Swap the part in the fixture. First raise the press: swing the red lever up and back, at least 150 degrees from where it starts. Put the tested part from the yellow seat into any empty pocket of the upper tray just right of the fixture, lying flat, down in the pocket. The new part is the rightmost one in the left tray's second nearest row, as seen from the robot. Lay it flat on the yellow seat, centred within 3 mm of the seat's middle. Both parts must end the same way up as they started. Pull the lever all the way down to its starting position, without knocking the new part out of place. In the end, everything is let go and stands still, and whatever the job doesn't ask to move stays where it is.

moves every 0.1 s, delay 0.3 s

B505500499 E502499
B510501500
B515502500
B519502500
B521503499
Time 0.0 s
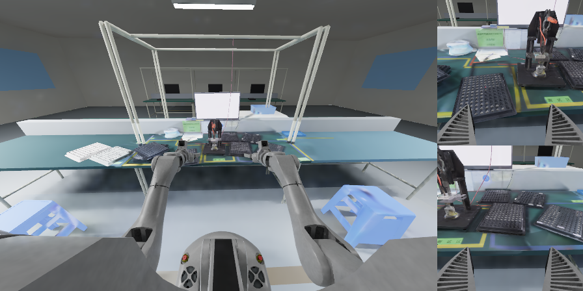C528 R566616441498545590600499502119e557594285 L455616440501544590600502498119e443595284 E500527

B522503500
B522504500
B522504500
B522504500
B522504500
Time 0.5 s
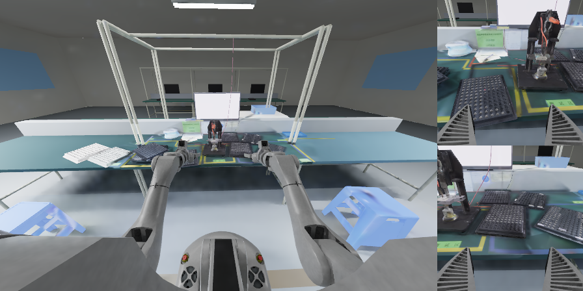C527 R565616438497545589600499503119e558594282 L454616436500544590600502499119e443595280 E500527

B522504500
B522504500
B522504500
B522504500
B522504500
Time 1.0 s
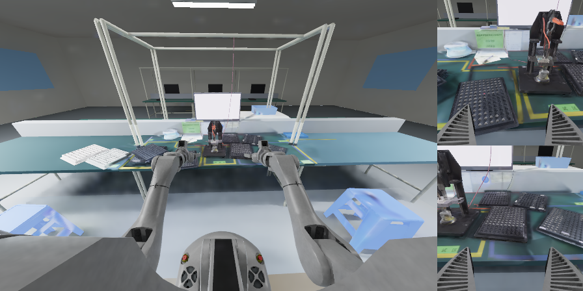C527 R564615441498545590600499502119e555593285 L453615441501544590600502498119e441594284 E500527

B522504500
B522504500
B522504500
B522504500
B522504500
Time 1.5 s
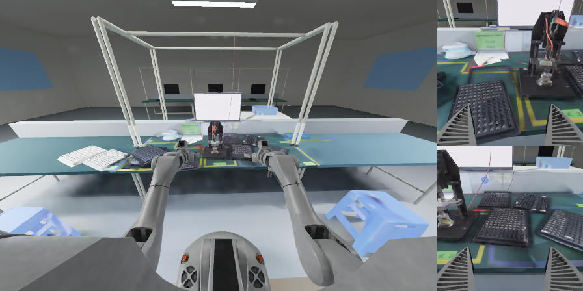C527 R559614443497545590600499504119e552592287 L448614441500544590600502499119e438593284 E500527

B522504500
B522504500
B522504500
B522504500
B522504500
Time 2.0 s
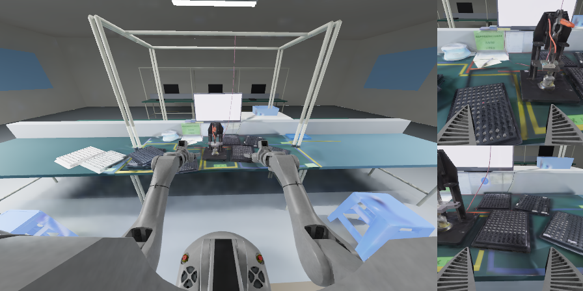C528 R565616439499545590600499502119e554594283 L454616439501544590600502497119e440595282 E500527

B522504500
B522504500
B522504500
B522504500
B522504500
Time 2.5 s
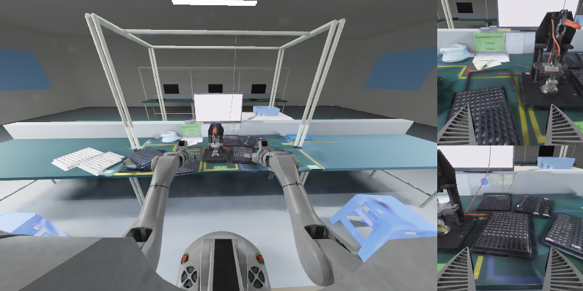C528 R562617440498545590600499502119e553595284 L451617439501544590600502498119e439596282 E500527

B522504500
B522505500
B522505500
B522504500
B522504500
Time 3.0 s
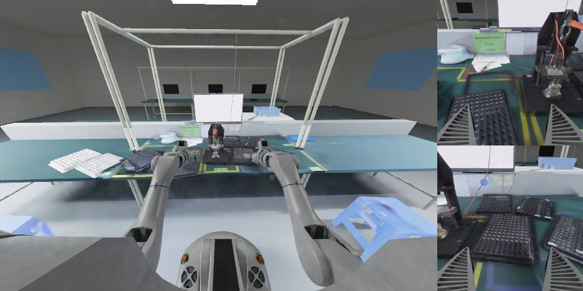C528 R563615440499545590600499502119e553594284 L452616440501544590600502498119e439594284 E500527

B522504500
B522504500
B522504500
B522504500
B522504500
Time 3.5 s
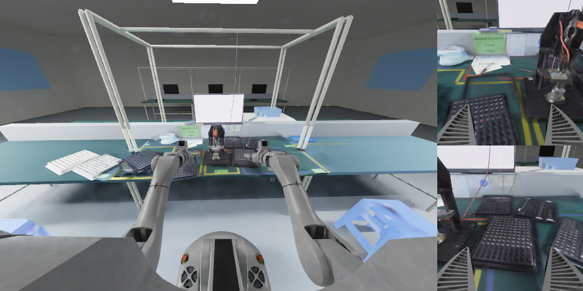C528 R563619438499545590600499502119e552597282 L452619438501544590600502497119e438598282 E500527

B522504500
B522504500
B522504500
B522504500
B522504500
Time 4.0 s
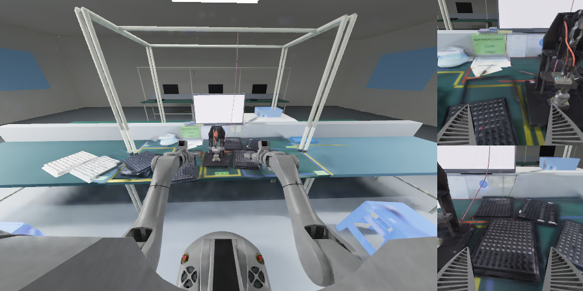C527 R566615440498545590600499502119e557594284 L455616439501544590600502498119e443594283 E500527

B522504500
B522504500
B522504500
B522504500
B522504500
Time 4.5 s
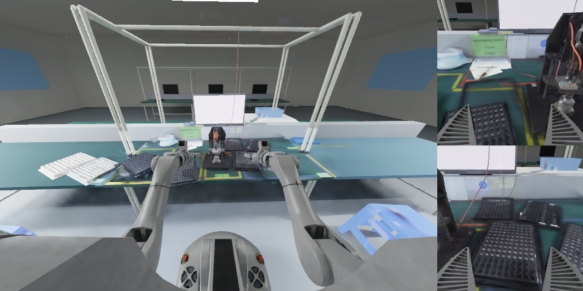C527 R562613442500545590600499500119e550591286 L451613443503544590600502496119e436592287 E500527

B522504500
B522504500
B522504500
B522504500
B522505500
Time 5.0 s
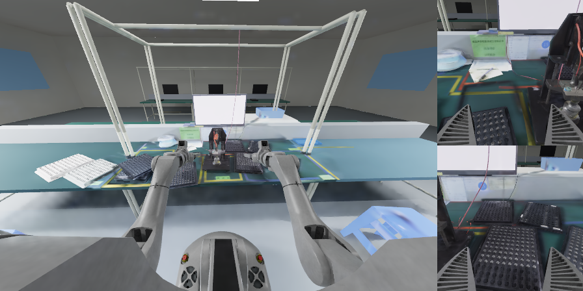C528 R562613444499545590600499502119e552592288 L451614444501544590600502497119e437593288 E500527

B522505500
B522504500
B522504500
B522504500
B522504500
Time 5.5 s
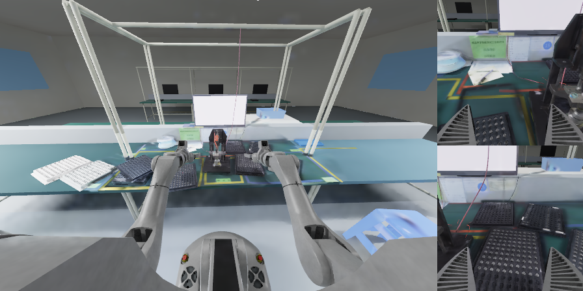C528 R562618438499545590600499501119e551596282 L451618438502544590600502497119e437597282 E500527

B522504500
B522504500
B522504500
B522504500
B517504500
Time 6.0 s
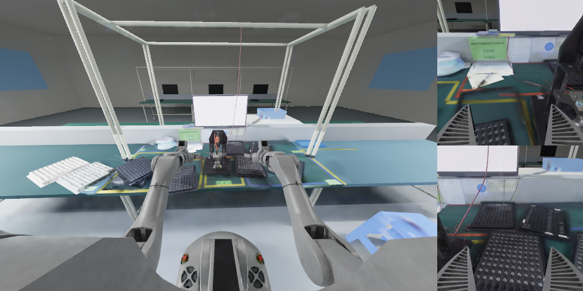C528 R564615443497545589600499504119e557594287 L453615441500544590600502499119e443594284 E500527

B512503500
B507502500
hold
hold
hold
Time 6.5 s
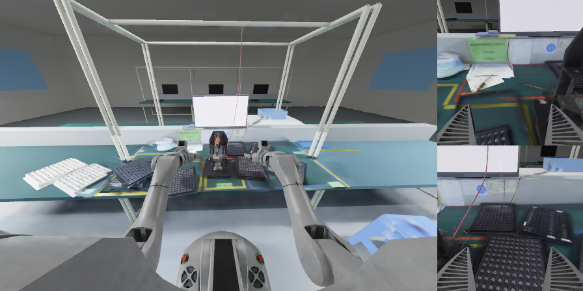C526 R560614444498545590600499502119e551592287 L449614443501544590600502498119e437593286 E500527

hold
L507495495500500500460
L514490490500500500460
L521487484501500500460
L524485481502500500470
L520489484502500500480
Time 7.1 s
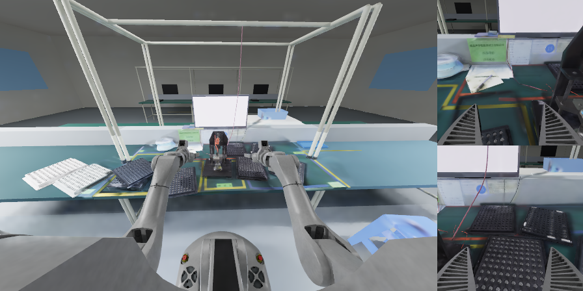C526 R560614443498545590600499502119e551592287 L451612441501544590600502498087e438593285 E500527

L519489484503501500500
L522486482504501500500
L522486481504501500500
L523485482505501500500
L523484482506501500500
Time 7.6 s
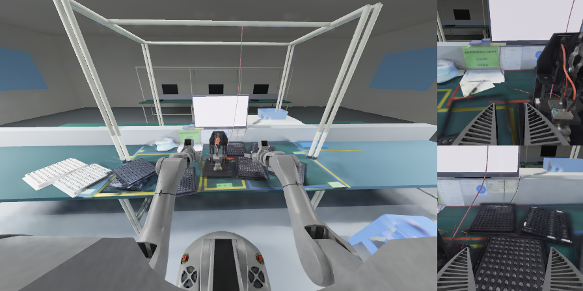C526 R560614443498545590600499502119e551592287 L462605433502540592600503497044e443596279 E500527

L523485482506501500500
L523485484505500500500
L525485485504500500500e503502490
L525485486504501500500e501502493
L523488493
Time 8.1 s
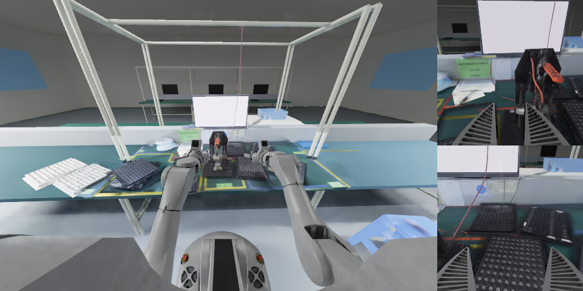C526 R560614443498545590600499502119e551592287 L475596424504531595600503494044e447599270 E500527

L521491500
L518491503
L515492503
L509495503e498498508
L506497505e495498509
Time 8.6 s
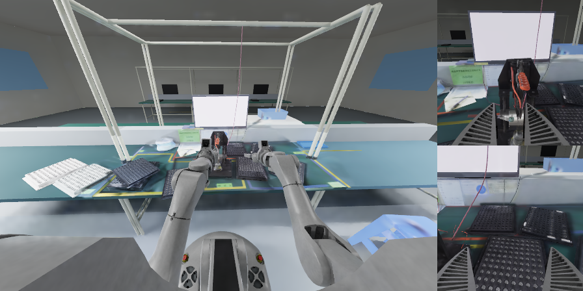C526 R560614443498545590600499502119e551592287 L488590420506526596600503493044e450600269 E500527

L505498506
L507498506
L507498506
L506497506
L505497505e495498507
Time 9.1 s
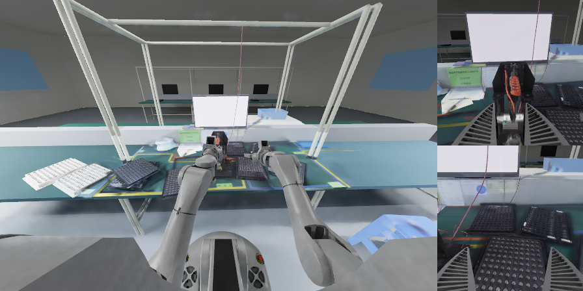C526 R560614443498545590600499502119e551592287 L492589421505527596600504494044e451599273 E500527

L505497505e494498508
L502497505
L502497503
L501498501
L501498501
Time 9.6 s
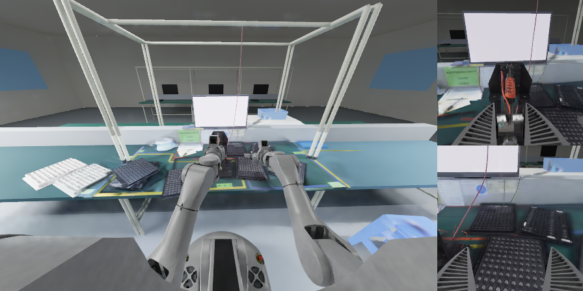C526 R560614443498545590600499502119e551592287 L495589423505527596600504494044e451598276 E500527

L501498501
hold
hold
hold
L500501512501500500500
L501502524
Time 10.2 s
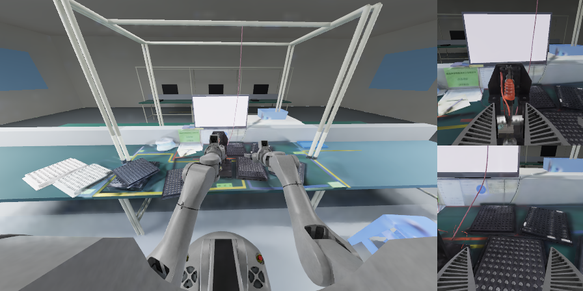C526 R560614443498545590600499502119e551592287 L495588424505526596600504494044e451597277 E500527

L501501527
L503499525
L502498519
L502498513e493495513
L502499507501501499495e493497507
L497499503501500500495
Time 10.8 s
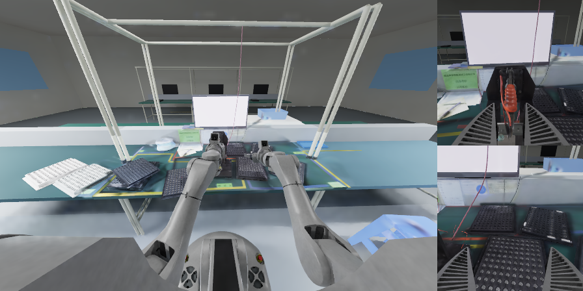C526 R560614443498545590600499502119e551592287 L495589434505526597600504494044e451595283 E500527

L499500500500500500489
L499501500500500500489
L499501500500500500489
L499501500500500500489
L500501500500500500489
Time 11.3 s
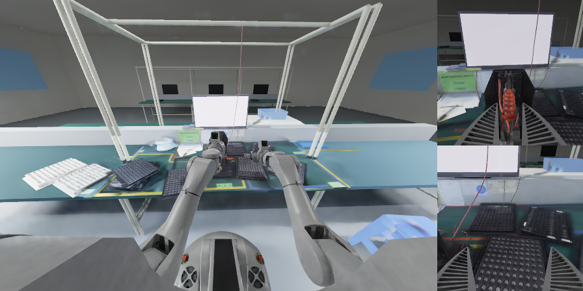C526 R560614443498545590600499502119e551592287 L496589437506525597600503493031e450593286 E500527

L501501499500500500489
L500501499499500500495
L500501500499500500495
L501499499499500500495
L501496498499500501505
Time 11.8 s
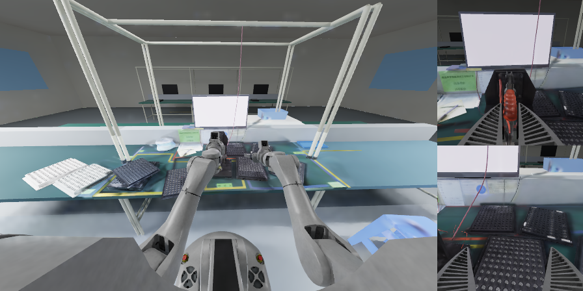C526 R560614443498545590600499502119e551592287 L496588437505525597600503494022e450593286 E500527

L500492497
L500488497
L500483497499500500500e498495509
L500480498e498493512
L500476501499500500500
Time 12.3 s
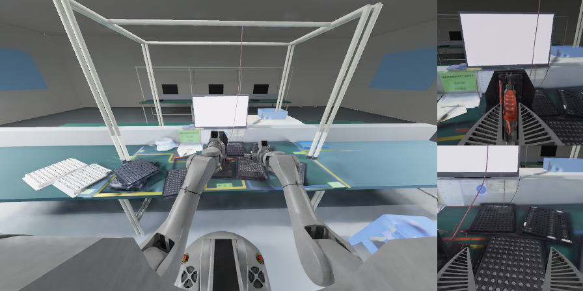C527 R563615442498545590600499502119e553593285 L499588434506526596600503493022e453594285 E500527

L500475502
L501471504499500500500
L501469506
L501467509
L501470511500500499500e500483523
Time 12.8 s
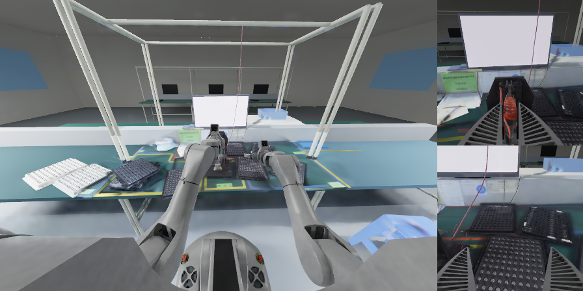C527 R563615441498545590600499502119e553593285 L499581434506530595600504493022e454591291 E500527

L501474513e498481525
L501474515499500500500
L501477516
L501478517
L501483519499500500500
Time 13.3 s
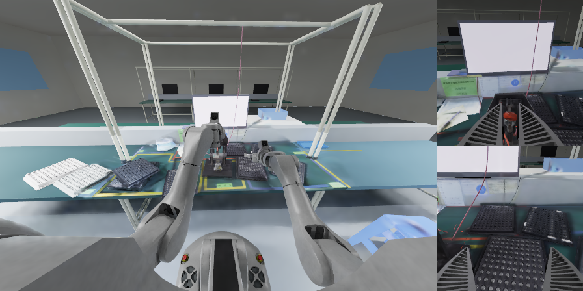C527 R563615442498545590600499502119e553593285 L499569438506532595600503493022e455584300 E500527

L501484520e494475523
L501487521498500501500e491475523
L500489523
L501491523499500500500
L501494523499500500500
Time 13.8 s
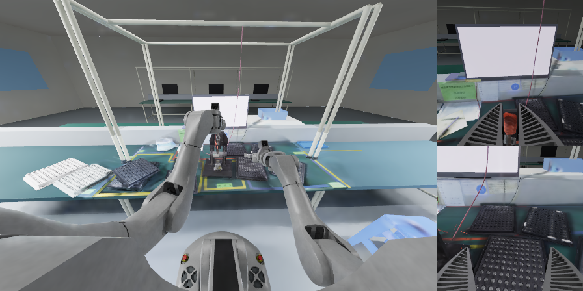C527 R563615442498544590600499502119e553593286 L500561447506534594600503493022e456574310 E500527

L501497523498500500500
L501500523e492475516
L501503522498500500500e491476514
L500505521
L500507519498500501500
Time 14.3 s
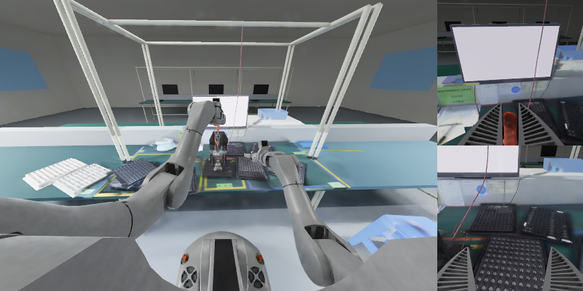C527 R563615442498544590600499502119e553593286 L501559458506536593600503493022e455563318 E500527

L500509519
L500511518498500501500
L500512515
L500508509
L500508507498500500500
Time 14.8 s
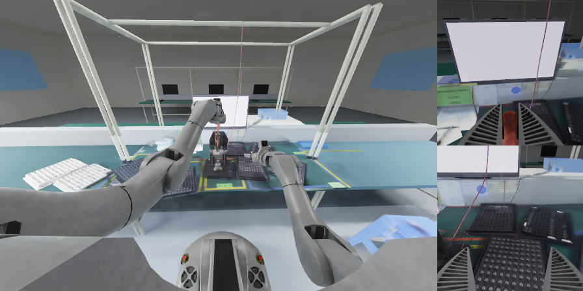C527 R563614442498544590600499502119e553593286 L501562469506539592600503492022e453553323 E500527

L500509507e498487505
L500508506
L499507505
L500507504
L499507503
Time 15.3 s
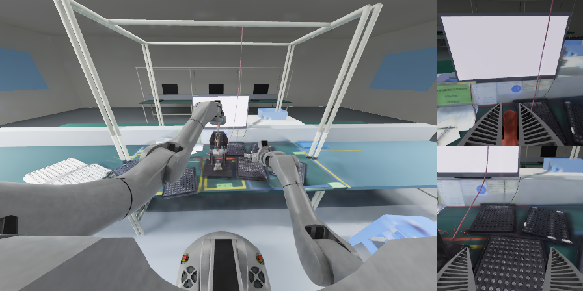C527 R563614442498544590600499502119e553593286 L502566473506540591600503492022e453547326 E500527

L499507503498500501500
L500508503e500489504
L499506502
L499503501
L499503500
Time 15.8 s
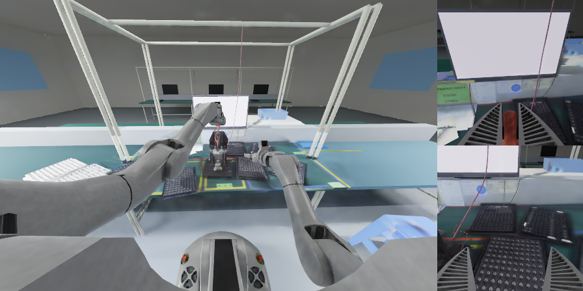C527 R563614442498544590600499502119e553593286 L502568475506541591600503492022e453545326 E500527

L499502499
L500502499
L500503500
L499502500
L499502500
L500502499
L500502499
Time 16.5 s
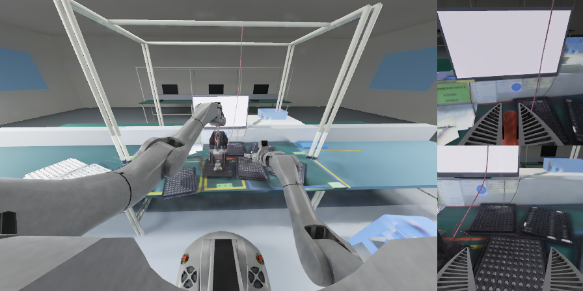C527 R563615442498544590600499502119e553593286 L502569476506541591600503492022e453543327 E500527

L500502499
L500502500
L500502500
L500502499500500500523
L500502499500500500523
L499500500500499500514
hold
L501498501
L501497501
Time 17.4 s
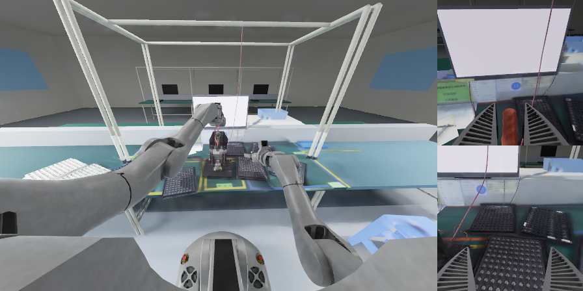C527 R563615442498544590600499502119e553593286 L502570476506542591600503492043e453543327 E500527

L500497501
R496501499500500500460 L499490493
R493501497500500500460 L499483485
R490501496500500500460 L492487476
R490502495500500500460 L485490472
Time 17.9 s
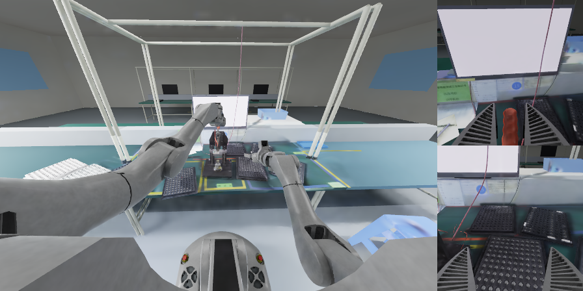C527 R563615442499544590600499502109e553593285 L502569475505542591600503493044e453544327 E500527

R490502495500500500460 L484494475
R490502495499500500473 L479501477
R488502495499500500488 L473506477
R487502495 L470510476498499501500
R486503493499499499500 L470513478498498500495
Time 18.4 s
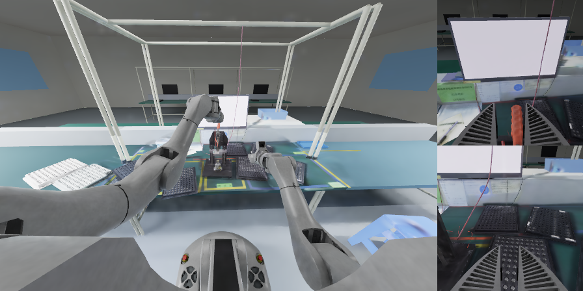C527 R558615440498544590600500502020e551594283 L497560464505541591600503493044e449554323 E500527

R485503493 L470515480498498500495e482518488
R486503493499499500500 L469517480497498501489e481516488
R491503495 L477512488498498501489
R491503495499499500500 L480513488498498501489
R486502494498499500500 L474515484497497500489
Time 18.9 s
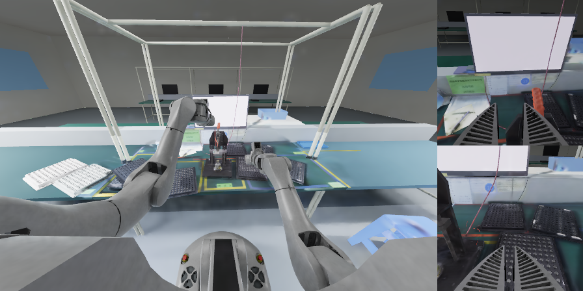C527 R551615437497545589600499503012e548594281 L483563453504543590600502495037e441564317 E500527

R484502493498499499500 L469518482497496500489
R490501496 L483513489498498501493e490508492
R491501495499499500500 L484515488498498501500e490508492
R488502493498498500500 L474516485497497500500
R484503493 L471520481496496500500
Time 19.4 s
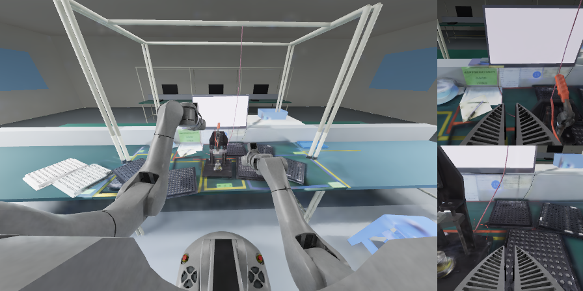C527 R545616434496547588600499505012e545594280 L471568446500546589600502499014e437570312 E500527

R490502496 L484514488498498501500
R490502496499498500500e502501500 L485517486498498501500
R487502494498498500500e503501501 L482522481497497500500
R485502493498498500500 L477526478496496500500
R491499497 L486518486497497501500
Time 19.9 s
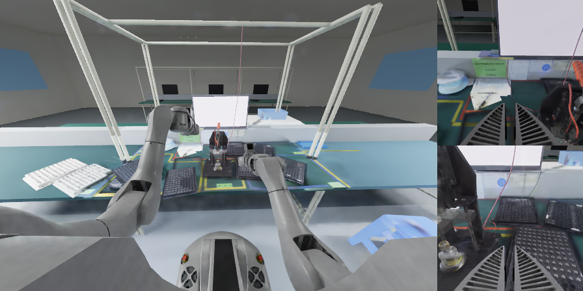C527 R539617432493549587600500508012e544594279 L461574440496549587600502504013e433575308 E500527

R489499498499498500500 L488519485498497501500
R484500496498498500500 L489524479498498500500
R482500496498498500500 L489531475497497500500
R488499498 L492521484497498501500
R489499499499499500500 L496521484497498500500
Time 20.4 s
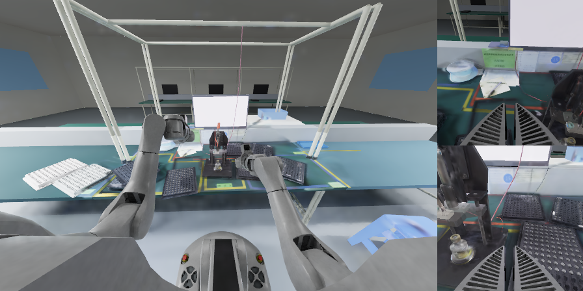C527 R534618429491551585599500511012e544594279 L453582431491552585600502509013e431580301 E500527

R485500498499498500500 L495526479498498500500
R482500497499498500500 L495532474497498500500
R490500498 L496521484498498500500
R490500499499499500500e502499504 L498521484
R486501500499498500500e502498505 L500526479499498500500
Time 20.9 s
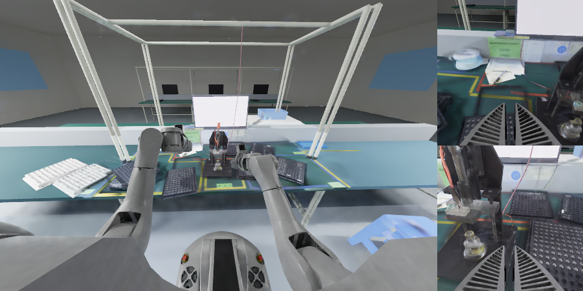C527 R526619428488553584599500514012e542593279 L450594422488555583599502513013e431588292 E500527

R484502500499498499500 L500533475e506516470
R490500500 L500522484e509511481
R489500501 L506523483
R486501503499499500500 L504527480
R482501504e498496508 L503533476
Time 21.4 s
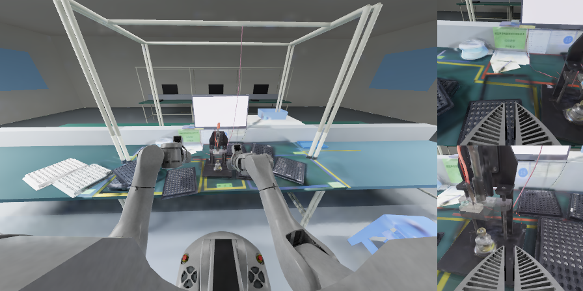C527 R520620427486555582599500516012e541593280 L449605413485556582599503516013e431594280 E500527

R489498503 L501522484e501506480
R492499506 L501522484e503506480
R488501508 L505527480
R483501509500499500500 L505534476
R490498506e502496509 L501522484
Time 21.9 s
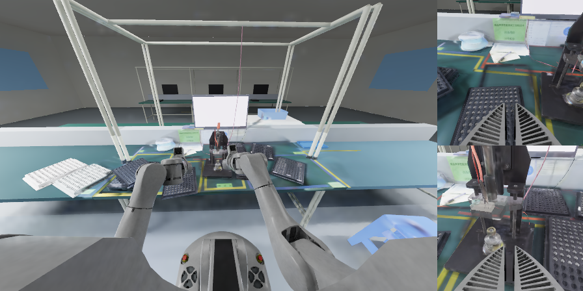C527 R514621427486556582599501517012e539591281 L450615405486556582599503516013e430598268 E500527

R493497507e503497509 L500523485
R493500510 L502527483e500502476
R488501510 L502535479e501502471
R491498507 L504524485
R493498506 L501524490
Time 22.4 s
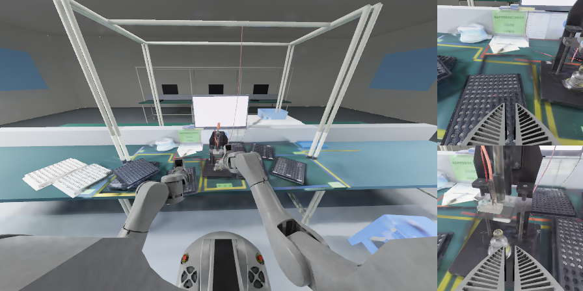C527 R508623430485557581598500518012e538590284 L452626397486556582599502516013e427599257 E500527

R493498506 L500526493
R493498506e504498508 L500527492
R494498506e506498508 L500522493
R500498506 L499516495
R498498504 L499514497
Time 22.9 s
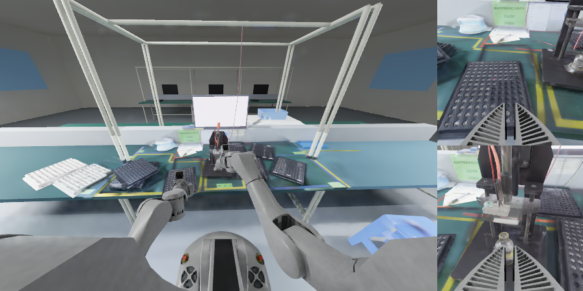C527 R504624433485557581598501518012e537588286 L453639392486556582599502516013e427600248 E500527

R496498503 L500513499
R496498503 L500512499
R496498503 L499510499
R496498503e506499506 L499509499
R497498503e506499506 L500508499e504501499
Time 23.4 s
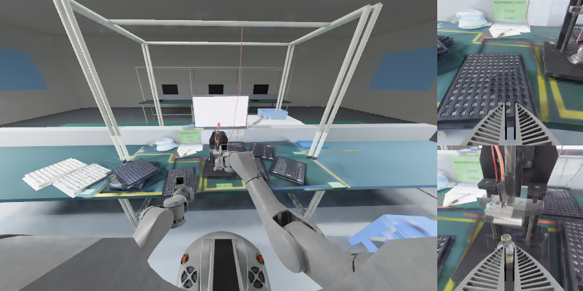C527 R503624434485557581598500518012e538587288 L452645391486556582599502516013e426599246 E500527

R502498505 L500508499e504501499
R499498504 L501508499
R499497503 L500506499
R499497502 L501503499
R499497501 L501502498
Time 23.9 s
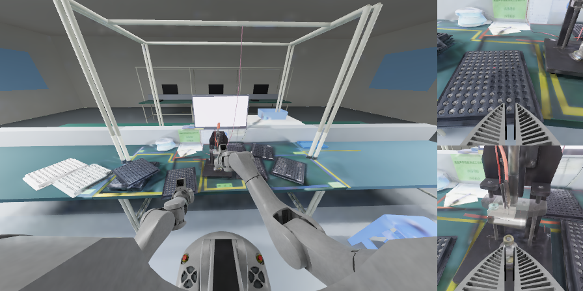C527 R502625435485557581598501518012e539587289 L452648391486556582599502515013e426599246 E500527

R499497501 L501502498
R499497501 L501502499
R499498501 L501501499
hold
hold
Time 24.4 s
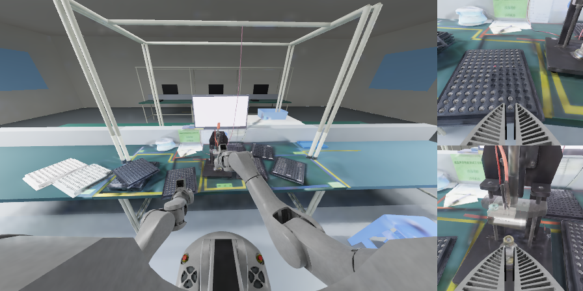C527 R502625435485556581598501518012e539587290 L452649391486556581599502516013e426599245 E500527

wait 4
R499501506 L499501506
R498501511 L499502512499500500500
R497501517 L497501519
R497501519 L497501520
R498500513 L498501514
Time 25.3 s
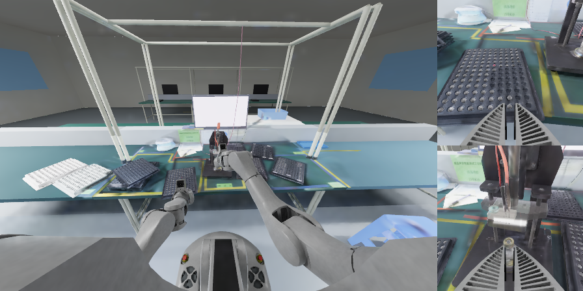C527 R501624437485556581598500518012e539586291 L452650392486557581599503515013e426599246 E500527

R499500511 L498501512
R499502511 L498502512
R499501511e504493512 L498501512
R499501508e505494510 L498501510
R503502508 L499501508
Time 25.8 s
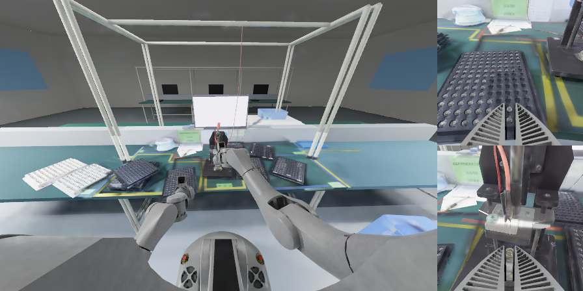C527 R500625443485556581598501518012e538581296 L451651398486557581599503515013e427599253 E500527

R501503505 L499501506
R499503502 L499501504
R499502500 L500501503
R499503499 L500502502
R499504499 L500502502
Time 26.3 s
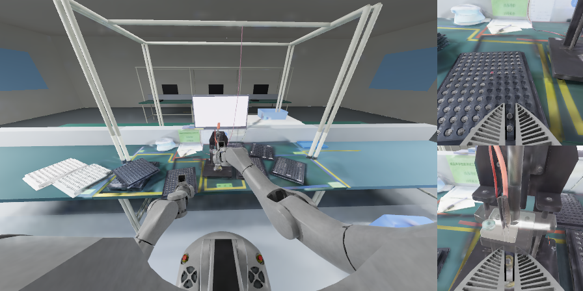C527 R500626447485556582598500517012e539579300 L450652402486557581599503515013e427599256 E500527

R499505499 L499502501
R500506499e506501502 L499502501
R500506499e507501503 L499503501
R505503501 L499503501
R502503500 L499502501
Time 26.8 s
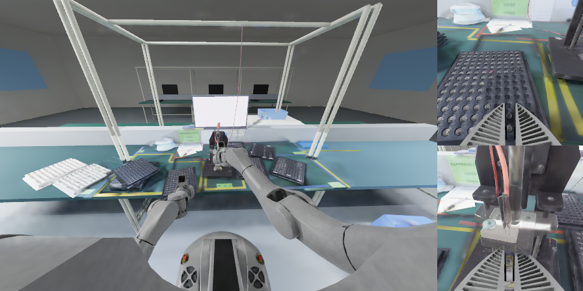C527 R499627447485556582598501518012e539579300 L450653402486557581599503515013e427599256 E500527

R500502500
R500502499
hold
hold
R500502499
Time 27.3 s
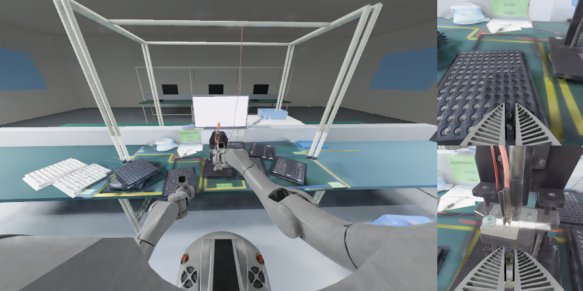C527 R499628447485556582598500518012e540579300 L450654402486557581599502515013e427599256 E500527

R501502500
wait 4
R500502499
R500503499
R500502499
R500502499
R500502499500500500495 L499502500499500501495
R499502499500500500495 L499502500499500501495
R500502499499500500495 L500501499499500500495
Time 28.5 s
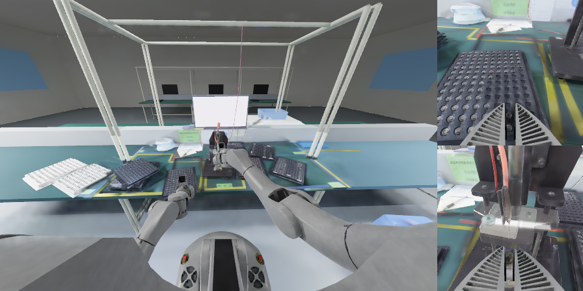C527 R500628447485556582598501518012e541579300 L450654402486557581599502515013e427599256 E500527

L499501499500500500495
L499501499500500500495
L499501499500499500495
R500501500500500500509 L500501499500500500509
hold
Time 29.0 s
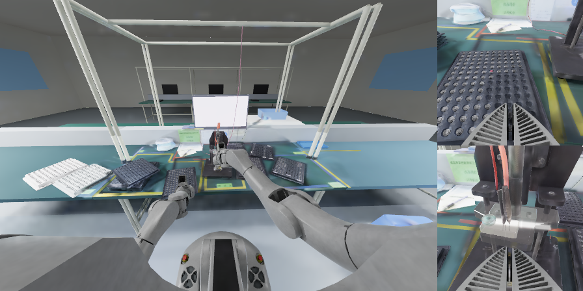C527 R499628447485556582598501518004e541579300 L450654403486557581599503515007e427599256 E500527

hold
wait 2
L500499500499500500514
L500497500499500500505
L501497501
L501497502
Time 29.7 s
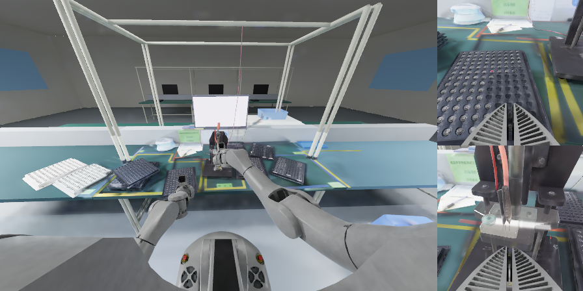C527 R499628447485556581598501518004e540579300 L450654402486557581599503515009e427599256 E500527

L500497502
L500497502
L500498502
L500499502
L500500502
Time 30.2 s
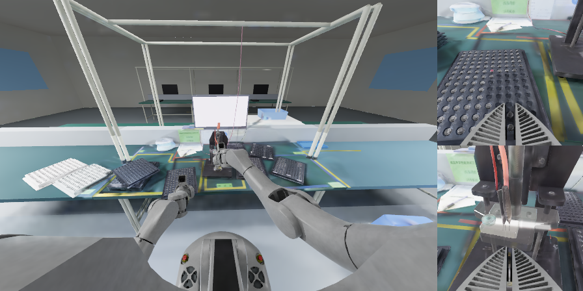C527 R499628447485556581598501518004e540579300 L450654402486558580599504515012e427599257 E500527

L500502502
L500502502
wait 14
L501501500500500500495
L501501500500500500495
L501501500500500500495
L500501500500500500495
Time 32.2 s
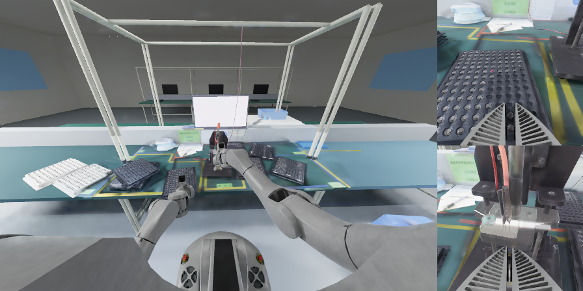C527 R499628447485556581598501518004e540579300 L450654403486557581599503516010e427599257 E500527

hold
hold
hold
L500501500500500500509
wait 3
R500498500 L501497499
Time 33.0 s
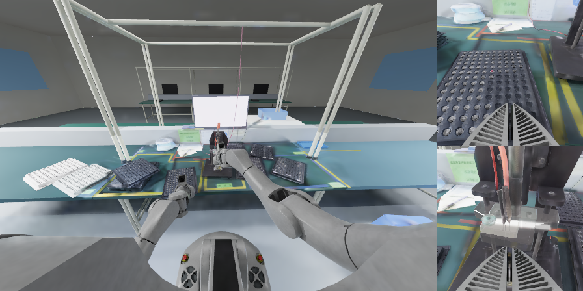C527 R499628447485556581598501518004e540579300 L450654403485557581599503516004e427599257 E500527

R500496500 L501493499
R502494492 L503480500
R504493484 L505469501
R514497481 L515466503501502500500
R522500482 L523469504501504500500
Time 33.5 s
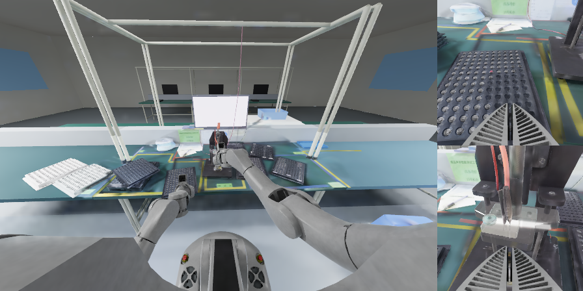C527 R499627446485556581598501518004e541580299 L450652402486558580599503515004e428599257 E500527

R528501483 L527471504501505499500
R518501489 L516480503
R521502491 L516483509501505500500
R528502489500502500500 L524482514500509500500
R535504486 L528477518501511500500
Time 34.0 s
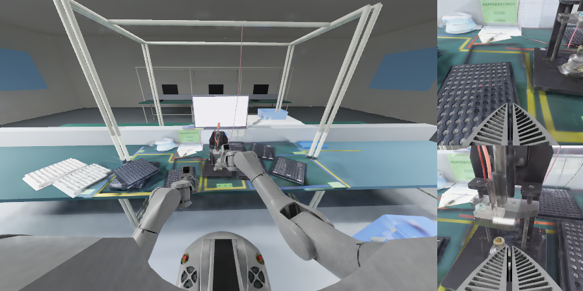C527 R507626437485556581598501518004e547588292 L459639403490558581599503510004e430599261 E500527

R522503490 L516483513501507500500
R524505493501502500500 L514488517501508500500
R530506493501503500500 L519488523501511500500
R535508492501504500500 L520485527501511500500
R522504495 L511489518501507500500
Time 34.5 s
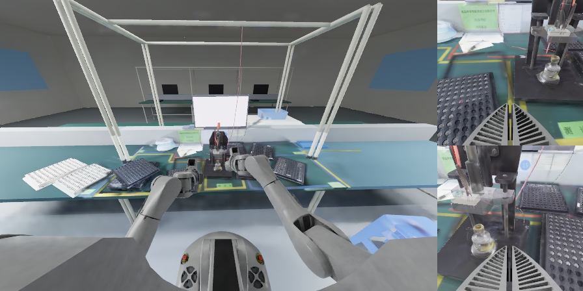C527 R519628432487557581599500516004e554592287 L469632408501558582600503496004e428597269 E500527

R522506497 L513490519501506501500
R529507498501502501500 L520491525500508500500
R536510497501504500500 L522487531501509500500
R521506497 L512488521501506500500
R520507499 L512490519
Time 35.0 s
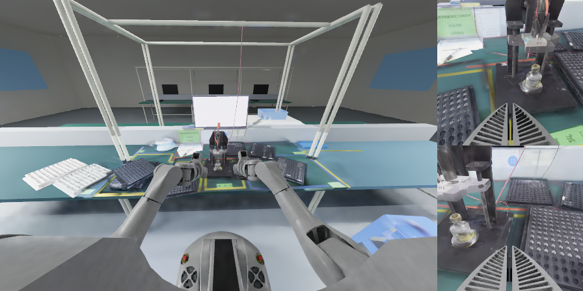C527 R533632429490557582599501512004e560596282 L479629418514558580598503480004e424592280 E500527

R523508501 L518494520
R525510501 L520493520501501500500e508489521
R519509501 L515493517e504489517
R514505501 L508493513
R509505502 L507494511
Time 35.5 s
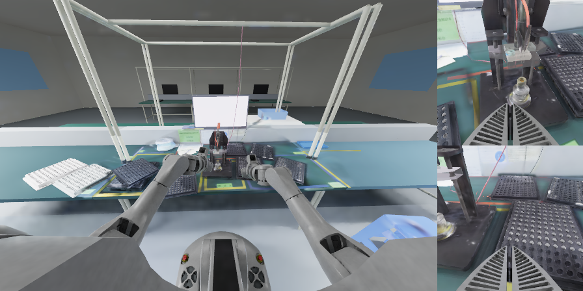C527 R545638428492557582600501509004e566597278 L489627427520559578596503473004e426586292 E500527

R506506504 L509496509
R504505505 L507496508
R503503504 L505496507
R503500505 L505496507
R503500506 L505496506
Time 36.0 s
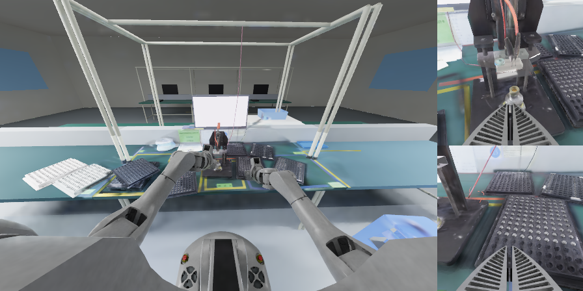C527 R551643428492557582600501509004e569597277 L494627432521558578596503472004e429583298 E500527

R503500506 L504496506
R503499506 L504496506
R502497505 L502496505
R501495504 L501496504
R501494504 L500496503
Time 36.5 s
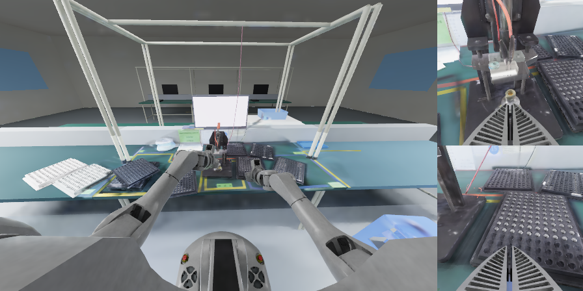C527 R552647428492558581600501509004e570597277 L497627434521558578596503472004e431582300 E500527

R501494504 L500496502
R501494504 L499496502
R500494504 L499496502
R500495503 L500497502
R500497502 L500498501
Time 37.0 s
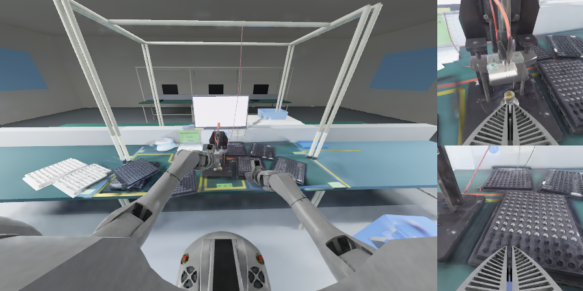C527 R552647429492557582600501509004e570597277 L497627435521558579596503472004e431582300 E500527

R500498501
hold
hold
hold
hold
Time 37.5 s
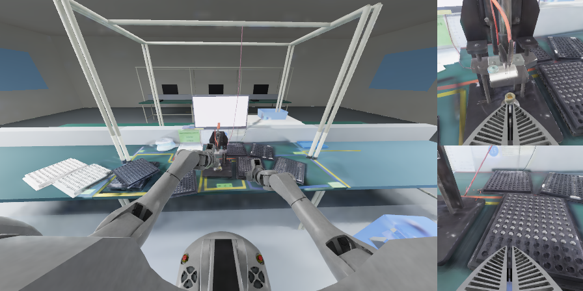C527 R552645429492556582600501509004e570597278 L497626435520558579596503473004e431581300 E500527

R499501504 L501501506
R499501509 L503502511
R498501513 L506501517500501499500
R498501516 L507501520
R498501517 L506501519
R498501516 L506501516
R498500511 L504500510
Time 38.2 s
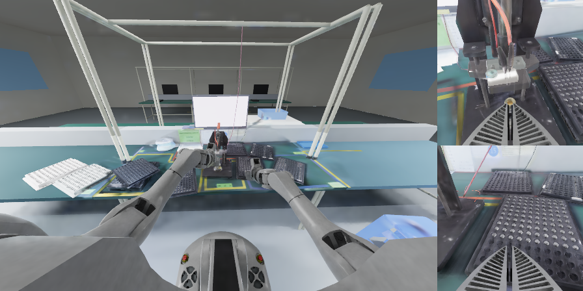C527 R552646433492556582600500509004e569596281 L498627440521558579596503472004e433579304 E500527

R498501509 L503501507
R498502509 L503503505
R498501507 L503502504
R498501505 L502501502
R498503504 L502502500
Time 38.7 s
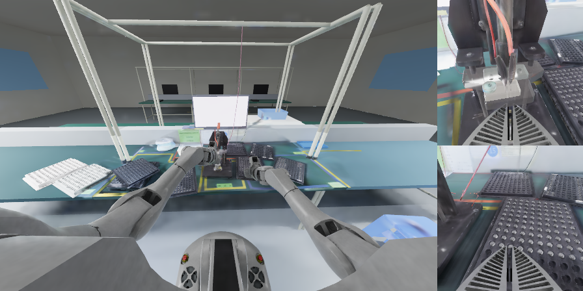C527 R552647439492556582600500509004e567593286 L500628446521557579596503473004e436575308 E500527

R499503503 L501503500
R499503501 L501505499
R499503500 L501505499
R499503500 L501505499
R499504500 L501506499
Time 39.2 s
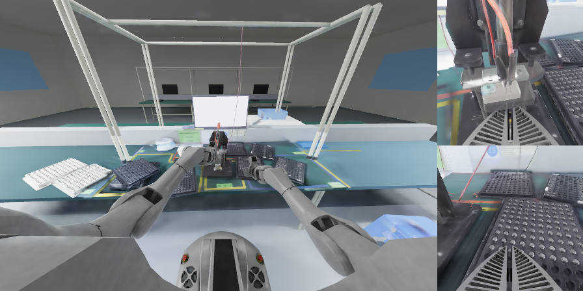C527 R551648441492556582600501509004e566592288 L500628447521557579596503473004e436574309 E500527

R499504500 L501506498
R499503500 L501505498
R499503500 L501504498
R499502500 L501504499
L501504498
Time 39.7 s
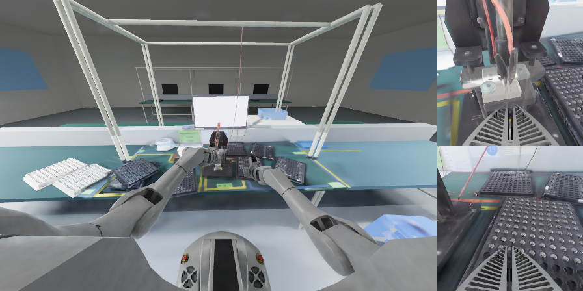C527 R551649441492556582600501509004e566592288 L500629447521557579596503473004e436574309 E500527

L501503498
L501502499
hold
hold
hold
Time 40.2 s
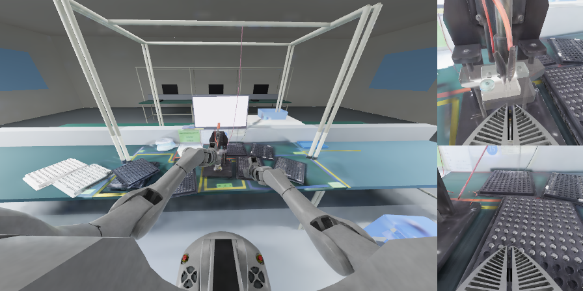C527 R551649441492556582600501509004e566592289 L500630447521557579596503472004e436575309 E500527

R500501500500501500514 L500501500500500500514
R500501500500501500509 L500501500500500500508
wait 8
R500497500 L500498500
R500493500 L500496500
R499488497 L498494492
R499485494 L495491484
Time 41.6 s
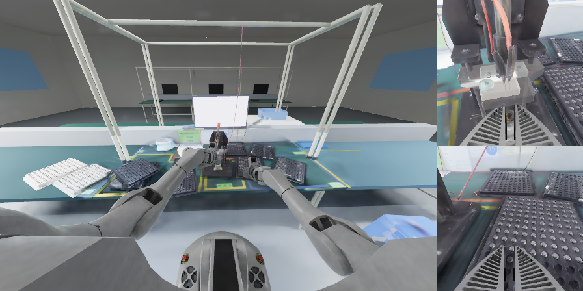C527 R551649441493556582600501508013e565592288 L500630447521557579596503472012e436575308 E500527

R500487485 L493486477500500500532
R500489478 L493480474500500500532
R499495480 L496483480500500500517
R499498480 L499479486
R500496478 L499470489501499500500
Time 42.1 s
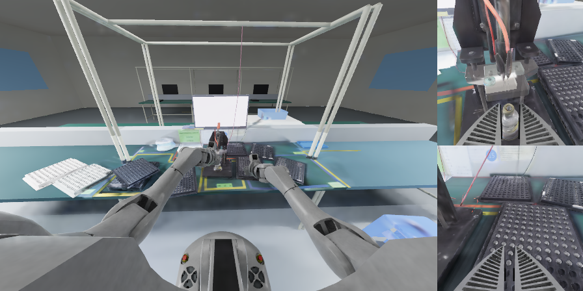C527 R552642438493556583600500508013e567594286 L499624440521557579596503472034e433578304 E500527

R500497476 L501465490
R499498480 L503465493502498499500
R499499483 L503462497503497499500
R499498485 L505462498503497499500
R499500490 L504460501504496499500
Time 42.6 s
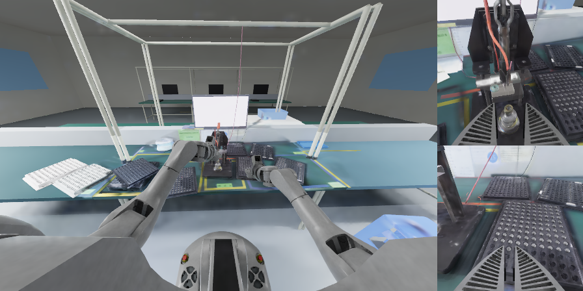C527 R553639429493556583600500508013e569597278 L497611433520556580596503474044e433581301 E500527

R498502495 L505458504506495499500e509495508
R498502498 L504459504506495499500e508494509
R498501499 L500458507506495499500
L502457508505496498500
L503458508505496499500
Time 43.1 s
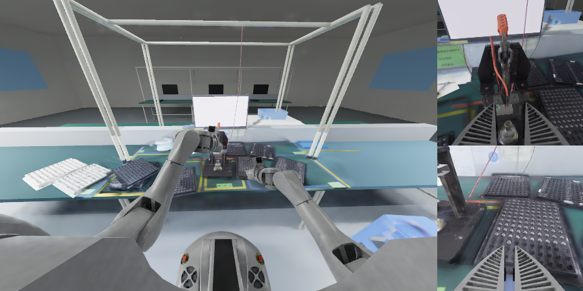C527 R553638424493556583600500508013e570599274 L498594433514551585598504482044e439581303 E500527

L503460514504496499500
L503463519504496499500
L501464521503497500500
L502474524
L501483526
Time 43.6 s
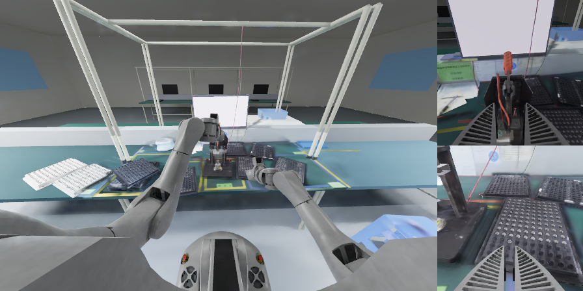C527 R552638424493556582600501508013e570599274 L499577438508545589599503489044e446576308 E500527

L501488524
L499489521
L499491515
L499492512
L500494511
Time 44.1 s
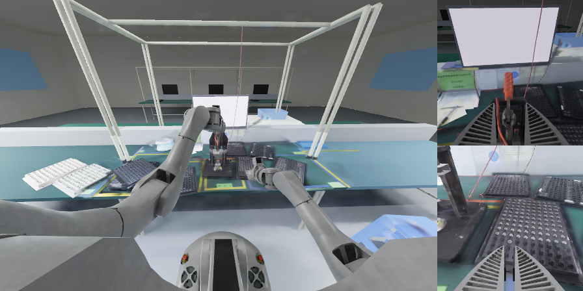C527 R552638424493556582600501508013e570599274 L500569449507544590600503491044e448567316 E500527

L499494510
L499494508
L499494508
L499494508
L499494508
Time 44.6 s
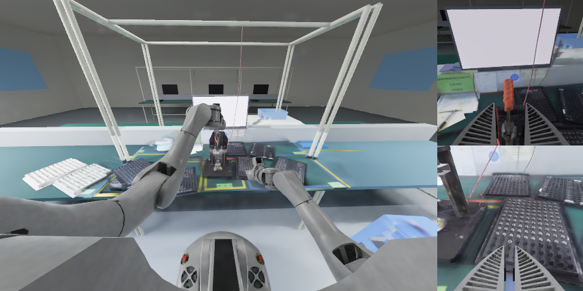C527 R552638424493556582600501508013e570599274 L501569454507543590600503491044e448563319 E500527

L499495507
L499495504
L499495502
L499495501
L499495501
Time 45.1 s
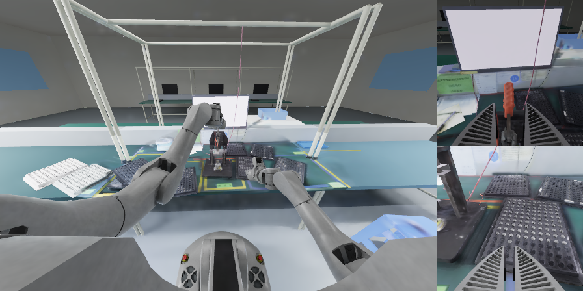C527 R552638424493556582600501508013e570599274 L501568456507543590600503491044e448560320 E500527

L499495501
L499496501
L499497501
L500498501
hold
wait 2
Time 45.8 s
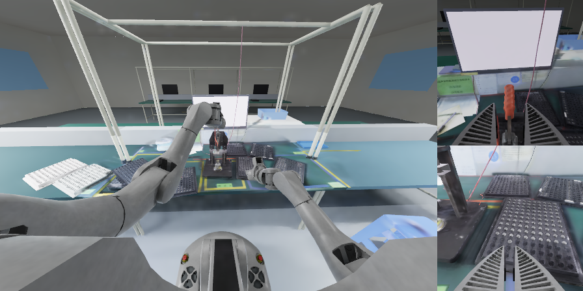C527 R552638424493556582600501508013e570599274 L501567457506543590600503491044e447560320 E500527

hold
L500503511
L501505522501499500500
L500505529
L501505532
L501502528
L502500524
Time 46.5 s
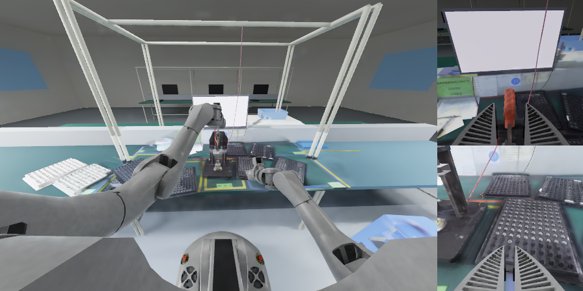C527 R552638424493556582600501508013e570599274 L501569463506542591600504492044e448556322 E500527

L503500517
L502499512
L502500506500500499495
L502499501500500499495
L502500499500501500491
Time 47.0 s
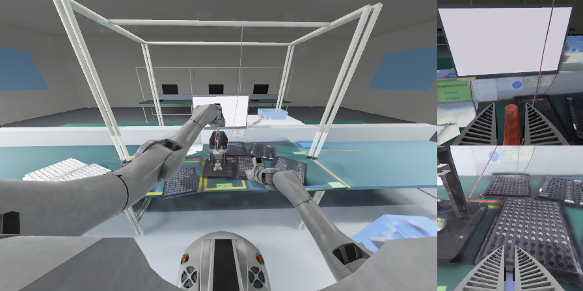C527 R552638424493556582600501508013e570599274 L501571475505542591600504492044e451544327 E500527

L502500499500501500491
L500503499499500500491
L501504499499500500491
L501503499499500500491
L500501500500500500491
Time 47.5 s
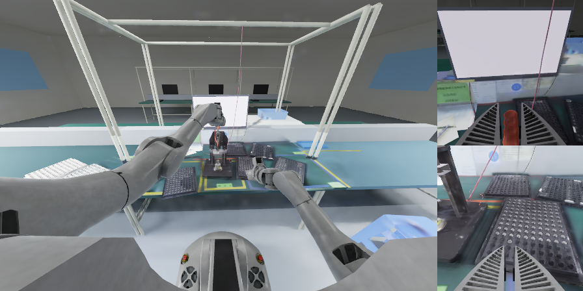C527 R552638424493556582600501508013e570599274 L502570476506541591600503492029e451542327 E500527

L500501500500500500495
L500501500500500500495
L500498498500500500495
L499495497500500500506
L499490493
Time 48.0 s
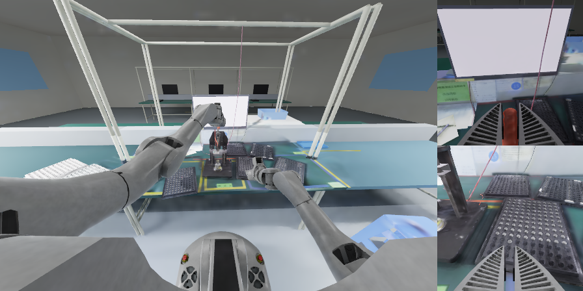C527 R552638424493556582600501508013e570599274 L502570476506542591600503492023e451543327 E500527

L499487491502500500500
L499484487
L499483484502500499500
L499484481503500499500
L498486480503500499500
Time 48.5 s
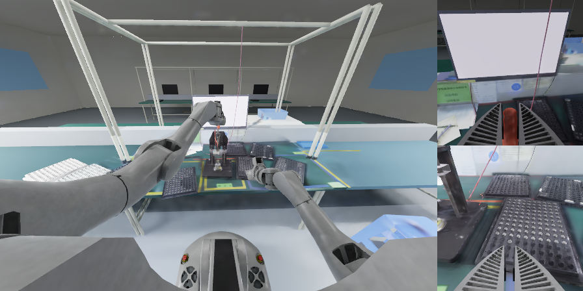C527 R552638424493556582600501508013e570599274 L502567472506541591600504492023e450546326 E500527

L498489478
L498491477503500500500
L498494477503500500500
L498497476503499499500
L498500476
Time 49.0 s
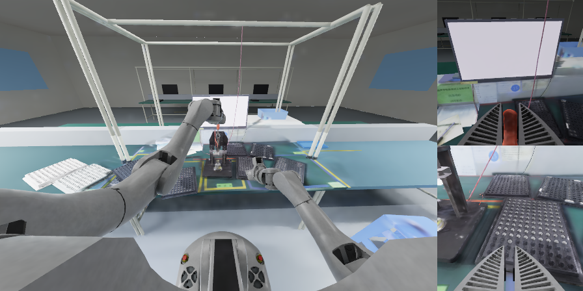C527 R552638424493556582600501508013e570599274 L501561462506539592600503492023e447556322 E500527

L498502477502500499500
L498505479502500500500
L498507480502500500500
L498509481502500499500
L498511481502500499500
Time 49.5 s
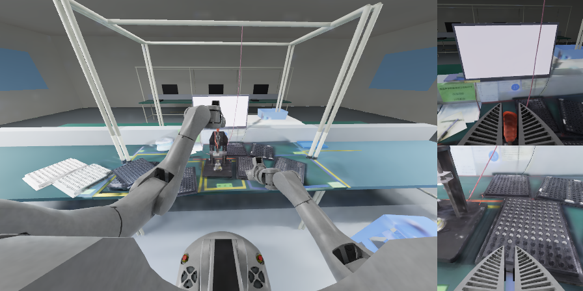C527 R552638424493556582600501508013e570599274 L500561450506535593600503492022e446568315 E500527

L498513483502500500500
L498514485502499500500e499520481
L499515488e501518482
L499515489502500499500
L499515491
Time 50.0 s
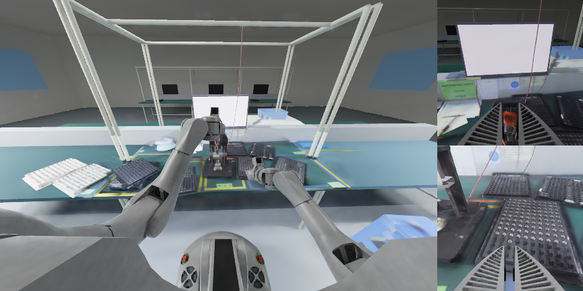C527 R552638424493556582600501508013e570599274 L499566441506532594600503492022e444577308 E500527

L499515492
L499515493
L499515494501500500500
L499516495e499511486
L499516496501500500500e500510486
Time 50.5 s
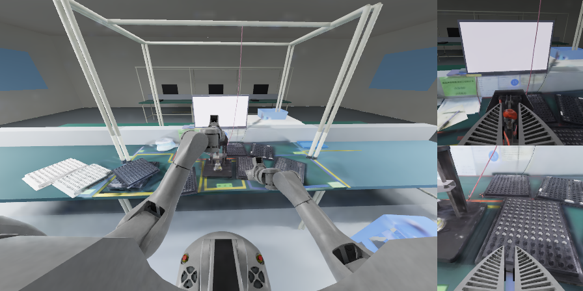C527 R552638424493556582600501508013e570599274 L499573436506530595600503492022e442583301 E500527

L500517497
L500516498501500500500
L500517499
L500518499501500500500
L500511500
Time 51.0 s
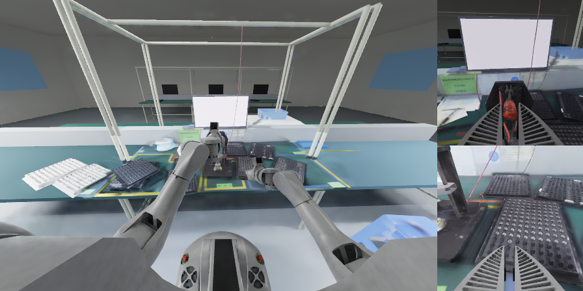C527 R552638424493556582600501508013e570599274 L499579434506528596600503493022e441587296 E500527

L500510501
L500511501
L500510501501500500500
L500506501
L500506501
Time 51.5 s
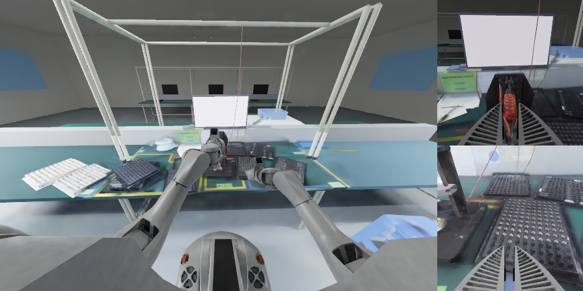C527 R552638424493556582600501508013e570599274 L499585434506527596600503493022e439589293 E500527

L500507501
L500507502
L500507502501500501500
L500506502
L500503501
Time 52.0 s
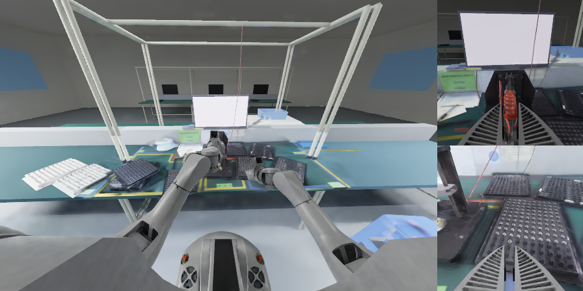C527 R552638424493556582600501508013e570599274 L499588434506526596600503493022e439589292 E500527

hold
hold
hold
L500501500500500500523
L500501500500500500523
L500500500500500500513
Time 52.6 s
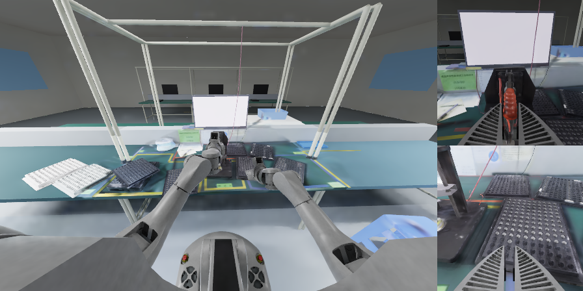C527 R552638424493556582600501508013e570599274 L499590435506526596600503493022e439589292 E500527

hold
hold
hold
hold
L500499492
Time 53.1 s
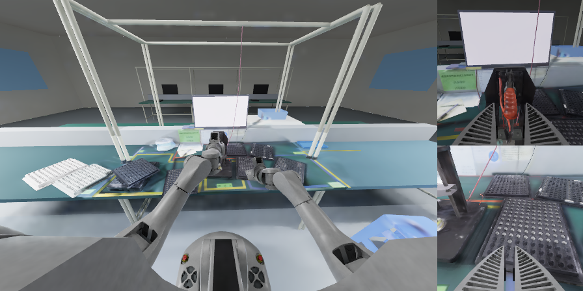C527 R552638424493556582600501508013e570599274 L499590435506526596600503493044e438590291 E500527

L500499484
L498501480
L498502480
L498502482
L498502486
L499502492
L499501493
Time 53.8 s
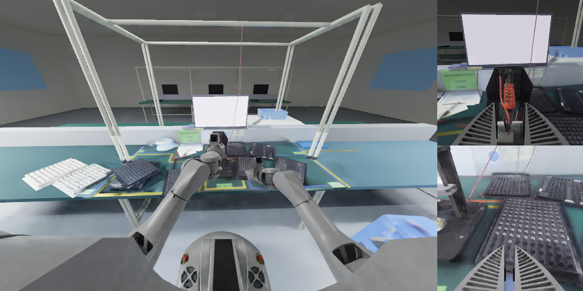C527 R552638424493556582600501508013e570599274 L499589427506525597600503493044e438592287 E500527

L499501492
L499501492
L500502493
L500502493
L499501492
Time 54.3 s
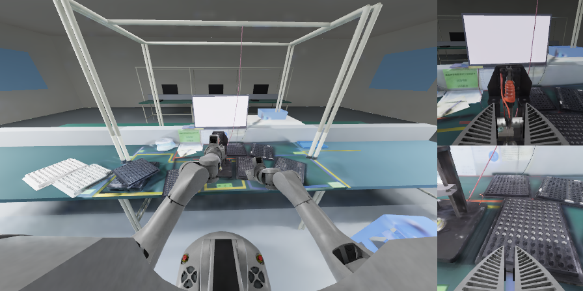C527 R552638424493556582600501508013e570599274 L498589423506525597600503493044e437594284 E500527

L499501494
L500502497
L500502499
hold
hold
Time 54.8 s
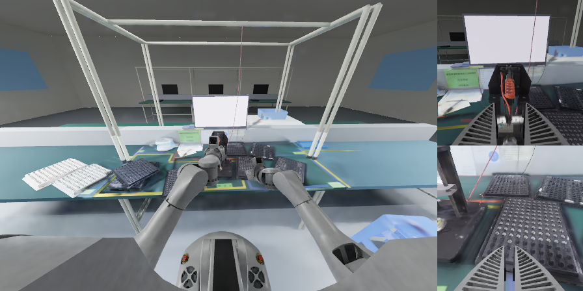C527 R552638424493556582600501508013e570599274 L498589420506525597600503493044e436595282 E500527

hold
hold
hold
hold
hold
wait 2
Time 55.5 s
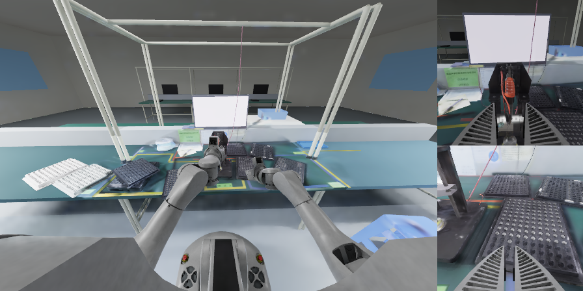C527 R552638424493556582600501508013e570599274 L498590420506526597600503493044e436595282 E500527

hold
hold
hold
hold
hold
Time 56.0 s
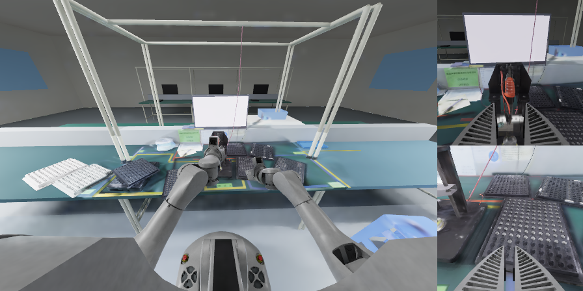C527 R552638424493556582600501508013e570599274 L498590420506526596600503493044e436595282 E500527

done
